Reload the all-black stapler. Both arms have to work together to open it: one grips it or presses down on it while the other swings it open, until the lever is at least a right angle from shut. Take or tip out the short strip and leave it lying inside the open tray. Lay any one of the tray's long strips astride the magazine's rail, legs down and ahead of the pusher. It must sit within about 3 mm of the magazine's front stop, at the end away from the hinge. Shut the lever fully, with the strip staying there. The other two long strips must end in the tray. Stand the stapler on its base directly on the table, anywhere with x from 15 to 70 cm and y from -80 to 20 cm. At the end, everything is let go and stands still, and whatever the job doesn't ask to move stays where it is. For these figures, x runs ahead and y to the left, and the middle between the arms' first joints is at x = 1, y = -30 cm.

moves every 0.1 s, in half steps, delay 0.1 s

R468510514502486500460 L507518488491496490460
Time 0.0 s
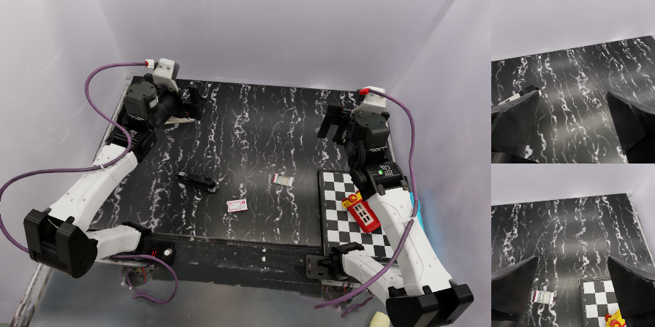C559 R573648373511527596599506487092 L466647394538517591592488463093

R435518529504474499460 L513536476484492479460
R395542541501458498470 L524552457476490469460
R364552551503446495500 L530552441472488462460
R352560543503440495500 L530542433470486456460
R348558534505438497500 L528540429470484454467
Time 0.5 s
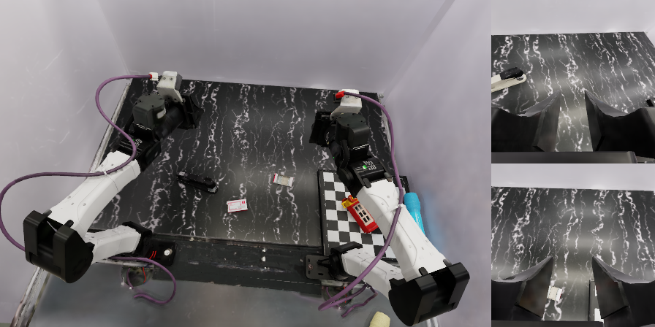C559 R556661378491534594600503509050 L471657387539525589590470469014

R348556518508438498500 L524548430468480454486
R345556506510436498500 L520556431466480455500
R347560491510436500500 L516560432464478455500
R349560480510436500500 L512560433464476455500
R353562467511436501500 L510560434466474455500
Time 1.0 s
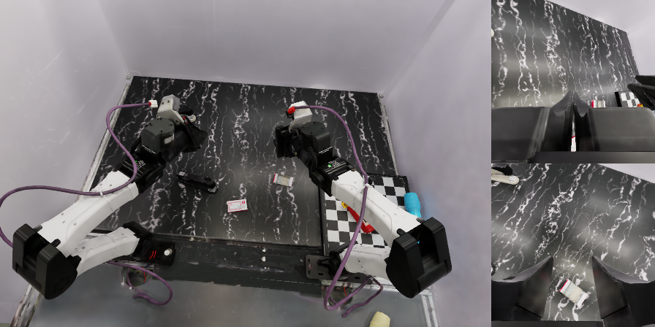C559 R530680377459540582589500545050 L476667372539533586581443486000

R357560456511436501500 L506560435466474457500
R364560441509436504500 L500562436466472457500
R367560430510434506500 L495562439466470457500
R378560417510436506500 L492566442467468459500
R386564409508436506500 L488570445465466459500
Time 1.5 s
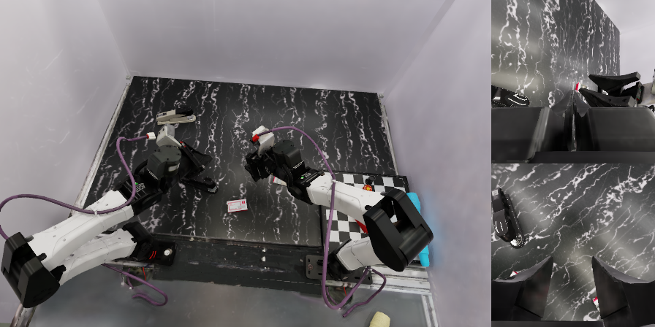C559 R507699364433545559566500575050 L479679358538541583564424508000

R402562407505442505500 L483572449467464461500
R414562410503448503500 L479574450467462461500
R424534443506462507500 L474574455471462460500
R425510473509472510500 L471572460473460459500
R438488499509482512500 L470572464477464465500
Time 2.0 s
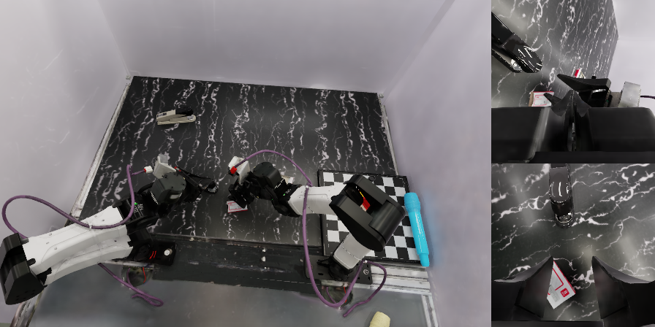C559 R494716348421550535542502591050 L477693347536548580541415533000

R445474512512490514500 L473570466478470468500
R449460517512492516500 L476554477484474477500
R452458516512494516500 L476542487488478484500
R460462514512494514500 L479522499494482491500
R466464511509494512500 L482512502497486497500
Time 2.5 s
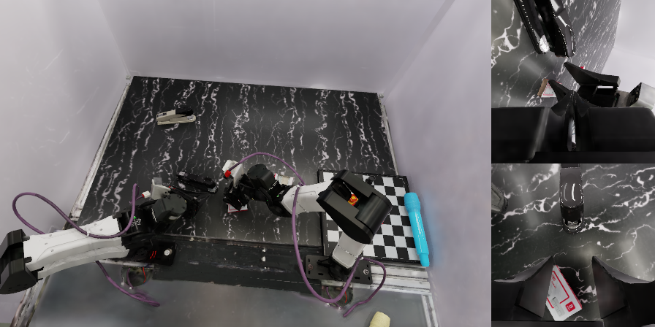C559 R491717348420549534540502592050 L475702341536551578523414545000

R469464510509494512500 L484508504500490502500
R469464510509496512500 L486510503501492504500
R469464510509496512500 L488510503501494506500
R473468509509496510500 L488510503501496506500
R483480506506496507500 L490510502501496506500
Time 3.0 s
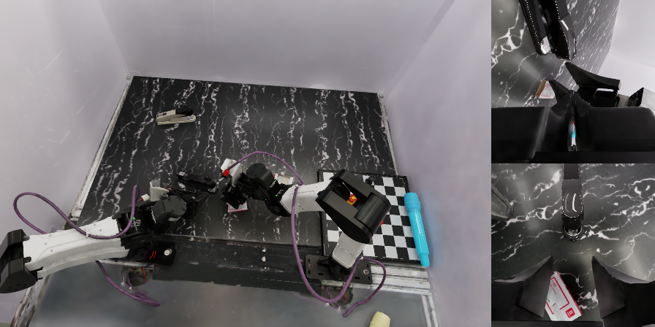C559 R488714350417545534539501592050 L474702341534550579519414546000

R492492502 L492510500
L496506499
L498502500
hold
hold
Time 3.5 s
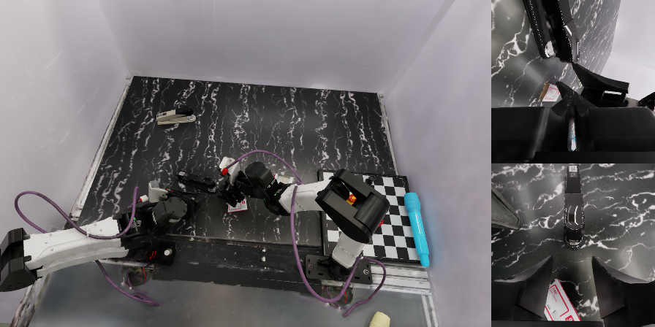C559 R486713350416543534537500593050 L473703341532551580521414546000

R487506507500498498500
R474510513498496499500
R456516521
R450522521
R451522517
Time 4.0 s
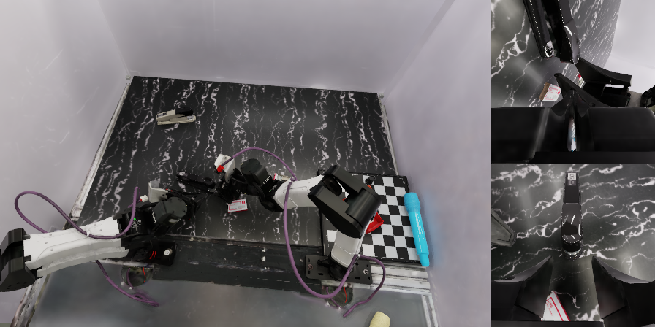C559 R480714353415542533536500593050 L473703341532551580521414546000

R455518511
R471512509
R484510508
R497510505497506497490
R503510503497506497490
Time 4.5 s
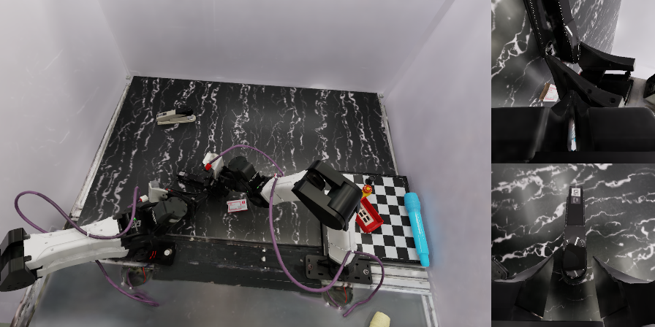C559 R473716355414542531534500594047 L473703341532551580521414546000

R505510503497506497493
R505508503497506497500
R505510503497506497500
R505508503497506497500
R505508503497506497500
R504506501497504497500
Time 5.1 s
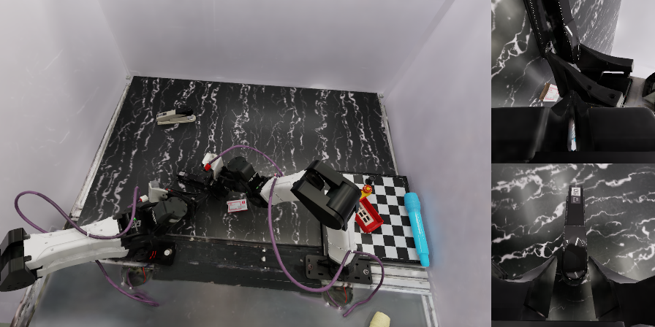C559 R473716355415542531534499594040 L473703341532551580521414546000

R504506499
R504506499
hold
hold
hold
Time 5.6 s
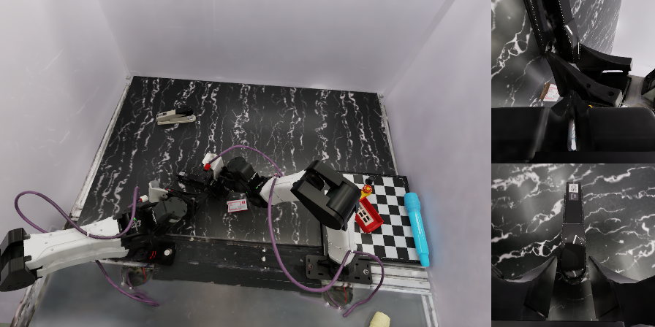C559 R474717355416544532536500593040 L473703341532551580521414546000

hold
hold
R500498502500502500484 L497504503499500502500
R500498502500502500484 L491508506497498505500
R500498502500502500488 L493508506
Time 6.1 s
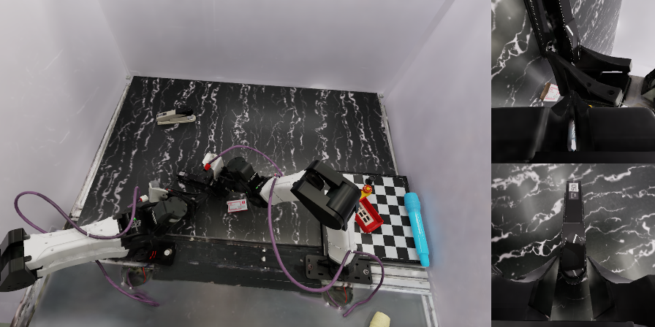C559 R474717355416544532536500593029 L473704342531552580522414547000

L496506501
L506498499500502498500
R498498499 L510490498503504495500
R518498508500498500506 L517492512504504491500
R537496515 L527494526507504488500
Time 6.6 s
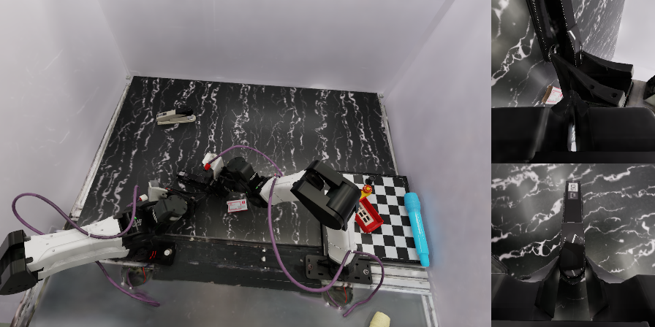C559 R474717355416544532536500593029 L473704342531552579522415547000

R557496529 L531508542509504485500
R571496538502500500500 L535520549511506487500
R580496538 L535526551511506487500
R576496530504500499500 L538522552513506484500
R557496514 L540510552513506486500
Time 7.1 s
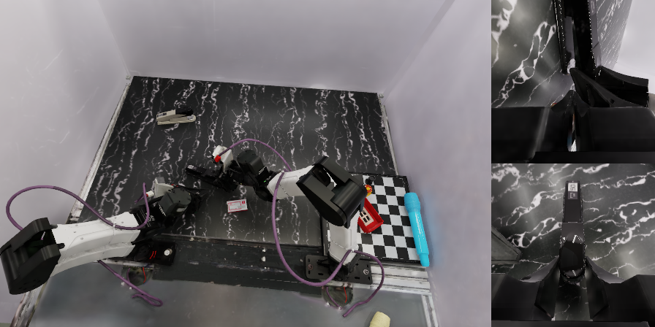C559 R483717363417544535540502592029 L474715350528555579524417550000

R544496503504494499500 L538498552513504486500
R529496493504492499500 L540478552515504484500
R522496488504492499500 L540464554516504482500
R517496487502494500500 L539464550513504484500
R517496487502494500500 L535472541512504489500
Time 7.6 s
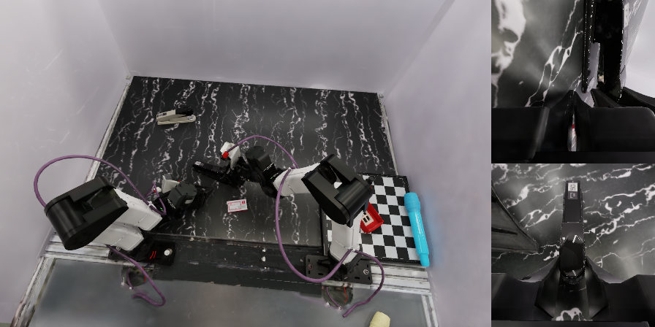C559 R487717365417544535540501592029 L476722358527556578525418551000

R517496487502494500500 L528478530508504492500
R514496490502494500500 L523486525507504494500
R507496494 L520482524506502492500
R500496498 L520478524506502492500
R498496499 L520476522508502492500
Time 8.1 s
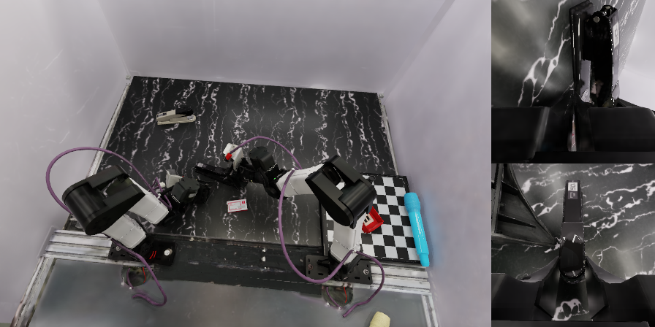C559 R489717364417545534538501593029 L479723361528556578525417550000

R498496499 L517476520508502492500
R498496499 L514482515507502494500
R498496500 L513480511505502495500
R498496500 L513478511507502494500
R496496501 L513478511506502492500
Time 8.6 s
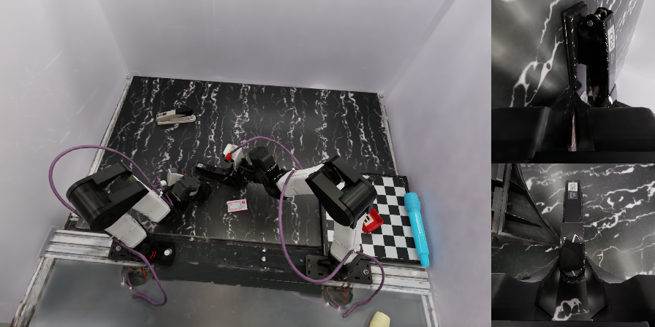C559 R489717364417545533537500593029 L479722363529555578525417550000

R496496501 L511480510505500495500
R498496500 L511482510505500495500
R499496502 L508486506505500495500
R499496502 L505488505
R498496500 L504492501
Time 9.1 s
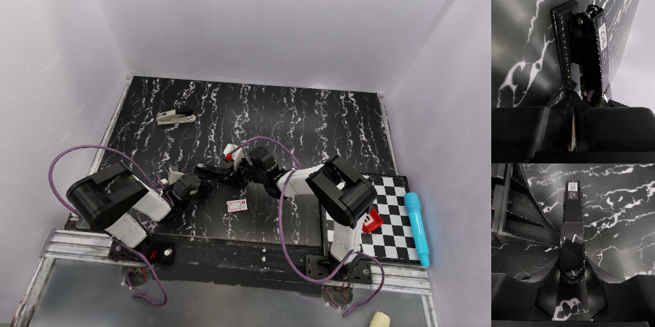C559 R489717364417545533537500593029 L481720364530553579523415548000

R498496500 L502496500
R499496502
R499496502
R499496502
hold
R499496502
R499496502
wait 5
R499496502 L498506500499500502500
R499494502 L497510503
R501494504 L486530493490500511500
R499496502 L477552481484502518500
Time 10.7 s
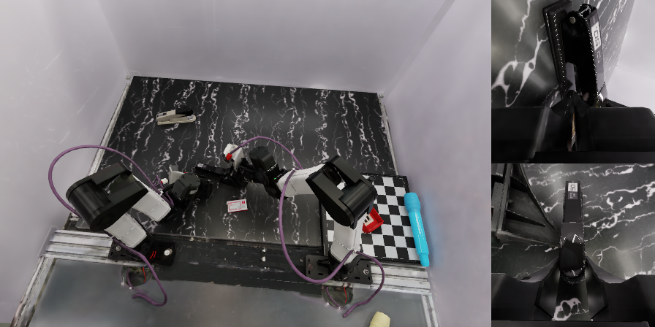C559 R489717364417545533537500593029 L481720364531552580522414547000

R499498502 L468570471478502526500
R500500500 L462584462473502532500
R496492501500500498500 L466572463476504529500
R494482500499500496500 L466572465476504529500
R487462499496500493500 L466572465476504529500
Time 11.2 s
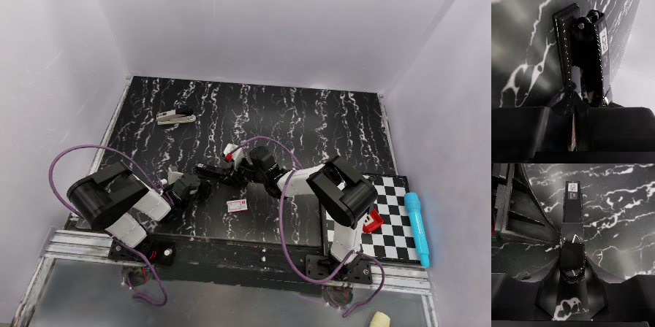C559 R489716364417545533537501593029 L480721364529554579523416549000

R484444500496502491500 L465572466476504529500
R474430504498502490500 L465572466476504529500
R468426504497502488500 L465572466476504529500
R463442509495502487500 L466568465478502526500
R462458514492504484500 L466566465478502526500
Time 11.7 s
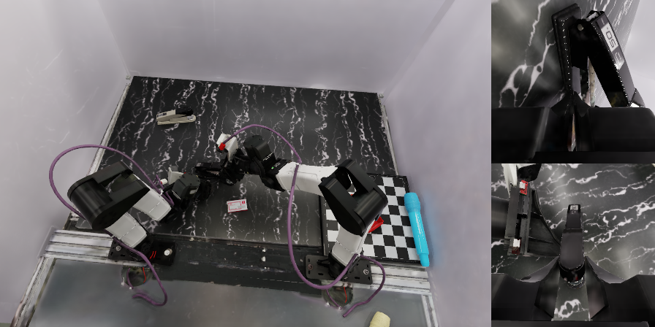C559 R484702365418547531536500593029 L480721364529554579523416549000

R457466517492504484500 L466566465478502526500
R452470522492506484500 L466566465478502526500
R446480530494506485500 L466568465478502526500
R442484533494506485500 L466566465478502526500
R437490538497506486500 L466566465478502526500
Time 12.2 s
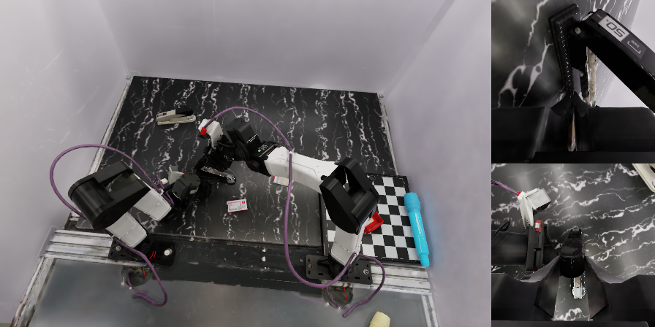C559 R474692368420553529535502594029 L480721364530554579523416548000

R434496539497506486500 L465566466478502526500
R432506542499506486500 L466566463478502526500
R433514544499506486500 L466566463478502526500
R431522546499506488500 L466568463478502526500
R432528548499506488500 L466566463478502526500
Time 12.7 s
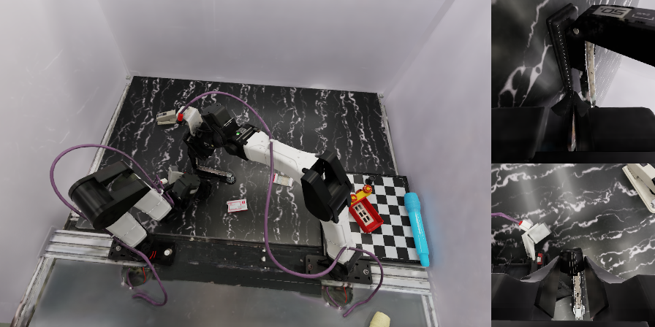C559 R460688374422557527535503594029 L480721364529553579523416548000

R440530542502506491500 L466566463478502526500
R449528535504506491500 L466566463475502525500
R470528528504506493500 L468566463475504525500
R480530526502506493500 L468566463475504525500
R489528521505506495500 L469566460475504525500
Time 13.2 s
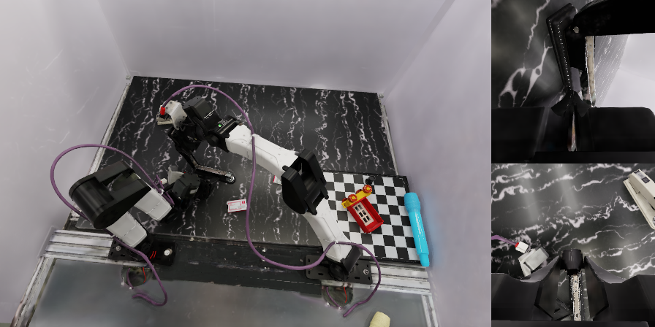C559 R451689378424559527535503594029 L480721365529553580523415548000

R491526521505506495500 L469566460475504525500
R492526518505506495500 L469566460475504525500
R492524518505506495500 L469566460475504525500
R494526518503506495500 L469566460475504525500
R494524518503506497500 L469566460475504525500
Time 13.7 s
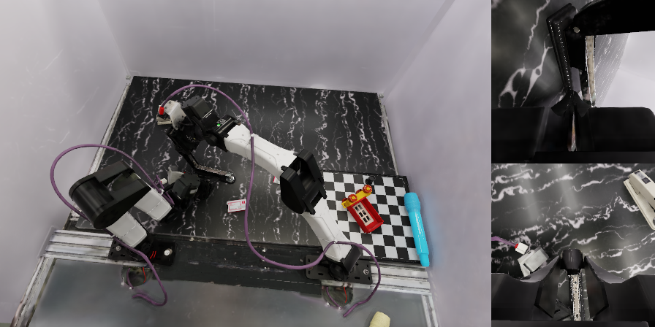C559 R450689378424559527535503594029 L480721365529553580523415548000

R496524516503506497500 L469566460475504525500
R500522515503506497500 L469566460475504525500
R501522512501504496500 L469566460475504525500
R504520509501504496500 L469566460475504525500
R505518505 L469566460475504525500
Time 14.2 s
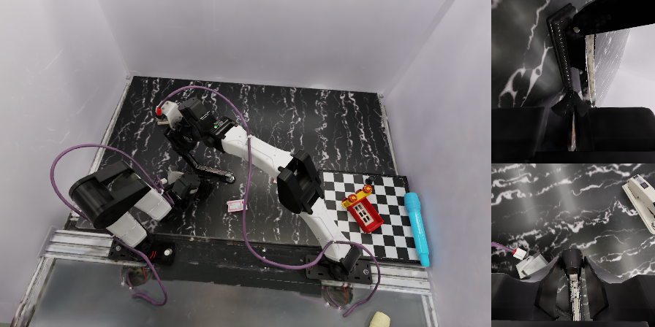C559 R448690379424558529536501593029 L480721365529553580523415548000

R511516501499502494500 L469566460475504525500
R511516501499502494500 L469566460475504525500
R511516501497502495500 L469566460475504525500
R510516500497502495500 L469566460475504525500
R510514500497500495500 L469566460475504525500
R510514500497500495500 L469566460475504525500
R510514500 L469566460475504525500
R510514500 L469566460475504525500
R510514500 L469566460475504525500
R510514500 L469566460475504525500
R508514498 L469566460475504525500
R508514498 L469566460475504525500
R508514500 L469566460475504525500
R508512498 L469566460475504525500
R511514503499502494490 L486536479487504514500
R512514507499502494490 L505504495496504501500
R512514507499502494490 L507492496500504498500
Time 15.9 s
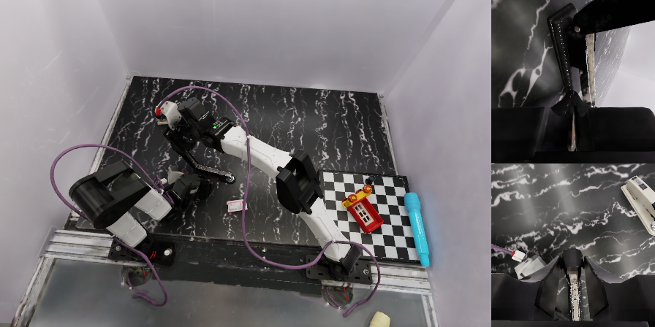C559 R448690379424558530536500593029 L480721365529553580523416548000

R512514507499502494490 L512478499503502495500
R512514505499502494490 L509482496
R506512500 L513472501506502490500
R493508489 L507474496506500490500
R485506483 L503480489504500493500
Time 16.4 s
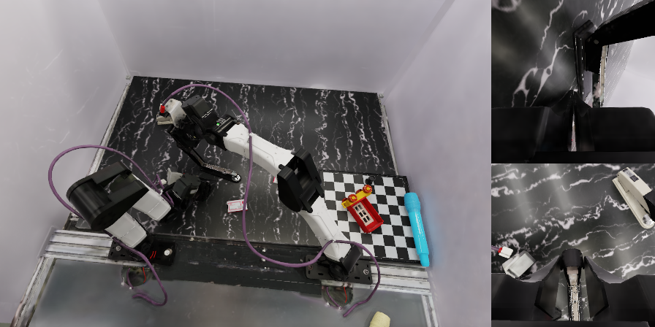C559 R451691383427560532540499592029 L478723363527557578526418551000

R486478477500494506490 L498480476501500496500
R487450472500494510490 L493484465498500499500
R490412469505494519490 L494448467502500493500
R494376467509492529490 L498412474509496485500
R507344461513492536490 L501418487511494485500
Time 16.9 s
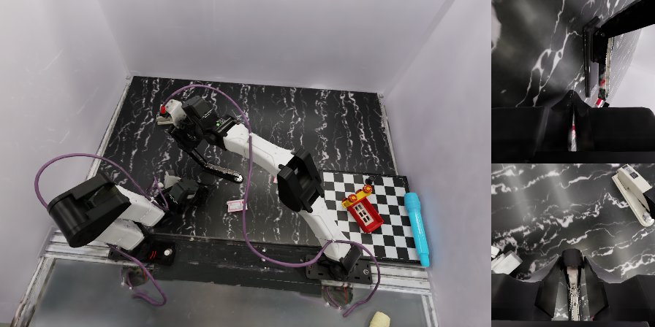C559 R453692382428562532540499592029 L477718357529556577528418549000

R512310464519492545490 L500450492505494488500
R514280464524492554490 L497490497497494497500
R510254465530492563490 L500494502497494497500
R515250463533498566490 L508478506504496491500
R523262461533504564490 L513468511507496486500
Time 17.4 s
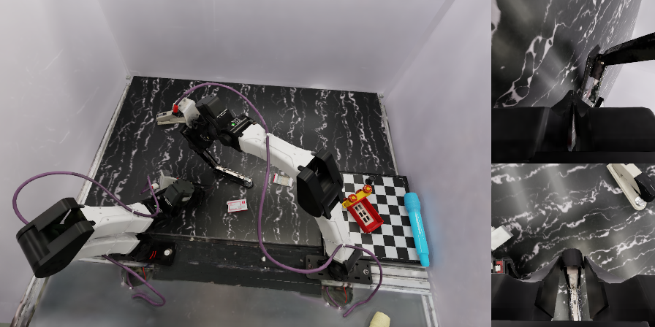C559 R465681377426558535542498591029 L475716354528558577529419550000

R530278462532510562490 L516464513509496485500
R535290466529516559490 L516464513509496485500
R538298472529520557490 L516464513509496485500
R540302478528522555490 L514468513507496488500
R540308478528520553490 L508480508504498493500
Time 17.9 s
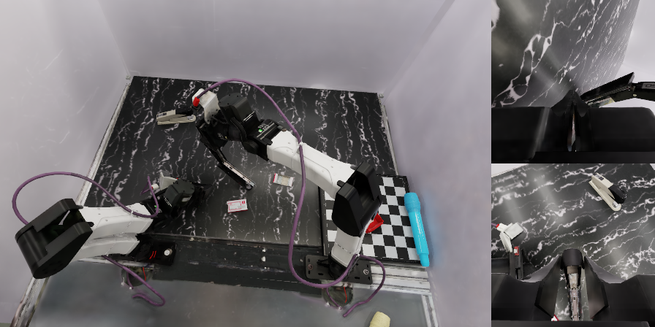C559 R477666372426547548552496585029 L476714355529555578525417550000

R542310477528520553490 L502492501
R532314490527518551490 L502496501
R523318502529518550490 L503492503501500498500
R506340532526518545490 L500500500500502502500
R493360555525518541490 L500504498500504506500
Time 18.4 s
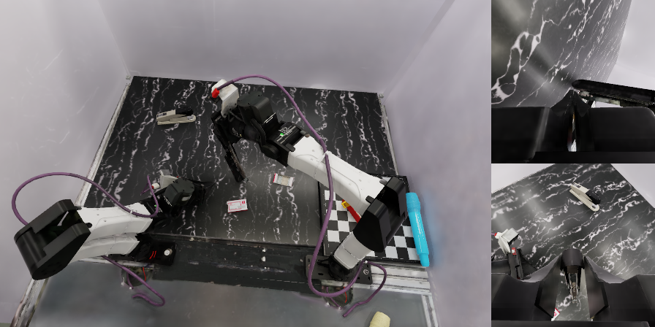C559 R487656373431540560564496576029 L477712356529554579523416549000

R484362568525518541490 L500504494497512521514
R478366576524516539490 L504502491497518536512
R474370570524514539490 L517496487494532559511
R471366565524512539490 L526498481490544577500
R471386557520512532490 L543502483491552589500
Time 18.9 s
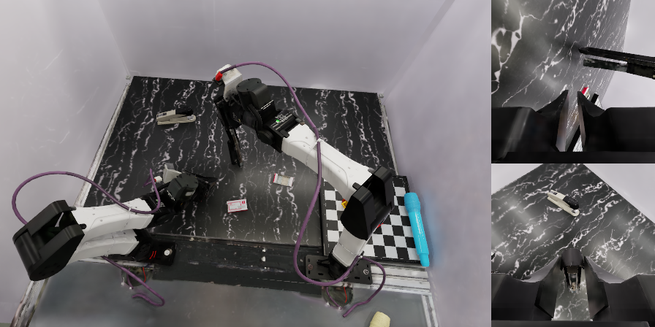C559 R488656389440540570574495567029 L482706357530556577539419544013

R469406549515510527490 L549510483491556595500
R472412536513506528490 L565526488491560597500
R475416525513504526490 L575530496491562597500
R481416513513502526490 L588536505492562593500
R481418505515500525490 L594540512494562590500
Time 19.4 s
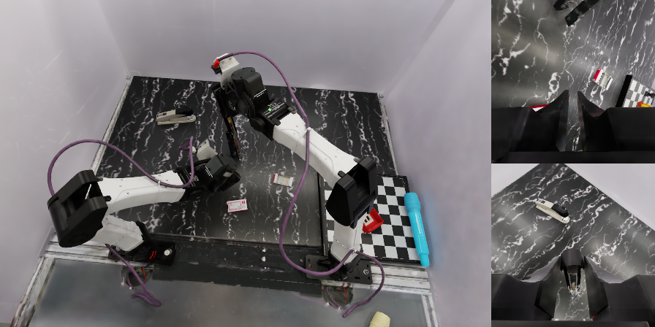C559 R487656397445540573578496562029 L504702359526570567582448523013

R479416499515500525490 L597544517493562586500
R479416497517498525490 L596550521495562586500
R479416497517498525490 L599552525495556578500
R479416497517498525490 L597556525495550569500
R479418497517498525490 L573550519495538555500
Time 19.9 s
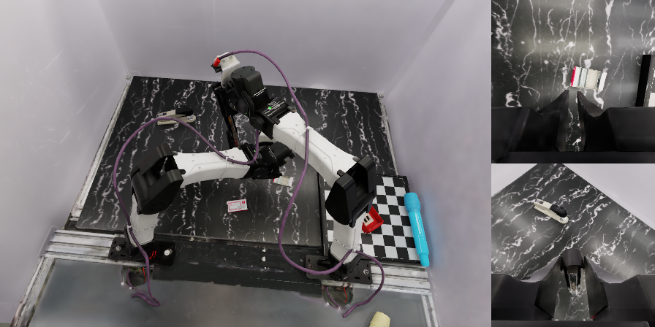C559 R487656398445540573579496561029 L535706367520578560598482491013

R479420497516498523490 L547544513499530544500
R481420499516496521490 L502548501497520536500
R484424502517496518490 L481550497497512528500
R486436501517496516490 L469546493496508524500
R491456498511496512490 L471542493497506519500
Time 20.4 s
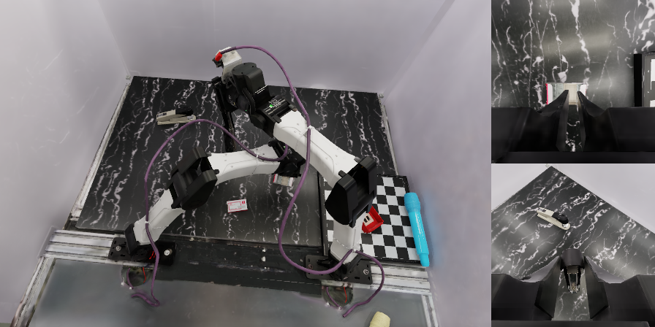C559 R486650399444534575580499560029 L545710369517579558598493480013

R495470495508498506490 L471540493496504517500
R498480492505498503490 L471540493496504517500
R498488492 L474538494496504516500
R499494494 L476536494496504516500
R497502497 L476534496496504516500
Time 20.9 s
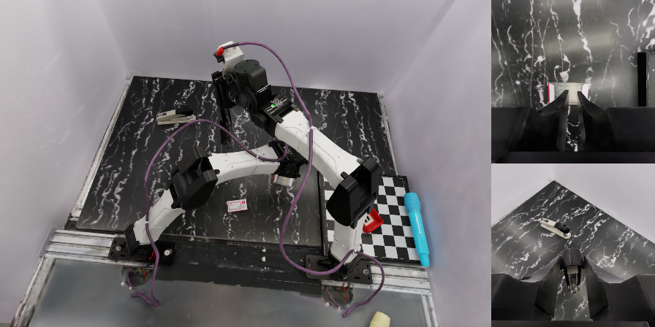C559 R485645398442529576580500560029 L544712369516580558598495479013

R498508499 L480530495497502513500
R500510500 L483524496497502511500
R500510500 L485516498498500509500
R500510500 L491506498
R500510500 L496500501
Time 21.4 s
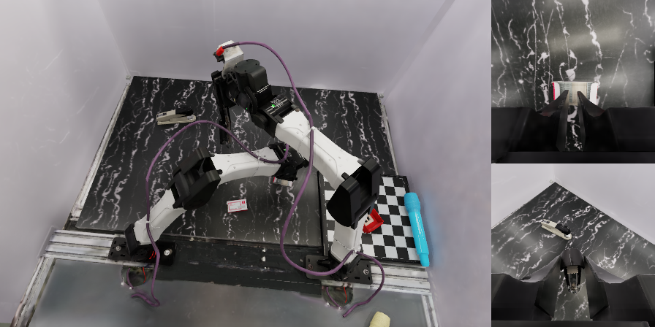C559 R485645398442528576580500561029 L541716368512582557598500478013

R500510500
R500510500
R500510500 L502496501
R500510500 L502496501
R500510500 L505496503
R500510500 L504496501
R500508502 L504496501
R500510502 L504496501
R500508502 L504496501
R500508502 L504496501
R500508500 L504496501
R500508500 L502496501
R500508502 L502496501
R500508500 L502496501
R500508500 L502496501
R500506502 L502496501
R500506502
R500506502
R500506502
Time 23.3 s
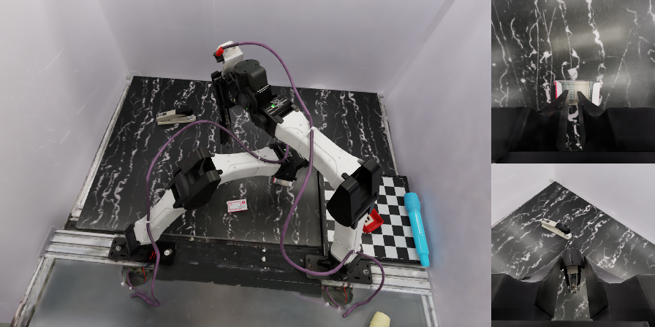C559 R485645398442529576579500561029 L541716368512582557598501478013

R500506502 L506508500501500498500
R500504500 L511516501503500495500
R500504502 L509526502
R500506502 L504536499500502500500
R500504500 L497542495
R500504500 L494540493
R500504500 L494534493
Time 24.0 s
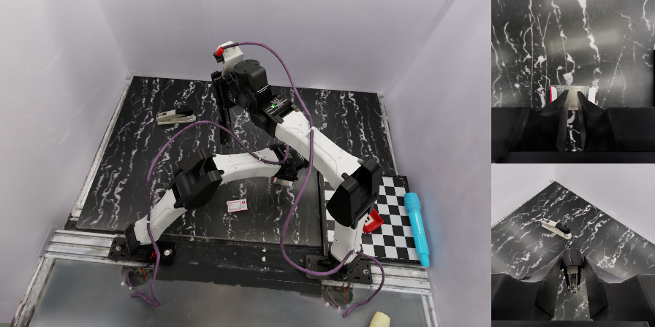C559 R485645398442529576579500561029 L543718369514580558598499478013

R500504502 L494526493
L494522493
L492522494
L492522494
L494520493499500502495
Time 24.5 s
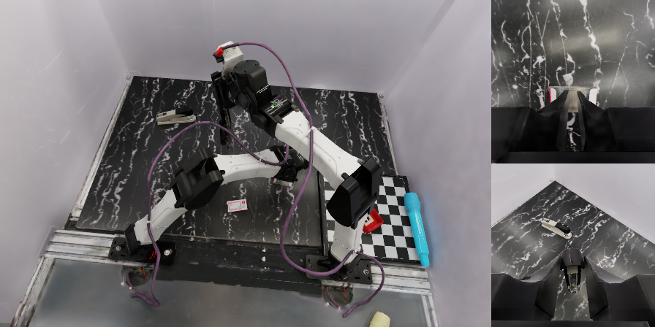C559 R485646398442529576579500561029 L542719369513581558598499478013

L497512495499500502495
L499506496
hold
hold
hold
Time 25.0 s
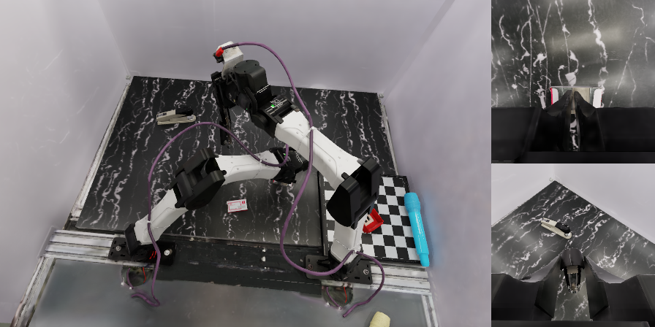C559 R485646398442529576579500561029 L542721369513581557598500478005

L501498498500500500495
L501498498500500500495
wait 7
L502480501501500496500
L505462503502500493500
L507448504505500488500
L512430505506500484500
L523414509510494475500
L533398515514490464500
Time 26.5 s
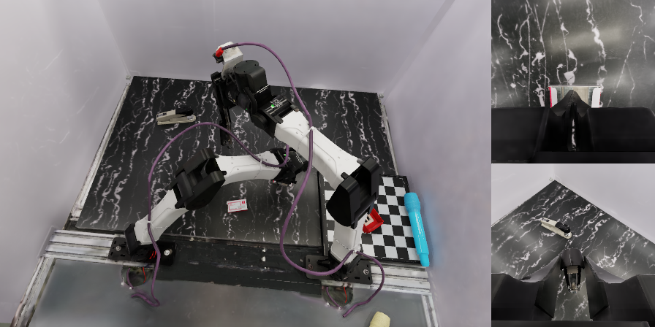C559 R485646398442530576579500561029 L542720368513581557598499478000

L553390522521480443500
L569392530525470426500
L575408529525460411500
R500498500 L580416529525456401500
R515494494503502503490 L570420524521456396500
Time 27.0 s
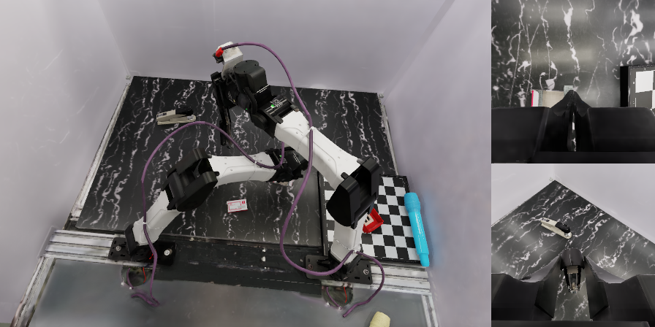C559 R485646398442530576579500561029 L550713371527568568595470493000

R530490488503504503490 L561410522520456390500
R552492479503508503490 L546398519520458384500
R571470470506510507490 L537388515519458378500
R585442470513512511490 L519394510516462376500
R590424473518514516490 L505402503514464377500
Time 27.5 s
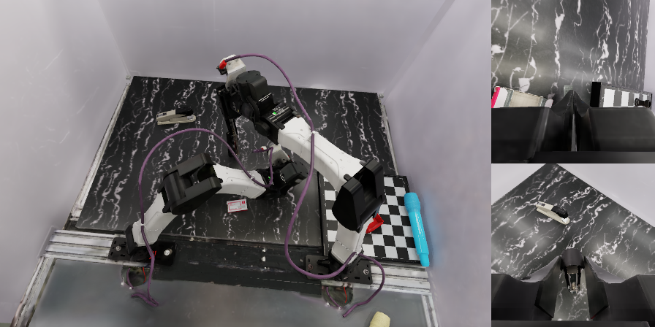C559 R492655394445537575581499559029 L554714371537546580568427511000

R586426474520516515490 L486430493510472392500
R582440473518516514490 L474450488507476405500
R581454471513516511490 L475460490506484424500
R586460472510516508490 L478472493506488441500
R588456474508518506490 L489474499504492460500
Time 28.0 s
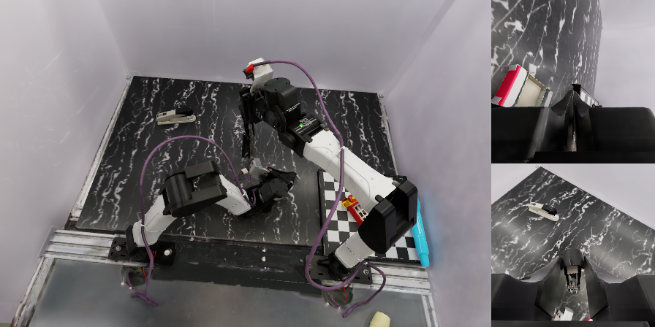C559 R507650388449532580584499554029 L548714368541527587528405516000

R588452474508518506490 L498472500503496472500
R587454470507518504490 L502470500503498481500
R589464467505518503490 L502476500503500487500
R589478467505518503490 L502482500504500491500
R589486467505518503490 L501486498502502493500
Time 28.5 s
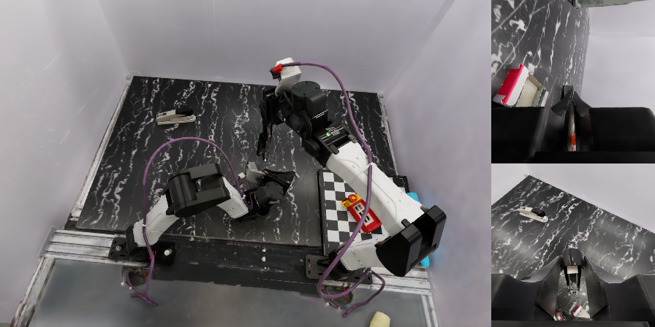C559 R522642383455526585588500547029 L547712368541522589518403516000

R579492470507518504490 L501488498503502495500
R566488475510516506490 L500494498
R546500478510512506490 L501496498
R533510483510508506490
R522516488510506506490
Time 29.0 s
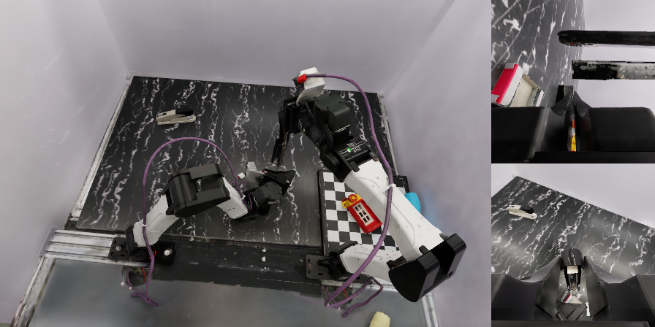C559 R533645378460525588591500541029 L547710368541520589515402515000

R516514492512506505490
R511498495514506507490
R510484498514506507490
R509470502517506508490
R509466504514506507490
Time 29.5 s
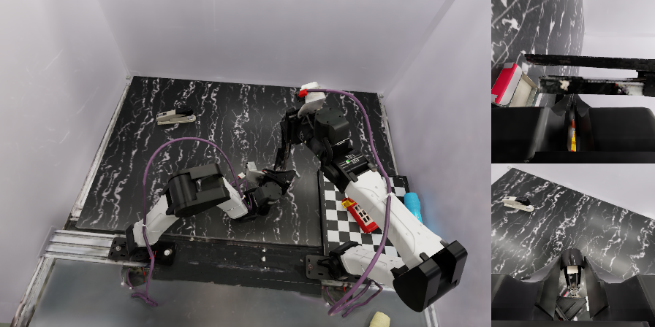C559 R534651376461525588591500541029 L547710368541520589516402515000

R509472504512506507490
R509474504512506505490
R509476502510506506490
R507478502509504504490
R504484501507504502490
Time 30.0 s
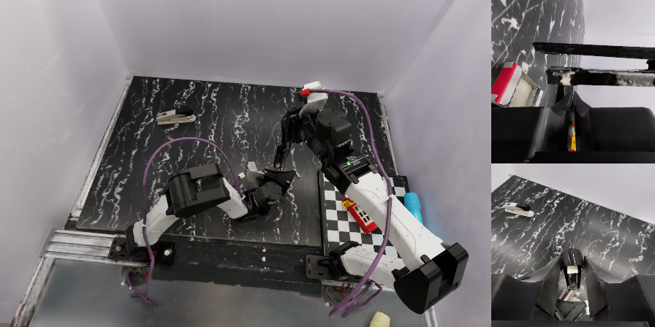C559 R535648376462521590592500539029 L547710368542520589516402514000

R502492501
hold
R502506501
R500506500
R498504500
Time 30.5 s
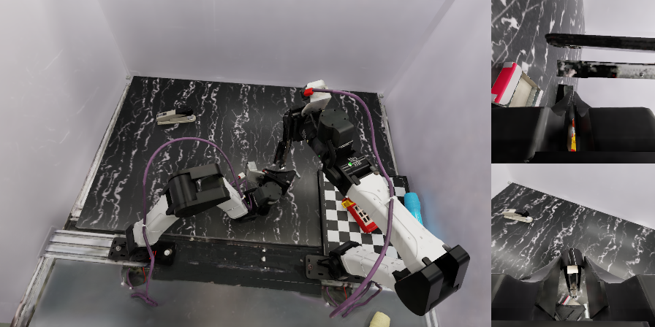C559 R536647376463519591593500538029 L547710368542520589516402514000

hold
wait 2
R500498494505498503490 L502500500498498500500
R501494487512498505490 L504500499
R506496474517498508490
R510492465521498511490 L503494503
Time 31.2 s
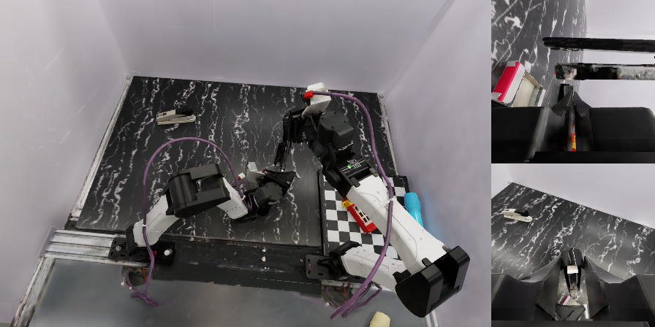C559 R537649375463517591593500538029 L547712367542521588518403515000

R513490460523498511490 L503492505
R513490460523500511490 L503490505
R510492465521500509490 L503488505
R510496467518500508490 L503488505
R509496471516500506490 L501490506
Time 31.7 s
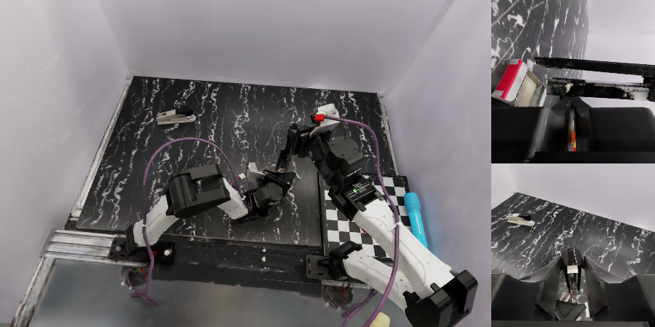C559 R540650367462505592593501538029 L548711367542522588518403515000

R509496471514500505490 L499492504
R506496474513498503490 L499496502
R504500476511498503490 L499496502
R505504478509498502490 L499496502
R503508481509500502490
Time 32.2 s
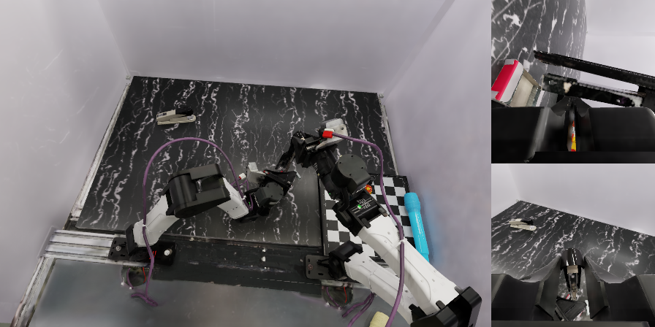C559 R542651362462497593593501538029 L548711368541521589517403516000

R503510481
R504514483
R504514484
R502514485
R501514487
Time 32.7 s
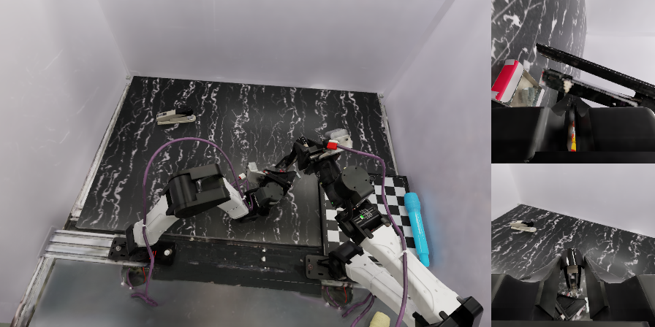C559 R544652358463493593593501537029 L548711368541521589517403516000

R498514490
R497514495
R496516499
R496518499497498497490
R494518500495498497490
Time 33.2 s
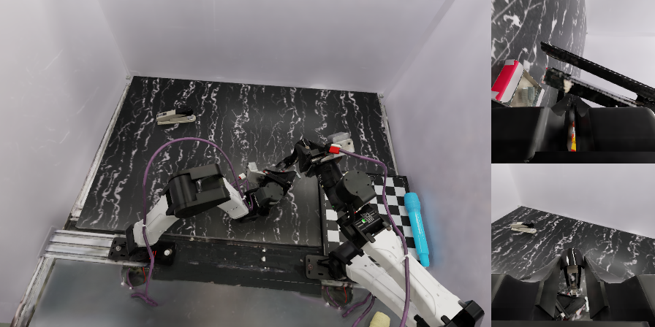C559 R544652357463492593593501537029 L548711368541521589517403515000

R494516500495498497490
R494510500
R496510501
R496508501
R498508500
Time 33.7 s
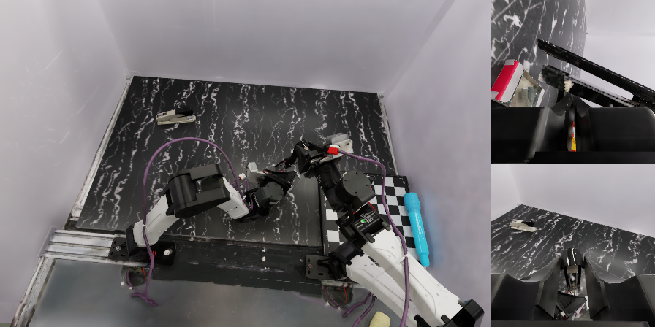C559 R544653357463492593593500537029 L548711368541521589517403516000

R498506500
R500506500
R500504500
hold
hold
hold
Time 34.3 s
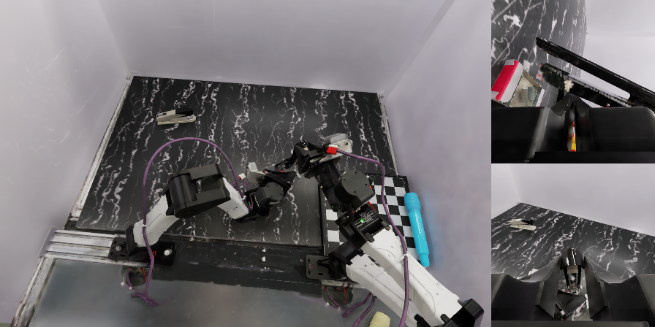C559 R544654357463494593593500537029 L548711368541521589517403516000

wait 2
R494494510498498499490 L500498502
R489486521495496497490 L500496502
R483478537491496496490 L500496502
R477466549488496495490 L502496500
R474454560487498497490 L500496498
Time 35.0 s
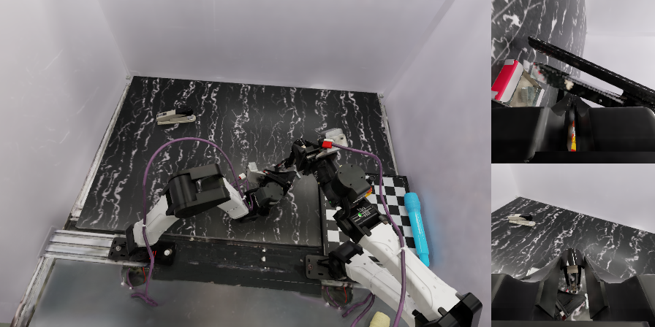C559 R542655362462502592592499538029 L548711368541521589517403515000

R469448566484498496490 L497498497
R468438570487498499490 L490492486500498502500
R467428572490498500490 L483488475503498503500
R477434555495498503490 L459488459505498511500
R485442539497500503490 L440496441505502519500
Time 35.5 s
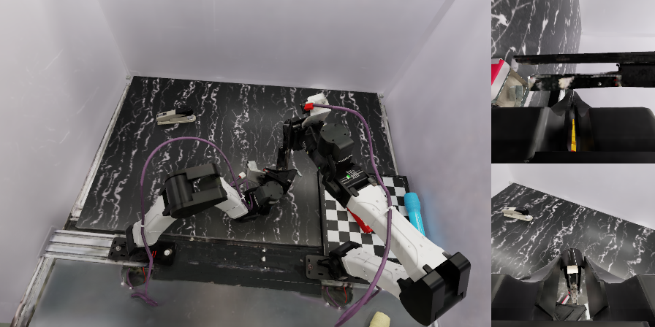C559 R535650376462516591592498539029 L547706366541519589514402514000

R494456518 L419496432504502526500
R498462509 L409488434503502528500
R501466504503500505490 L411470442501502522500
R501466504506500507490 L417464447499502519500
R501454504508500508490 L431470478495506512500
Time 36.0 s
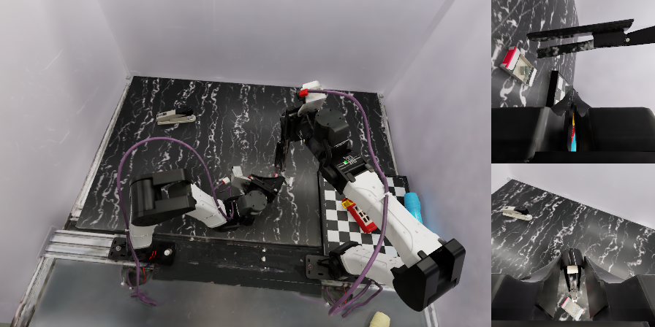C559 R534650378462520590592498539029 L532694354543518588519402510000

R501444506511500510490 L442482506492508508500
R502448510511502510490 L463494557490512500500
R505460511508502508490 L478500594490516494500
R505476511505502505490 L479512621492520494500
R505484511503500503490 L481508629495526489500
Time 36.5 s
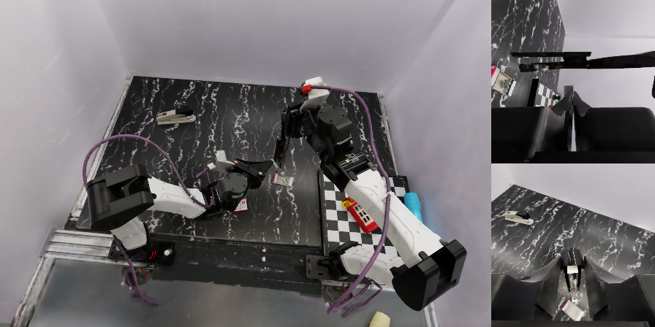C559 R535646379462518591592500539029 L522682367545516588511401512000

R495478503500498502490 L474500626501528487500
R488474495496494501490 L464500620505530486500
R468468479491486498490 L446496606510530489500
R452466467486480495490 L436490599512532491500
R432476451482472492490 L421486588516530492500
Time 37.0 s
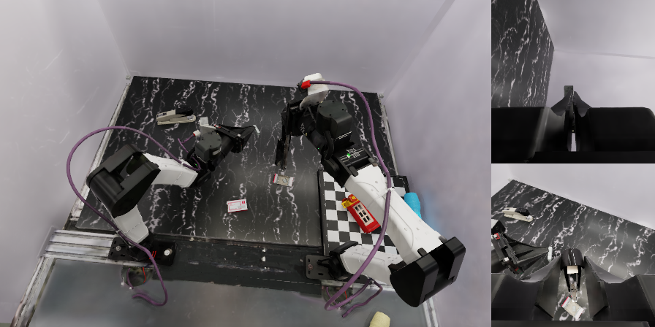C559 R533644379460523589591500541029 L506678396549509587501400509000

R421490441477466489490 L413488580519530493500
R418506436476466485490 L401494564520530497500
R417514434473466482490 L394498553521530501500
R421528450474470480490 L384500537522528505500
R428536467474474480490 L377502529522528507500
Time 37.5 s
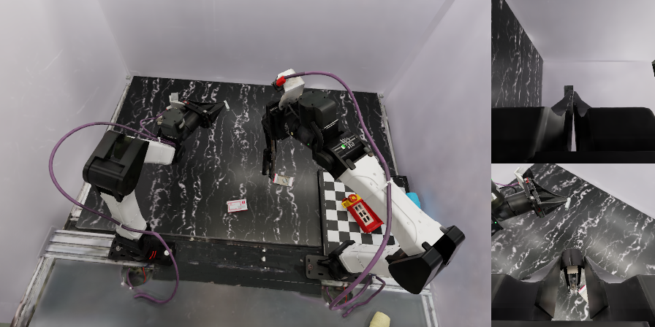C559 R516643368444538574580500560029 L479672414554496584497400497000

R442556500476484479490 L371514514519526512500
R452568522477492481490 L367524505518524514500
R453564541486496487490 L371534495512518516500
R450552548494496493490 L376540492510514514500
R440538558 L415540488505514511500
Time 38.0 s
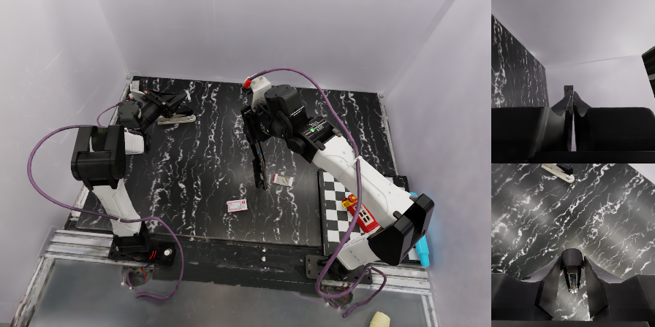C559 R506658373447556563577501564029 L448671418557489582502401486000

R429522571507498504490 L450536488502514510500
R425540579507498504490 L487534489500514506500
R425562579504498501490 L508532492499514504500
R432570573504498501490 L508532498497510503500
R437564568507498502490 L504534501497508503500
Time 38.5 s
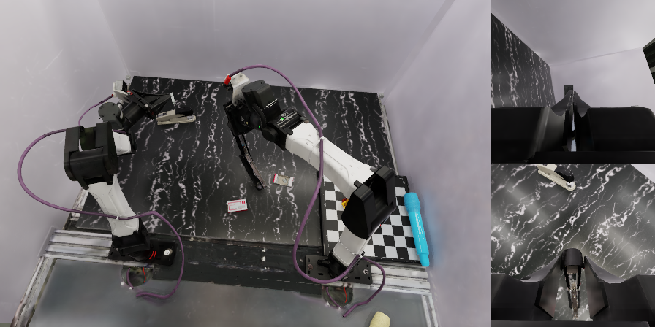C559 R493670387446555563576501564029 L441671416560488579504402482000

R448564554507498502490 L501536504494506501500
R455562544507498502490 L501536504494504501500
R465564532504498501490 L501534504494502500500
R473568523501498498490 L502520501
R478570520491498490506 L500506500
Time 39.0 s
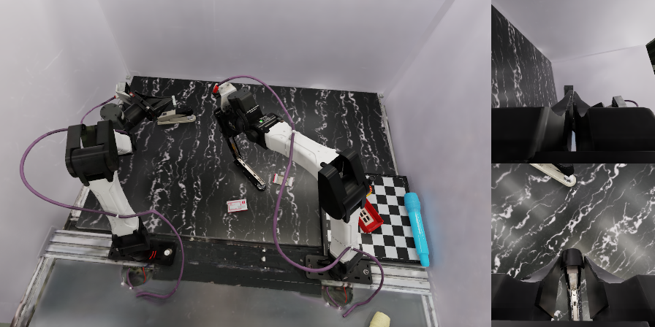C559 R487687395447557562576501564029 L441675417562490578504401484000

R482574517483498484500
R473570525481498480500
R472570530478498477500
R471584532479498481500
R472600530481498482500
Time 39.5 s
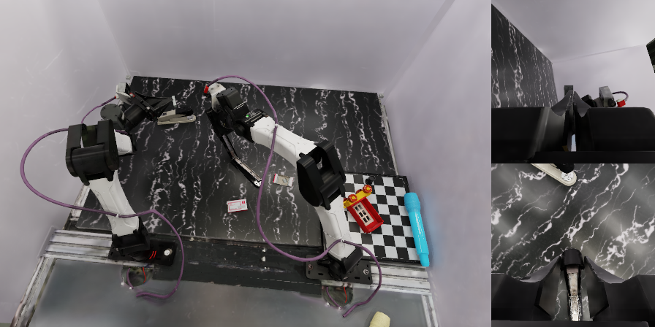C559 R479696404450563559577501564029 L441675417562490578505402483000

R478610520486498485500
R484614517489498488500
R495606503491498490500
R498592499494498491500
R501568496494498493500
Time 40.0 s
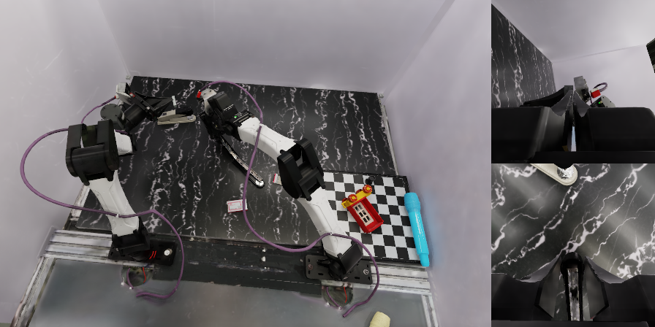C559 R475712410452567556577501564029 L441675417562490578505402483000

R502560493496498493500
R504552491496498493519
R506546490496498493519
R507542488494498493515
R509544485494498491500
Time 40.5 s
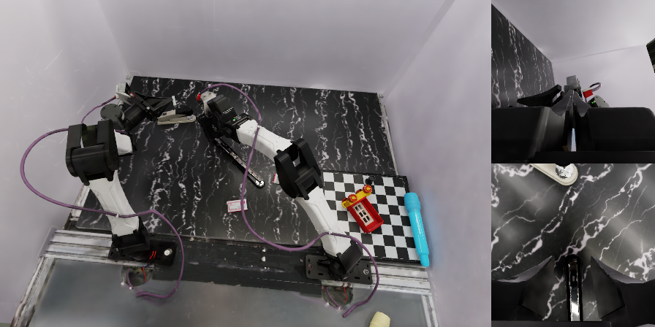C559 R473714411451565557576501564047 L441675417562490578505402483000

R512548483491498490500
R512548483491498490500
R512546483491498490500
R509534485494498491500
R506518490497500495500
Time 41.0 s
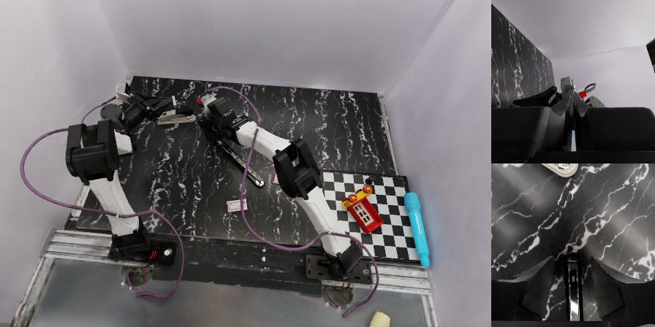C559 R475719410452568555576501565047 L441675417562490578505402483000

R502502493
R501498496
R501496498
R501494498
R502494500
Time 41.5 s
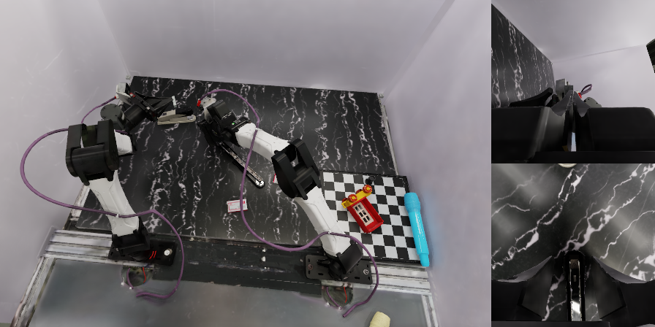C559 R475720409453569554576501565047 L441675417562490578505401483000

R502494500
R500492500
R499492502
R499492502
R499492502
R499492502
R499492502
R499492502
R499492502
R499492502
R499492502
R499492502
R499492502
R499492502
R499492502
R501470498 L500502502
R504448491 L501504504
R504424491 L500504502
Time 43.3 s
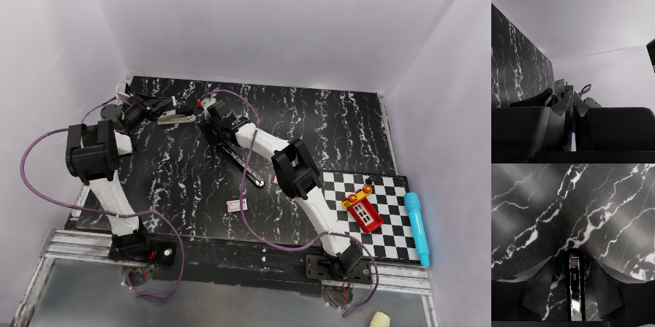C559 R475720408454571554576500565047 L441675417562490578505401484000

R502400491502500508500 L499504502
R501388506500506525490 L499504502
R504386517498512540490 L499504502
R509388527491518562492 L500504502
R514394530483522579500
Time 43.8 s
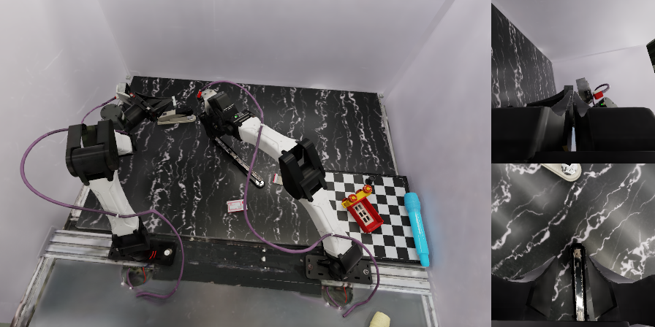C559 R475704407448565555578509562038 L441675417562490578505401484000

R530402528475522591500 L526504489498506500500
R532398521473518598500 L552504477498512500500
R537392501474510601500 L582502465498520500500
R540378486474504603500 L599494461502526501500
R551372465476496603500 L604482455507528502500
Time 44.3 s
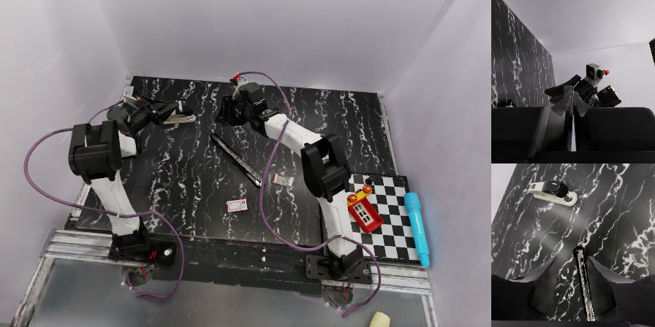C559 R486693410431545556571556542037 L451679413568493573503401488000

R562370451478490602500 L603474451509528502500
R575386430478484594500 L604472447509528502500
R583400413479478588500 L605468443511530501500
R586422398480474575500 L603466441510530500500
R585438388482472566500 L600468438510530500500
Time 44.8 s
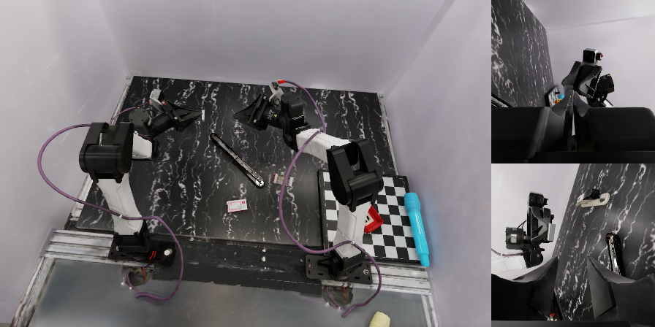C559 R503680400416515552533591527037 L471680405580494559501401489000

R572464391484474551500 L600466440510530500500
R559486397483476539500 L601462444510530498500
R529490420488478528500 L602462447510530498500
R508492442492482518500 L603462451512530497500
R490486468499486513500 L595462460512526497500
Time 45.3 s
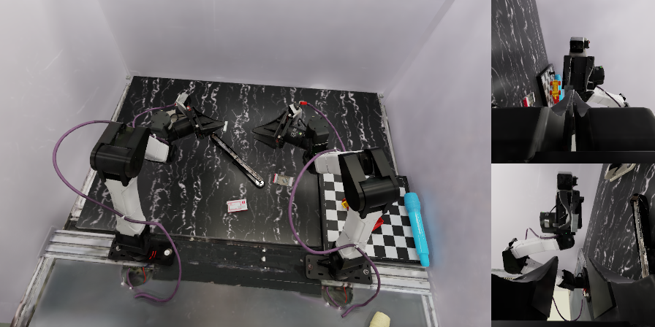C559 R513679384410501544509598516037 L491680394590493542498401488000

R483490482500490508500 L587466468510524498500
R484496487501492504500 L565476480506518499500
R485502491499492502500 L547484488504512499500
R491504496 L526494498500508500500
R496504499 L515498500
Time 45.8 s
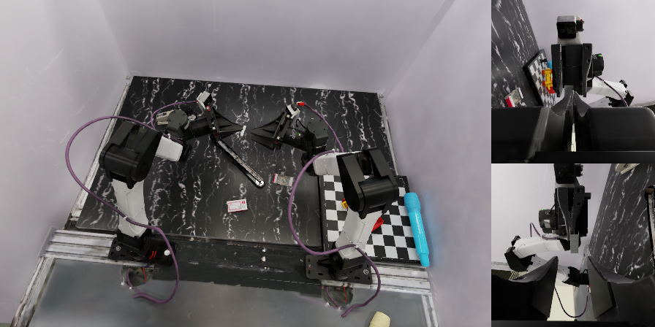C559 R511677383409499541506598516037 L503676389595490531495401484000

R498504499 L509496504
R498504499 L509492502
R498504499 L509492502
R498504499 L509492502
R498506500 L508494500
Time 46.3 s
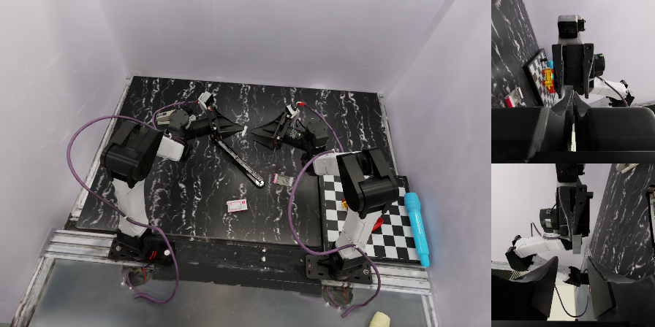C559 R511676382409498541505599516037 L504676390595490530495401484000

R498506500 L506498499
R499504502
hold
R500496502
hold
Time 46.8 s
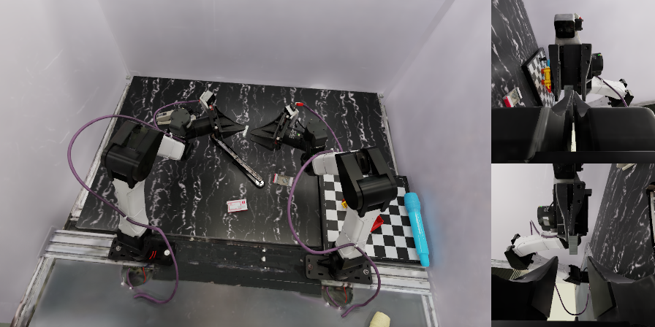C559 R511677382408498539505599516037 L505676389595491529495401484000

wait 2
R497502503
R491502504502502500500
R483502504
R476504504
R478504503
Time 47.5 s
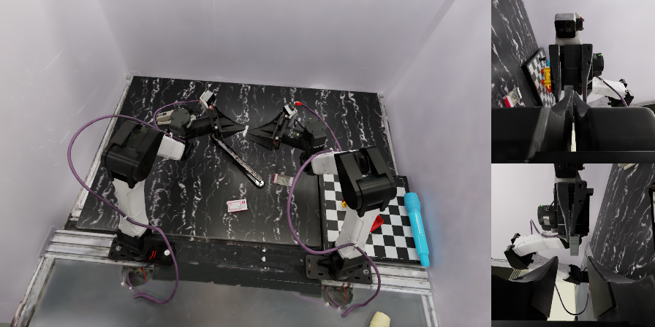C559 R509677382407498538504599517037 L505676389595491529495401484000

R484504508
R493504512500506502500
R499502513500506502500
R500502510500506500500
R500498508500506500500
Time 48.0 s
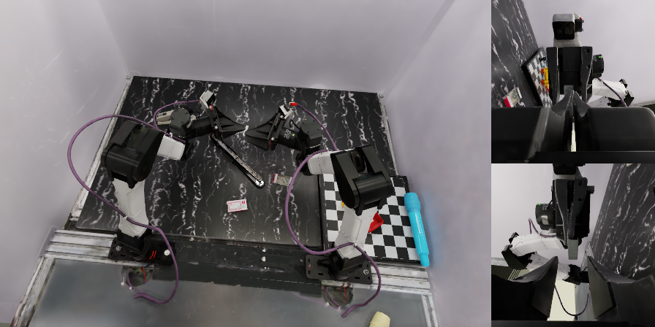C559 R507678382407498537504599517037 L505676389595491529495401484000

R502498508500506500500
R502498508500506500500
R500498506
R501498504
hold
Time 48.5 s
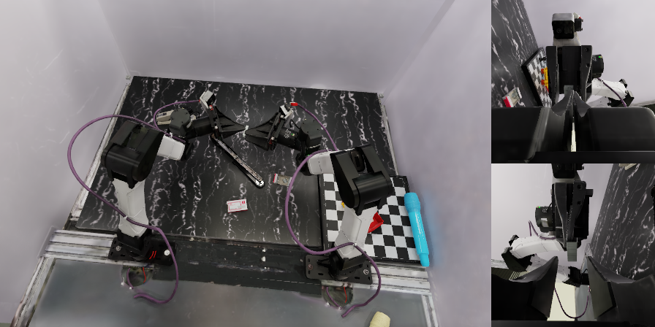C559 R507678383408497539504599516037 L505676389595491529495401484000

hold
hold
hold
hold
R500498498500500500470
R500498500502500500470
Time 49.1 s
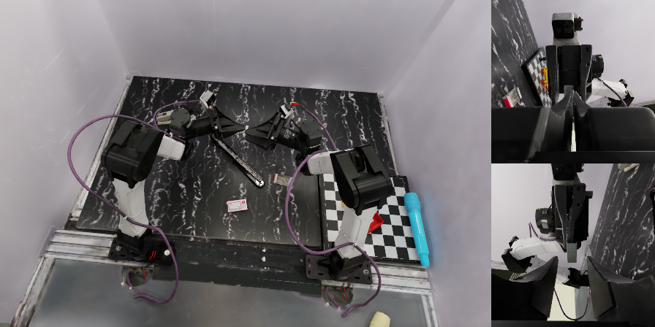C559 R507678383408497540504599516027 L505676389595491529495401484000

R500498500502500500480
hold
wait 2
L500498500500498500514
L501500498500498500508
L494498500500500500506
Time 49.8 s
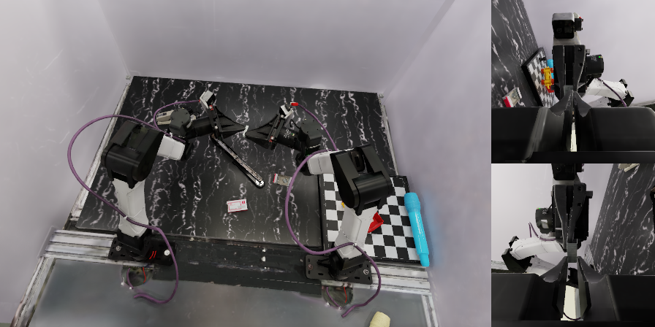C559 R507678383408497540504599517011 L505676389595491529495401484011

R500498500 L484498502
R516508496497502497500 L471498507
R533516494494504493500 L461496510504500499500
R528532512488508478500 L448498505500496500500
R517550529484510463500 L441500496498494499500
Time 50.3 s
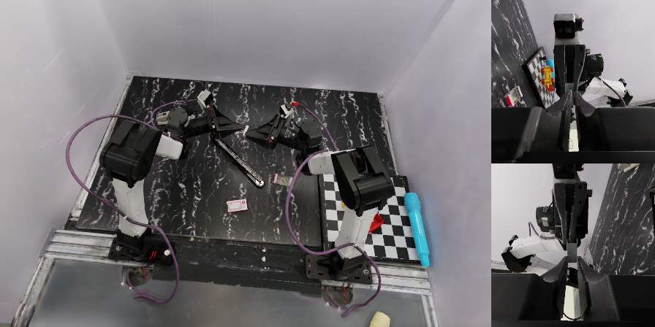C559 R508677383409499541507598517011 L501675391595490530495402483005

R490582542475508434500 L449518470484486502495
R467602548472504412504 L458530447474480504495
R465608525476492397500 L475536416471476507500
R471622491474482389500 L486540404470472512500
R498648459471470384500 L493560405467468517500
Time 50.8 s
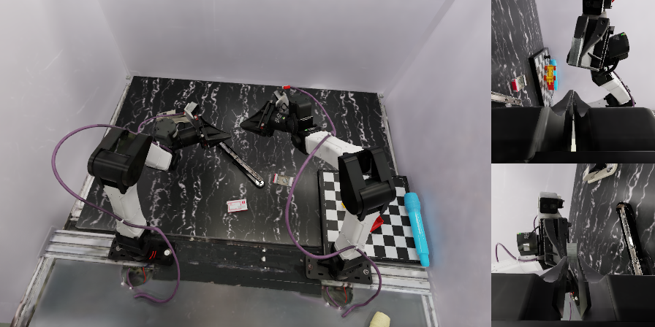C559 R500679393417535543545588517011 L493682380592498540499400499000

R523662436466464381500 L492580411465466523500
R549656409465454385500 L491598430467462531500
R566638393466446391500 L491612440466458537500
R581614381466438399500 L498622453470458545500
R591596378465432404500 L501632463474460552500
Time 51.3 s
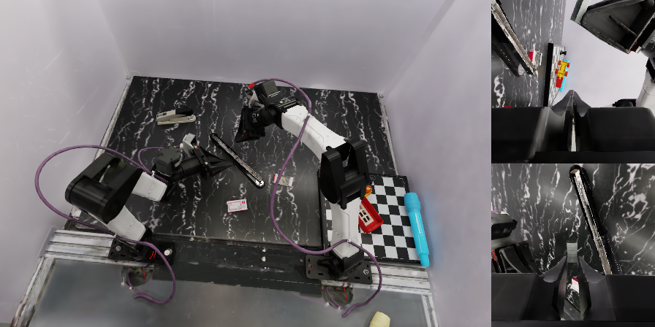C559 R501695384446581520583548529011 L496696362583521552512403520000

R595576379465430412500 L512626483481466554500
R596562383465428418500 L519620493485470553500
R589552393464436431500 L518604506489478546500
R578546408465446441500 L519584518493482539500
R564554434470464456500 L511554528499486527500
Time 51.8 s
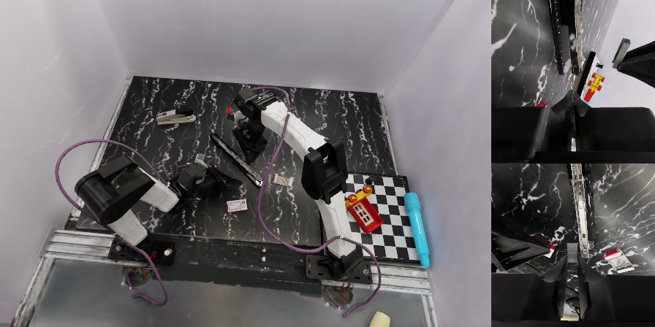C559 R511702368482598495578518559011 L503714358568547557534412533000

R553562458478476468500 L509536527501490518500
R544558477483488480500 L503524522501492514500
R538558480483494484500 L502520516500496510500
R529550484486498487500 L500516510500498510500
R522546488487502491500 L500516506500498508500
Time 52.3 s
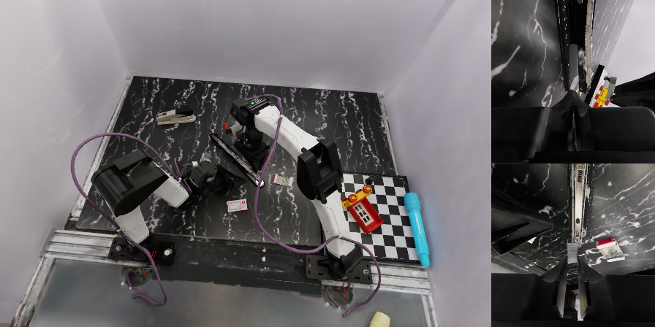C559 R516706364492599490573513568011 L506717363563550559537413534000

R519542487487502491500 L496514501500498508500
R517538487487504491500 L494514500500500508500
R517536485485502491500 L493512498500500508500
R518534483485504491500 L493512498500500506500
R518534483485504491500 L493512498501500506500
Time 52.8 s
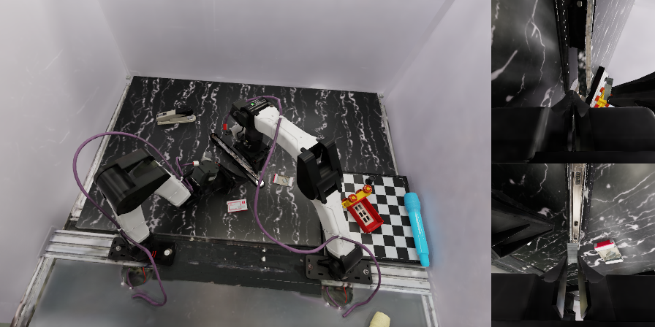C559 R516707365493599490572512568011 L506718363562551560537414534000

R516534483485504491500 L493510498
R515532484488504493500 L493510498
R514524488490504494500 L495506497
R508510492493502498500 L497506497
L497506497
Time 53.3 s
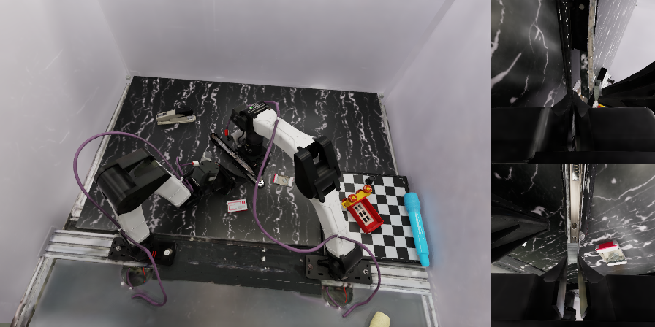C559 R519712363497599485573513567011 L506719363561551560539414533000

R498496500 L497504497
R496496501 L497502497
R496496501
R496496501
R496496501
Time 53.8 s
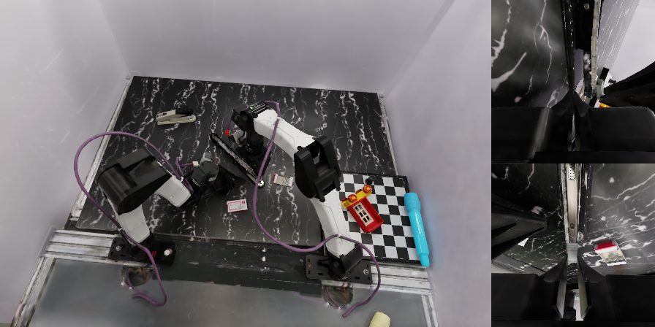C559 R519712363496599484573513567011 L505720363561552560540415534000

R496496501
R496496501 L500496502
R496496501
R499498502
R499496502 L502496501
R499498502
R499498502
hold
R499498502
R499498502
R498504500502502500500
R498512500500504502500
R498514499
R500516494
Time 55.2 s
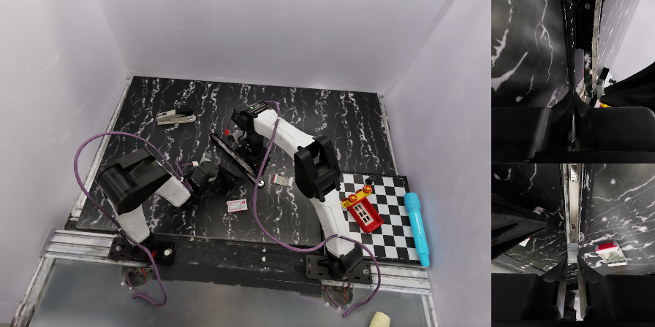C559 R518712363495599485573514567011 L505720363561552560540415534000

R504516491
R508516490497504497500
R508512490497504497500
R508512492497504497500
R510512491497504497500
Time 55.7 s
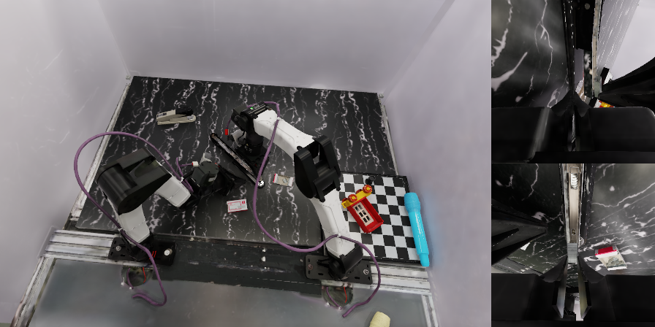C559 R517713364494599486573514567011 L505720363561552560540415534000

R512512491495504495500
R512512491495504495500
R512512489495504495500
R510512489495504495500
R510512489495504495500
R510512489495502495500
R508510492
R507508494
R507508494
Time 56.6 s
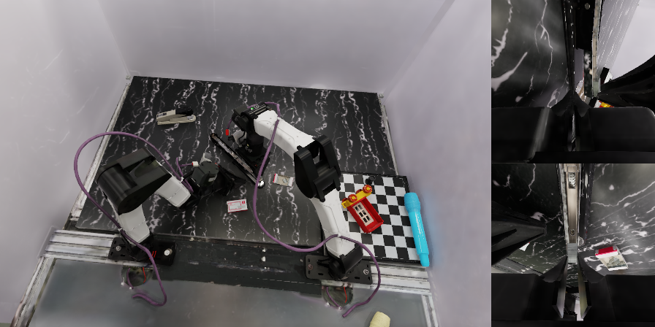C559 R518713363494599485574514566011 L505720363561552560540415534000

R507508494
R505508495
R505506497
R503504497
R505504497
R503492497
R503480495
R502470493497500497500
R504458491
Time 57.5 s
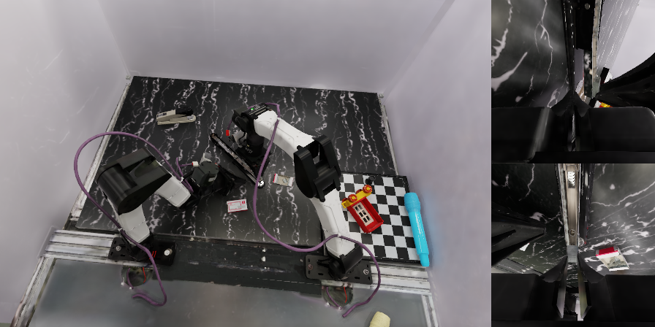C559 R519714362495599484575515565011 L505720363561552560540415534000

R498452499497498497500
R491448506
R487456507499498496500
R490466500497498495500
R492478494494498493500
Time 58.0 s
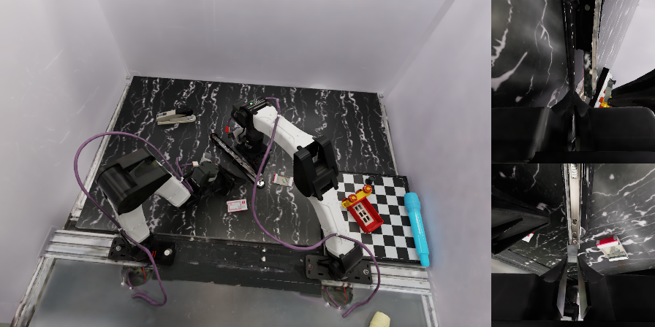C559 R518709363497598482575515564011 L505720363561552560540415534000

R496486493496498493500
R497496497497496495500
R496504501
R497508505
R499512504501496498500
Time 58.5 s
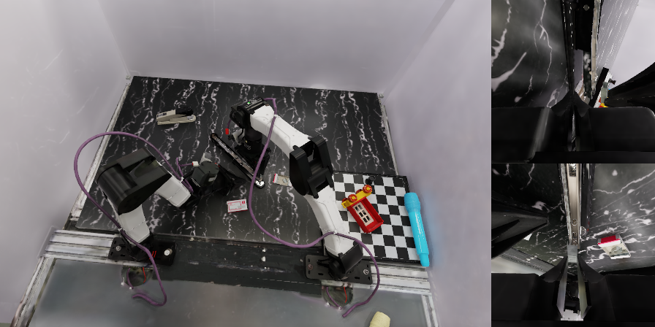C559 R519711362500597477576515563011 L506719363561552560539415534000

R499510504
R500510506
R498506507504496499500
R498502507504496501500
R496500507504494501500
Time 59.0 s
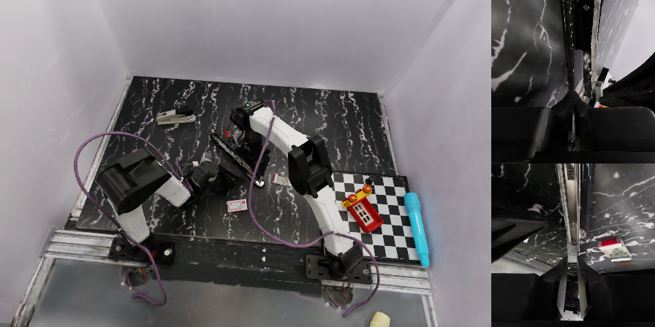C559 R519712362501597476576515563011 L506719363561552560539415534000

R498500507504496501500
R496496507504494501500
R496496507504496501500
R498496507504496501500
R498496507
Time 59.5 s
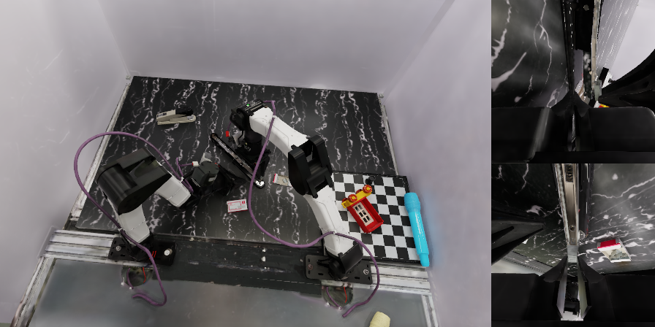C559 R519713362501597476576514563011 L506719363561552560539415534000

R495496505
R495496505
R495496503
R495496503
R496498501
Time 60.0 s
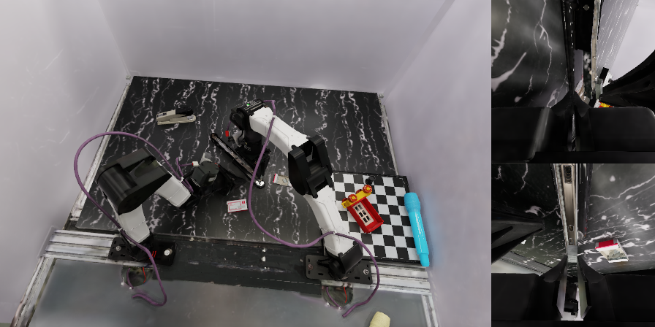C559 R519713363501597477575514564011 L506719363561552560539415534000

R496498501
hold
hold
hold
hold
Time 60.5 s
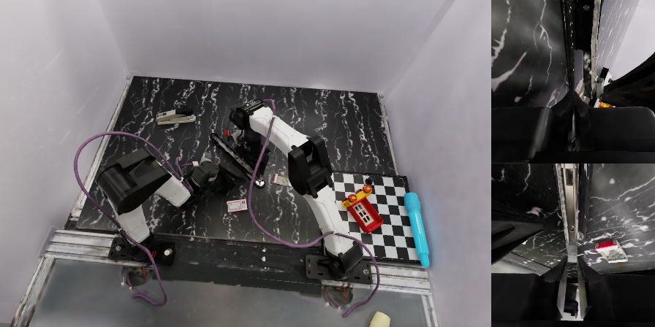C559 R518712363501598478574514565011 L506719363561552560539415534000

hold
R500500498
R499500496498498500500
R499502496
R499502494
R499502496
R499502496
R501502496
hold
R501502496
hold
R501502496
hold
hold
R501502496
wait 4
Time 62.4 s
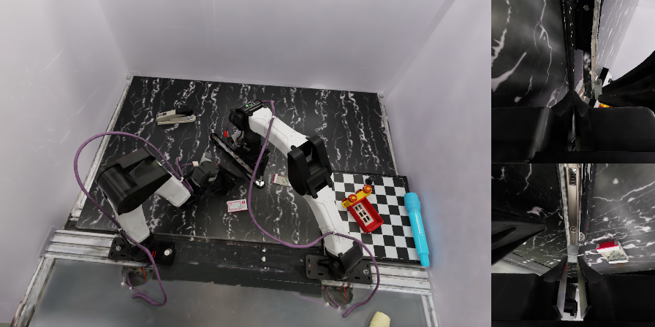C559 R518713362501597477574515565011 L506719363561552560539415534000

hold
R500502500499500502500
R500504498
R500506500
R502506500
R502506501
R502506501
R505506503502500500500
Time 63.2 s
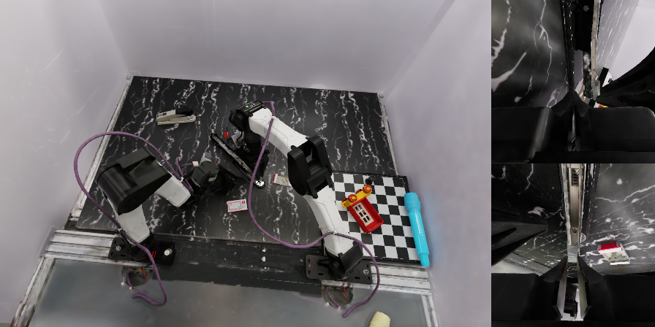C559 R518713362500597477574515565011 L506719363561552560539415534000

R505506505
R507506504501500498500
R507506504
R507508504
R507510504
R507510504
R507510504
R507510504
R507510504
R507510504
R507510504
R507510504
R507510504
R507510504
R507510504
R504490501
R501472496
R498466499
R494460501
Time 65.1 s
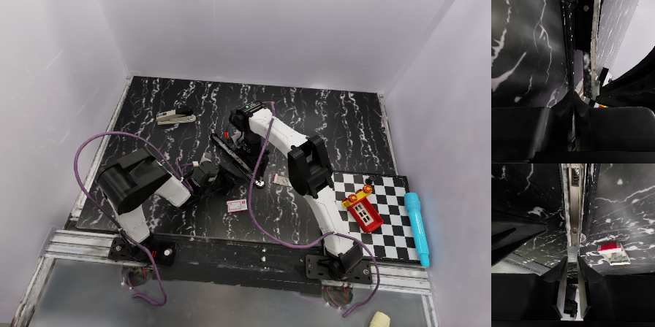C559 R518713362501597476574515566011 L506719363561552560539415534000

R495458503
R498466500
R500478494
R498484490
R495488489
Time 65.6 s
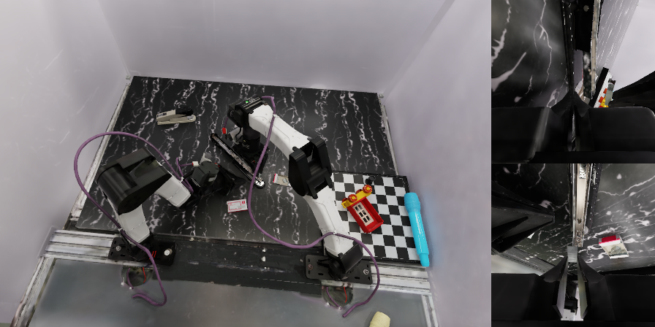C559 R517708362500598478573515567011 L506719363561552560539415534000

R494490491
R497490495
R500490498
R500490500
R500490500
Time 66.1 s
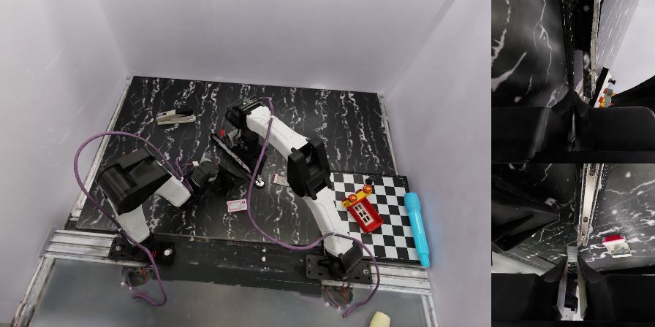C559 R516708361500597478572515568011 L506719363561552560539414534000

R500490500
R500492500
hold
hold
hold
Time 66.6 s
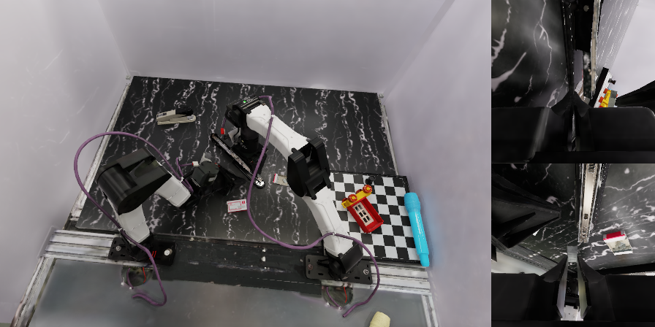C559 R516707361501597477574515566011 L506719363561552560539414534000

hold
hold
hold
R506510507
R509518512502502501500
R511524512
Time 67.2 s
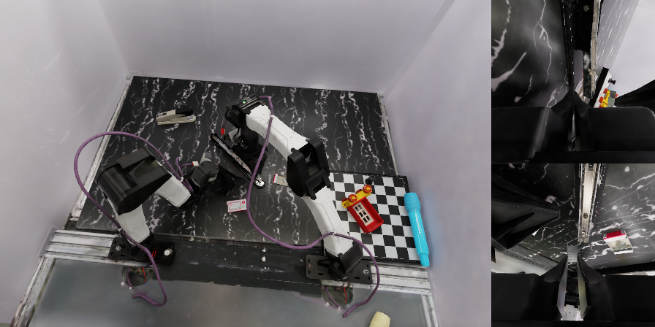C559 R516707361501597477574514565011 L506719363561552560539414534000

R515528511
R513526509
R512518514
R512514516
R512512514
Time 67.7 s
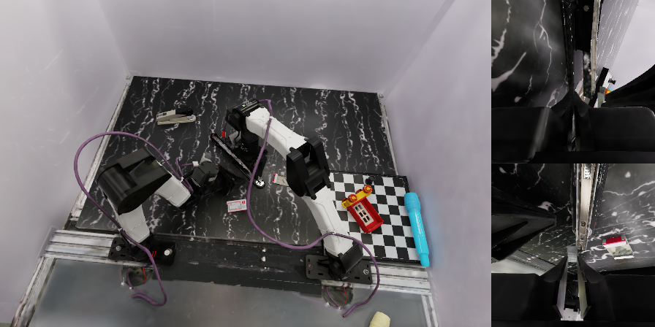C559 R517711361502597477575514565011 L506719363561552560539414534000

R513510509
R511508510
R508504508
R510502508
R510502508
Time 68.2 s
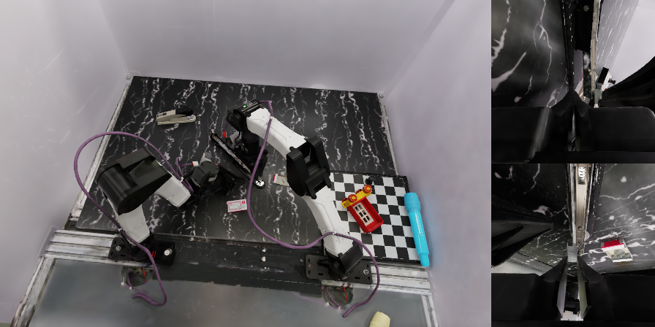C559 R517712361502597477575514565011 L506719363561552560539414534000

R510502508
R508498508
R504494507
R499492504
R498490500
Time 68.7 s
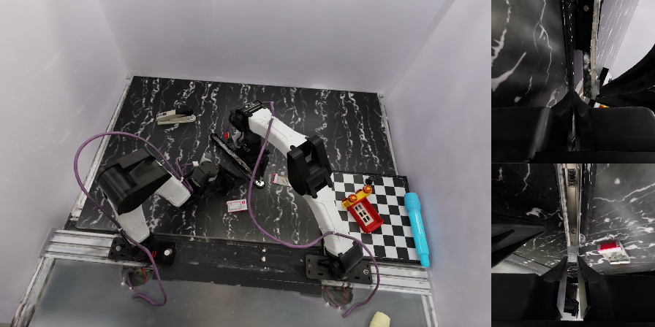C559 R519714362502597477575514565011 L506719363561552560539414534000

R498488500
R498490499
R498494499
hold
hold
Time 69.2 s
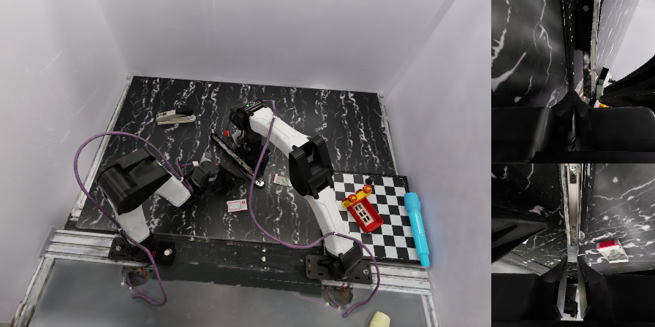C559 R518712363500598479574514565011 L506719363561552560539414534000

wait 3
R500504498
R500506498498498500500
R500508498
R501510498
R501512498
R501512498
R501512498
R502512500
R502512501
R500508502
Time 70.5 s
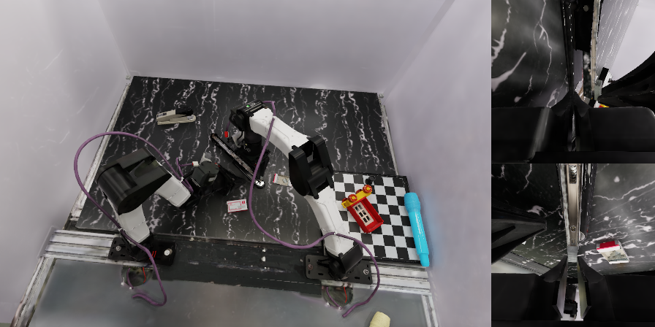C559 R519713362501597478574514566011 L506719363561552560539414534000

R499506502
R500506502
R500508502
R500508500
R500508500
R500506500
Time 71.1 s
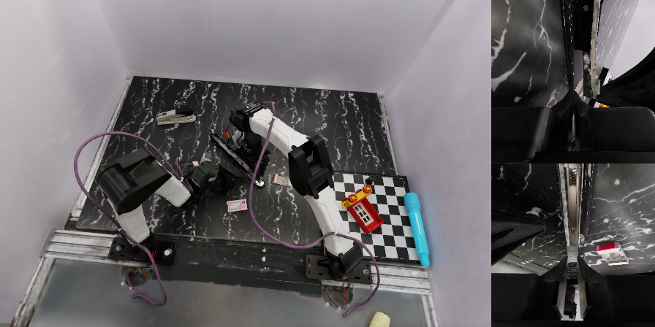C559 R519714362501598478574514566011 L506719363561552560539414534000

hold
hold
hold
R500504500
R500504500
hold
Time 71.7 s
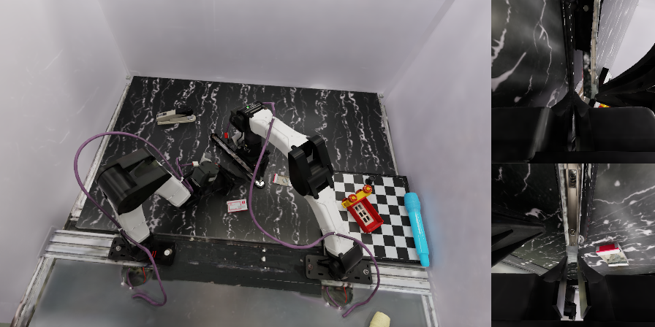C559 R519714362500598478574514566011 L506719363561552560539414534000

hold
R502502500498500499514
R501502498498502499507
R501492498498502499505
R500484500
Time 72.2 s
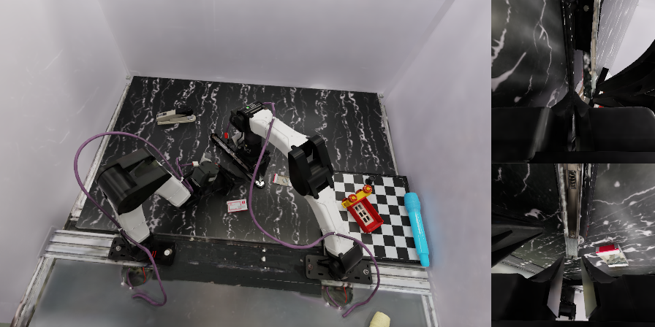C559 R519714362500598478573514566018 L506719363561552560539414534000

R500480500
R500476500
R500484498
R501490496
R499492496
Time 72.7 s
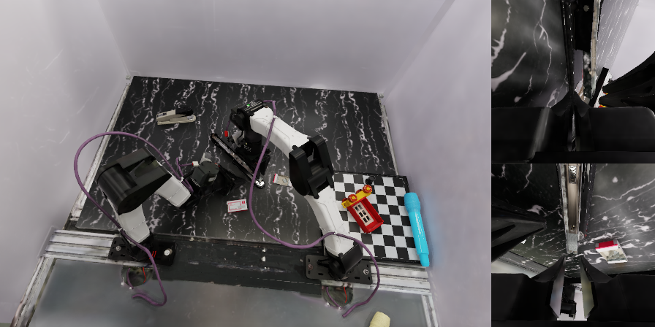C559 R519712362500598478574514566018 L506719363561552560539414534000

R500492498
R500494498
R498494500
R498496500
hold
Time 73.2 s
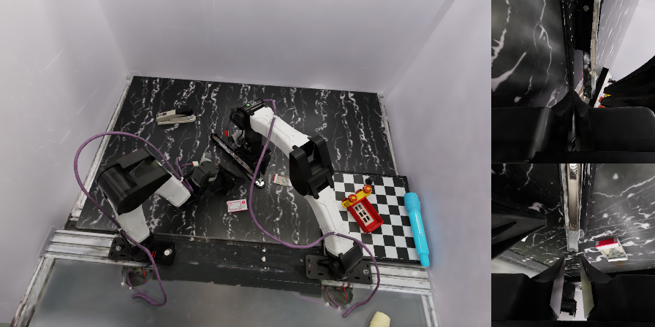C559 R519711363500598479574514566018 L506719363561552560539414534000

R501504496
R501508496
R500506498
R500504498
hold
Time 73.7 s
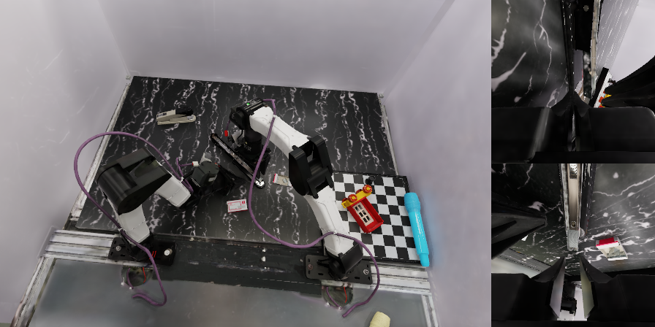C559 R519711362501597477574515566018 L506719363561552560539414534000

hold
hold
R488506511515500509482
R477512522527502516482
R470506528541502525490
R463482540556502533500
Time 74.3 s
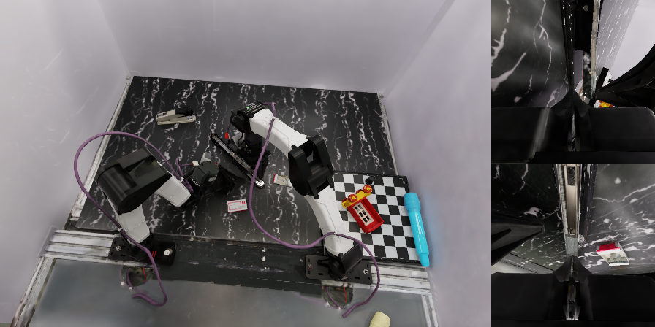C559 R519716362499598479574514565000 L506719363561552560539414534000

R460462547566502539500
R455456552570500542500
R455460552570500540500
R457466552569502538500
R462472547565502537500
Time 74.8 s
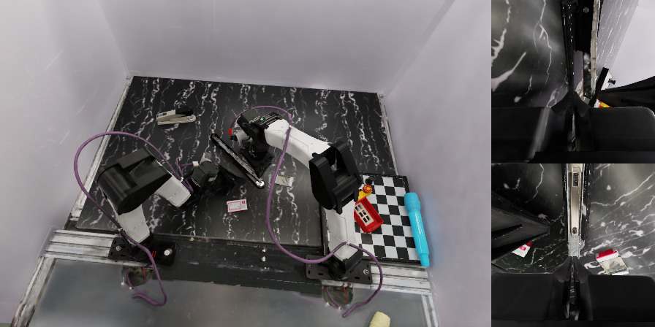C559 R517712363480598508573510568000 L506719363561552560539414534000

R466472544563504536500
R473478534553504530500
R478482528548504525500
R480482528540502521500
R480480528533502516500
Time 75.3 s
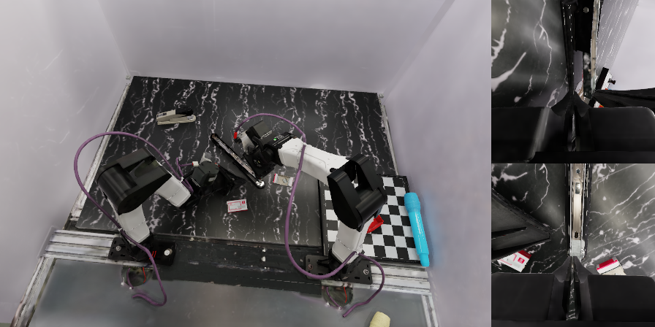C559 R517714363468591527572505569000 L506719363561552560539414534000

R479478530528502514500
R482478527523502511500
R485478522521502509500
R486476518518502508500
R488476517516502506500
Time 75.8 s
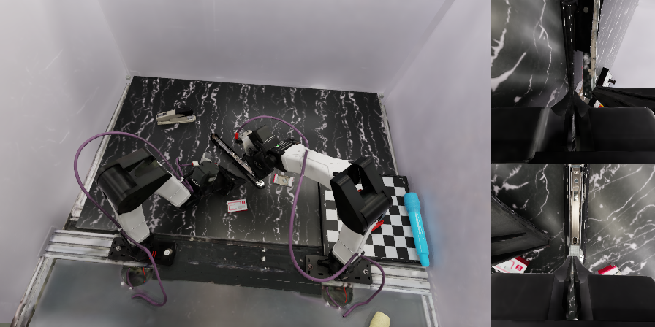C559 R515713364465587534573503569000 L506719363561552560539414534000

R489482515512502505500
R494492510507502502500
hold
R501506498
R501504498
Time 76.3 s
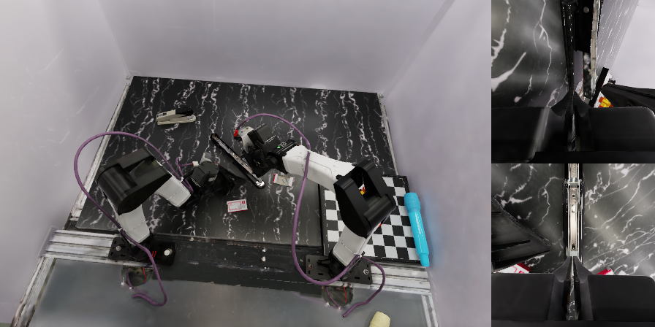C559 R514711367463584540573500568000 L506719363561552560539414534000

R501504498
R501502498
R501502498
R501502498
R501502498
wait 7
R502512501
R501520504
R503528503
R505536503
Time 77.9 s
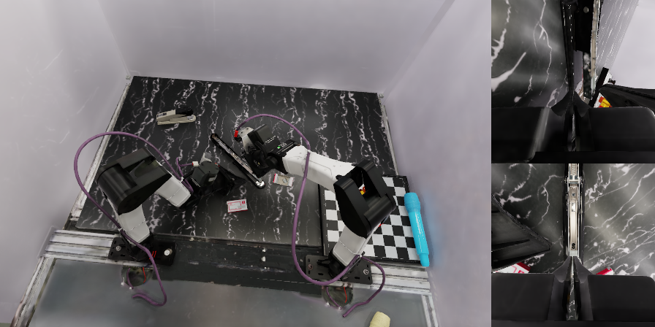C559 R514711366464585539573500568000 L506719363561552560539414534000

R505538503498500499500
R503536503
R501522506
R503512503
R506504500502500501500
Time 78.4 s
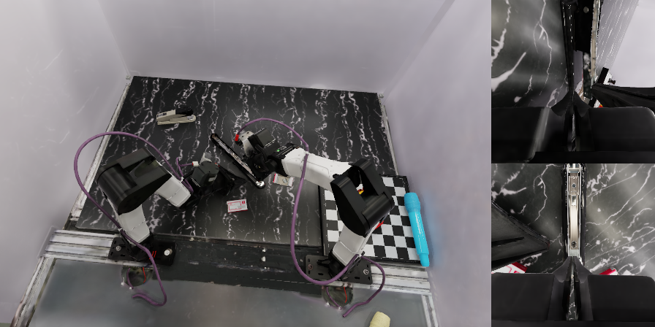C559 R515715365465586538573500568000 L506719363561552560539414534000

R510502498
R513500493
R516500490
R514502490
R511502493
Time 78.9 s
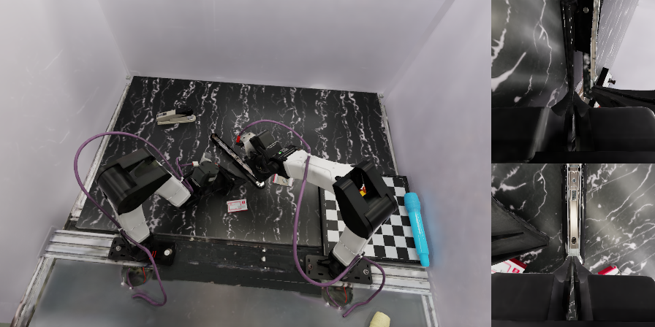C559 R516715363464585538573500568000 L506719363561552560539414534000

R507488496
R506474499
R504458499
R500444502
R496448507505498503500
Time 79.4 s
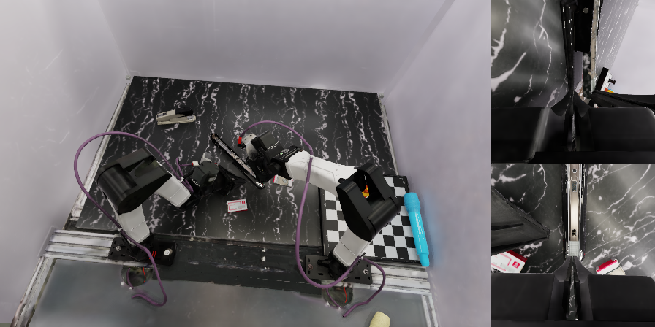C559 R518713362466587536573500568000 L506719363561552560539414534000

R493456512507498504500
R497472511505498503500
R497478511
R495478514505500503500
R493478514505500505500
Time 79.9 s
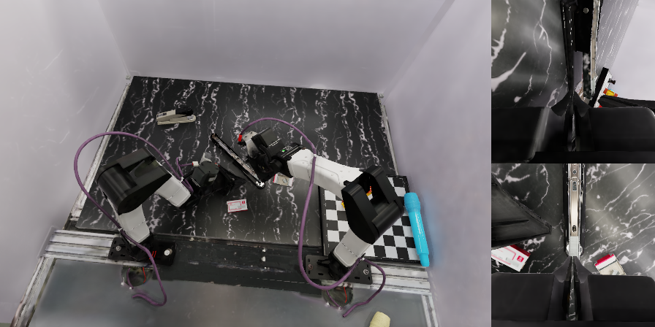C559 R518710361466586537573500568000 L506719363561552560539414534000

R493480514505498505500
R496486509
R498490507
R499492504
R499496502
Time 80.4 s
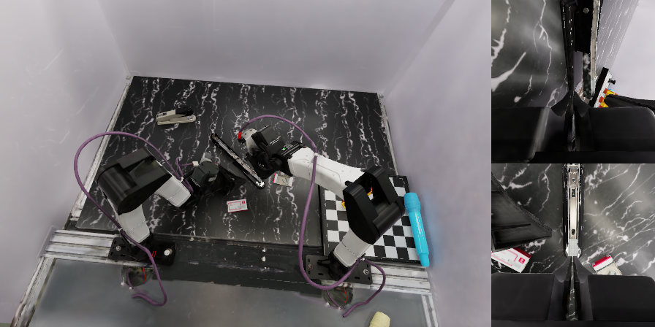C559 R517708363464585538573500568000 L506719363561552560539414534000

hold
hold
hold
R497494505500502500500
R494488510498502499500
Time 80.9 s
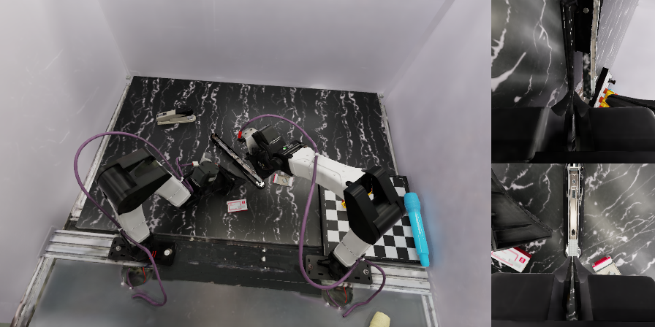C559 R517708363463585538573500569000 L506719363561552560539414534000

R470474536500502500540
R449470558500502502540
R426482583503502503536
R415502589500502502506
R408518595500502502500
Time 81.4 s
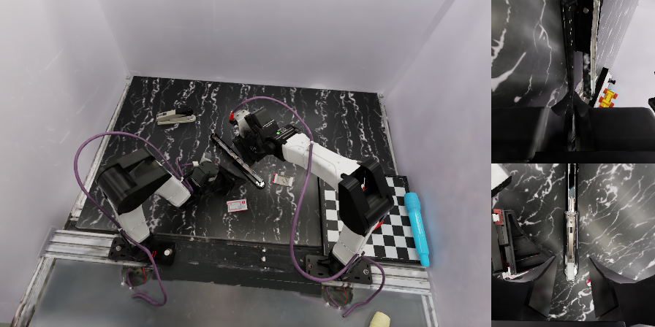C559 R505697378458579545573499569043 L506719363561552560539414534000

R406524600503502503500
R400536602506504507500
R397546600506504509500
R399562591506504509500
R400570585507504511500
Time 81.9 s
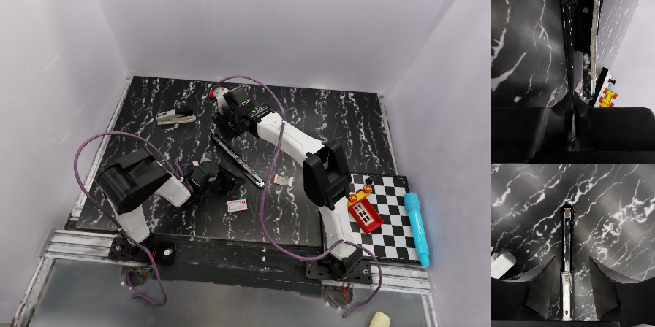C559 R486698401453572551573499569043 L506719363561552560539414534000

R424568558506504509500
R441560537504504507500
R465552517501504504500
R474542511501504504500
R479540505
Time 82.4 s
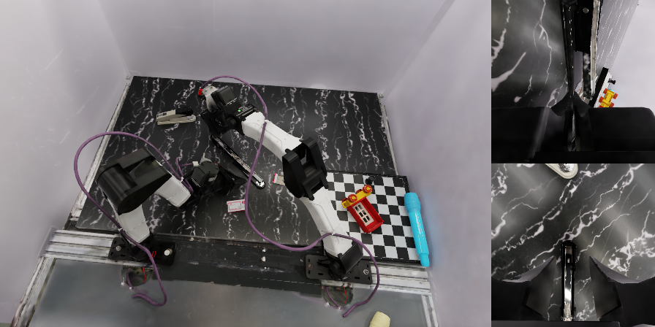C559 R478705408451570552572500569043 L506719363561552560539414534000

R482540502
R484542500
R485546498
R487546497
R487544497
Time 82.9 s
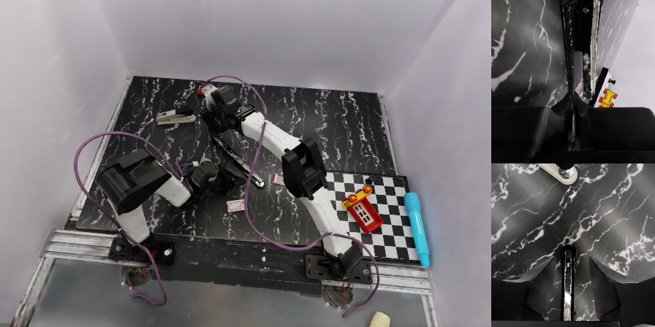C559 R477705409450568553572499569043 L506719363561552560539414534000

R487544497
R490540494
R495528495
R500510498
R504502501
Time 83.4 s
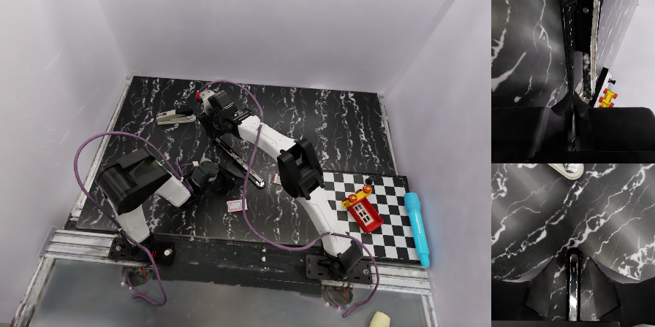C559 R475710408450569552573501569043 L506719363561552560539414534000

R509504502
R508506500
R506502499
R506500500
R504498501
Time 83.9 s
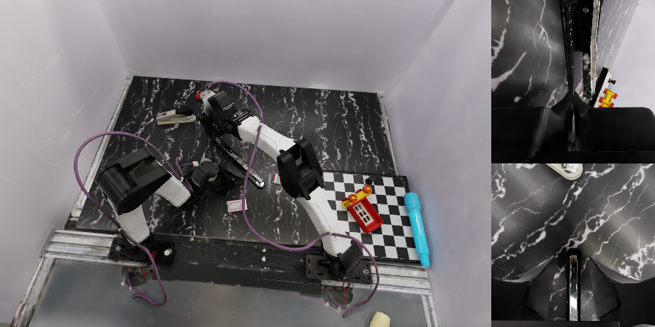C559 R475711409450569552573501568043 L506719363561552560539414534000

R504498501
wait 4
R497508505502500501500 L503502503
R495518512504502501500 L508502508498502500500
R495538512 L514502513
R493552512502502500500 L519504518
R494558510 L517512516
R496554507 L512520514497502505500
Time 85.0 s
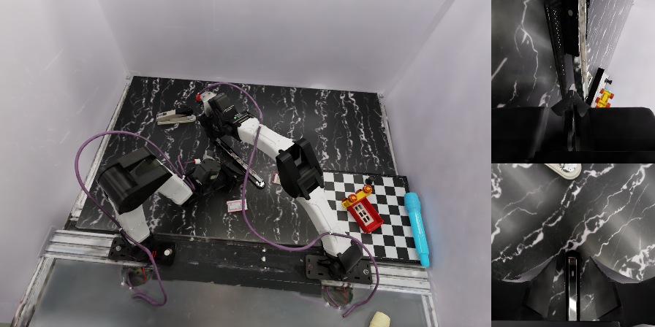C559 R475715409451569553574500568043 L508718365562550561538413532000

R497536505 L507520511497502505500
R498518507 L504518509
R496510507 L503514505
R496510507 L501512504
R495510505 L500512502
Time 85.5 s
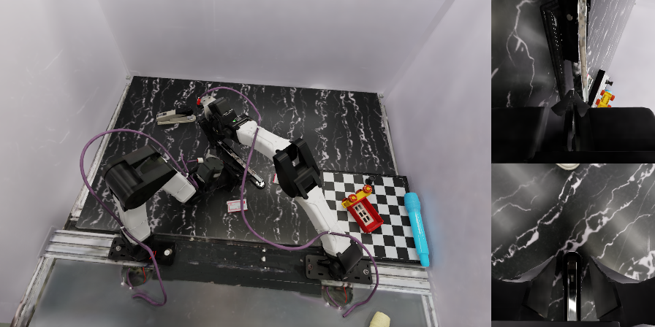C559 R475718409451569553574500568043 L510719366562550560538414533000

R497512505 L499512502
R499512504 L499512502
R499510502 L499512502
R500508500 L498510500
L498506500
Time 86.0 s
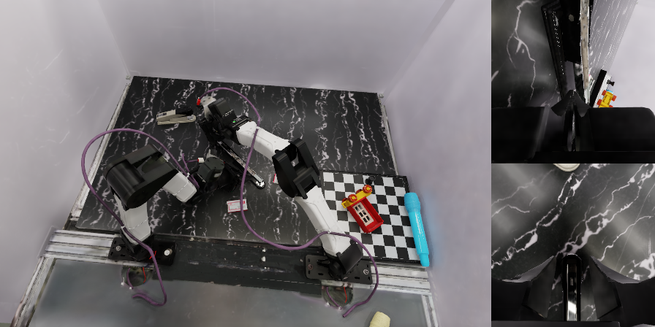C559 R475720410451569554574500567043 L510720366562552559540414533000

hold
hold
hold
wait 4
R498498500500500500479 L504498501
R498498499500500500479 L509498502
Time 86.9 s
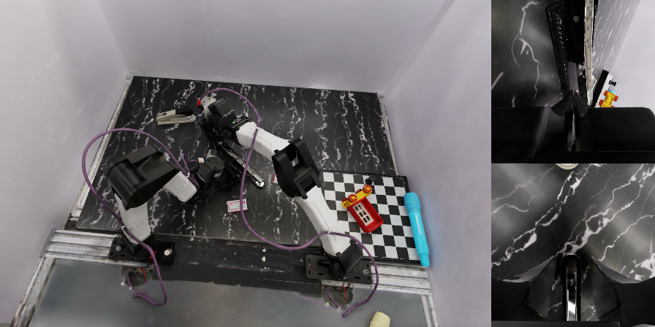C559 R475720410451569554574500567037 L510720366562552559540415533000

R498498499500500500485 L509500502
R498498500500500500493 L506504500499500502500
R498498500500500500493 L492530492492498510500
R498498500500500500493 L480550485488498517500
R500500498 L466572473482498525500
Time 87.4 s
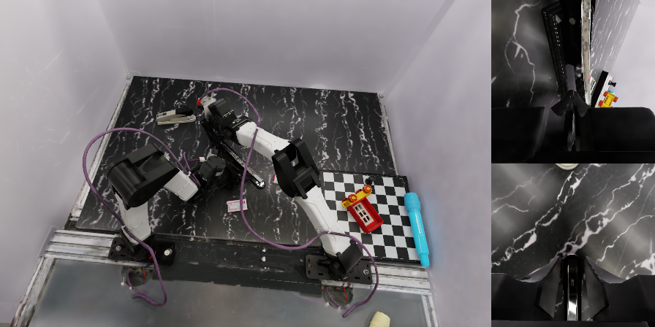C559 R475720410451569554574500567029 L510721367561554558542416534000

L457584468479498530500
R501474498 L457584468479498530500
R503450497 L459582467481498530500
R509422494502500501490 L459580467481498530500
R512394489503500503490 L459580467481498530500
R522374474 L457582468481498530500
R533352461 L457582468481498530500
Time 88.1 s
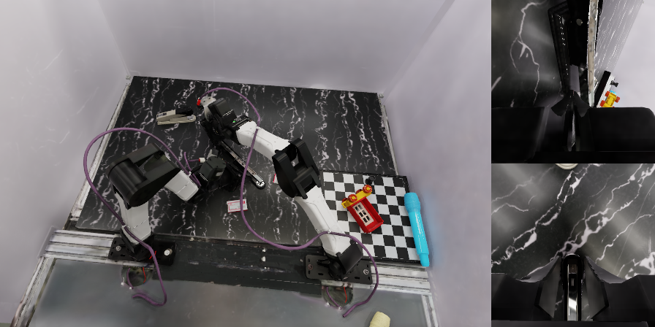C559 R475718410452570553574500567030 L511721366562554557542416534000

R545340449 L455582470481496530500
R555350439 L455582470481496530500
R560376435503500503490 L455582470481496530500
R557394432503498505490 L455582470481496530500
R562410429506498509490 L455582470481496530500
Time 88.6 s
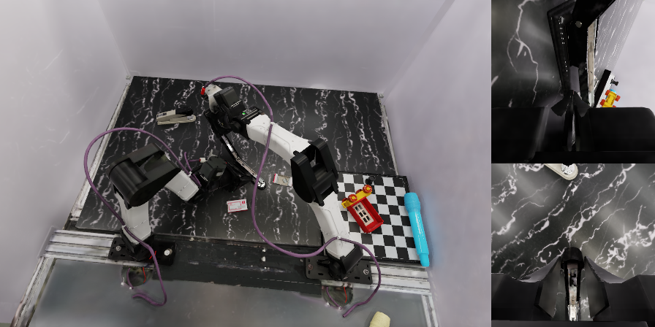C559 R482696401450566556574499567030 L511721366562554557542416534000

R564420426506498509490 L455582468481496532500
R568434425511498512490 L455582470481496532500
R568446425514498515490 L455582470481496532500
R568462425517498516490 L453580470481496530500
R568476425517496518490 L455580470481496530500
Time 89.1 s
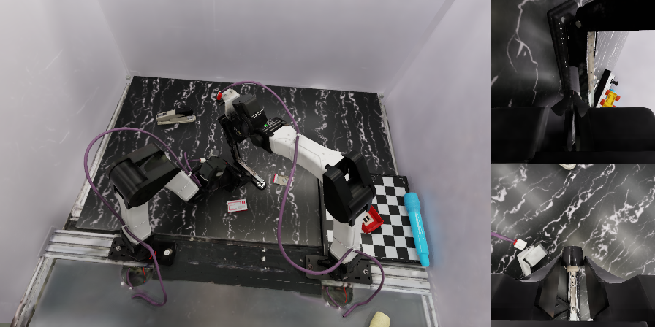C559 R495687387447559561575499566030 L511721366562554557542416534000

R562490429519496518490 L455580470483496529500
R561502431519496518490 L455580470481496530500
R554514435519496518490 L455580470481496530500
R549524440521496519490 L455582470481496530500
R543534448522494521490 L455580470481496530500
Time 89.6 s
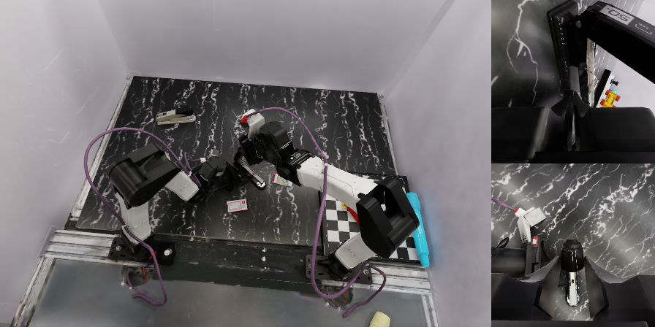C559 R508691373442547567575499566030 L511721366562554557542416534000

R536542454524494521490 L455580470481496530500
R529564460519494518490 L455582468481496532500
R526584465516494515490 L455582470481496530500
R524604465505494505490 L455580470481496530500
R524620463495494497490 L457580468481496530500
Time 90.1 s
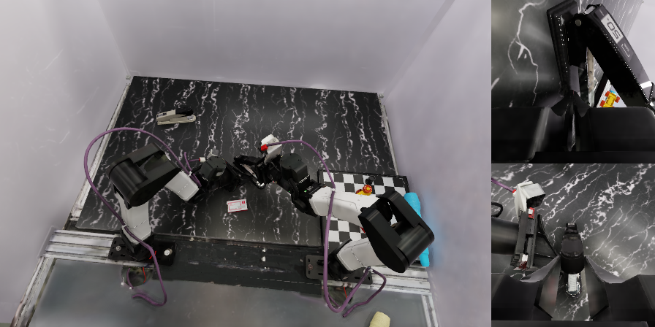C559 R516703366438532572575499566030 L510721368561553559541415534000

R515594469490494494490 L460580463478500528500
R507556480495494497490 L461580460478500528500
R503526487498494499490 L461578460480500528500
R503518487498494499490 L461578460480500528500
R503514487498494499490 L482544476489500515500
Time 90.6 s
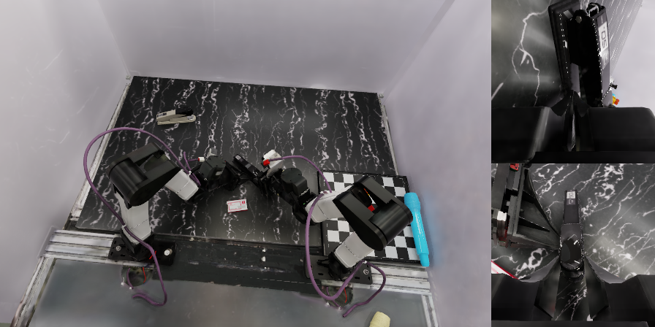C559 R518714363438535571575500566029 L510721368561553559541415534000

R501514487497494497490 L500508490496502501500
R501512487497494497519 L504490491500502498500
R503512487495494497519 L506474492502502493500
R503514489495494497516 L504478491
R504512493495496497500 L501482489501502496500
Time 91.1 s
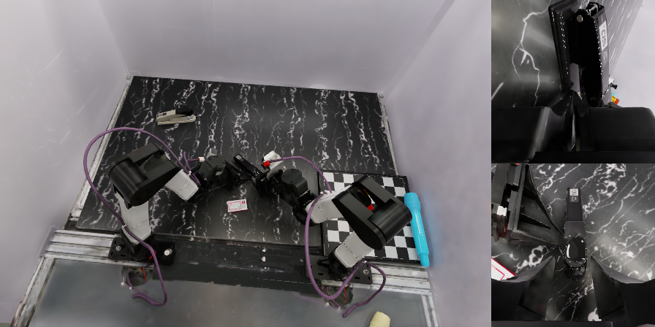C559 R518715362437537569574501567047 L510721368561553559541415534000

R515504486495498495500 L496486483500502498500
R522498474492500492500 L488490476
R537480458489500488500 L475492465496502501500
R545456449488500486500 L466492457495502503500
R541418457494500493500 L464466453
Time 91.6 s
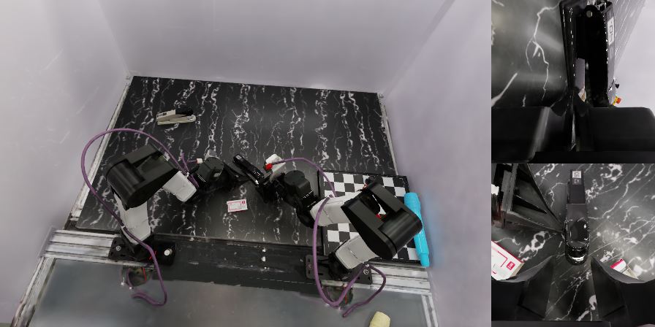C559 R522713357438541567574501568047 L506723364559557557544418537000

R538402462499500494500 L467432459
R532428471496500493500 L473422466503502495540
R522448480494500491500 L476432469503502495540
R512478491494500491500 L471440468501502496537
R507492496494500491500 L464442462501500496507
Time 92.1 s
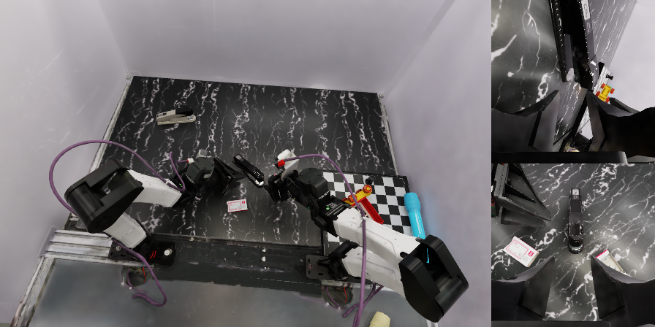C559 R527700351439542567574501567047 L501710359560554558542416534041

R502486501 L469448467
R498476509 L476460471
R495468512507500502500 L485488481
R493464514509500502500 L488508484
R493466514509500502500 L493504489
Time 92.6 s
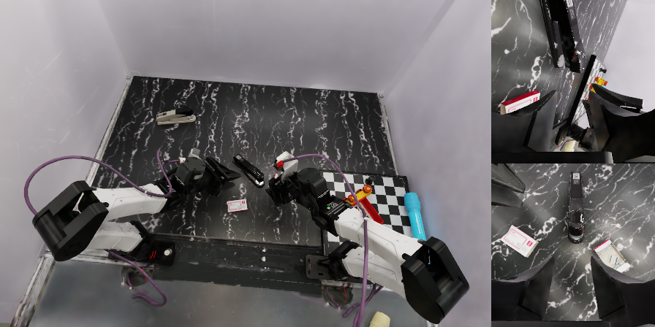C559 R528701350440546565574501567047 L498704355561553559542415534045

R496476509507500502500 L496496493
R501490504 L499492494
L499490496
L499490496503500495500
L502488500503500495500
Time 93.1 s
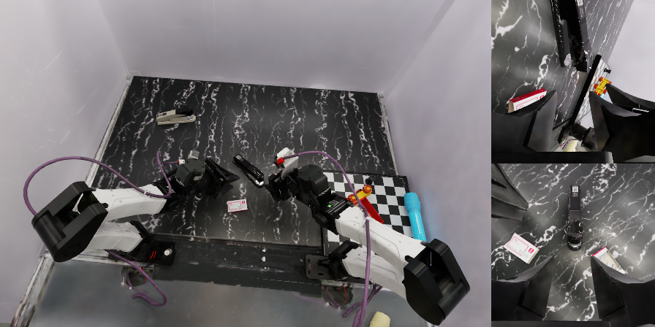C559 R527698351439543567574500568047 L497705354560554558542416534045

L502490501
L502492501
L502494501
L502494501
L502496501
L502496501
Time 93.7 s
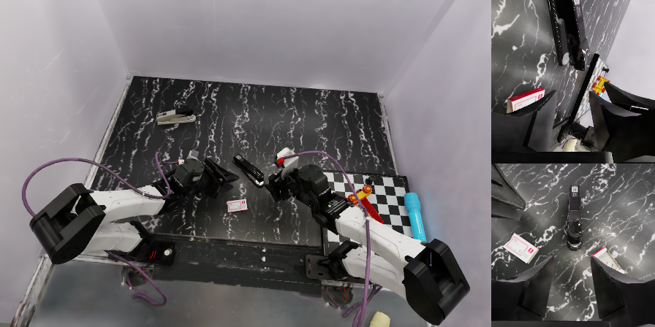C559 R527698352439543567574500567047 L497704354561553559541415533045

hold
hold
hold
hold
hold
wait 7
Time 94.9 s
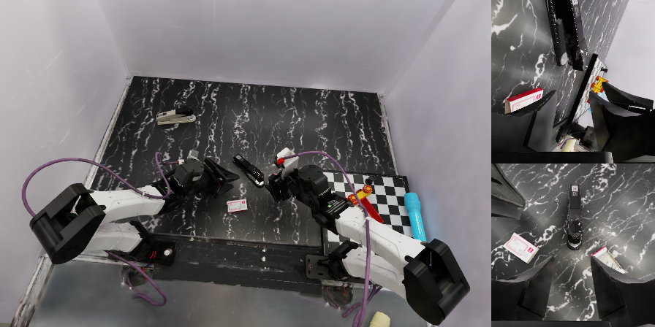C559 R527698351439544566574500567047 L497703354561553559541415534045

hold
hold
hold
hold
hold
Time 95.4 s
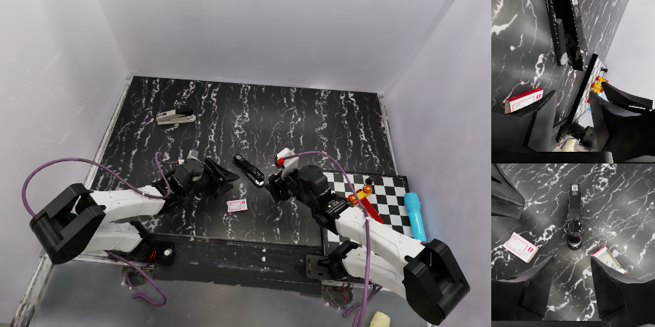C559 R527698351439544566574500567047 L497703354561553559541415534045

done
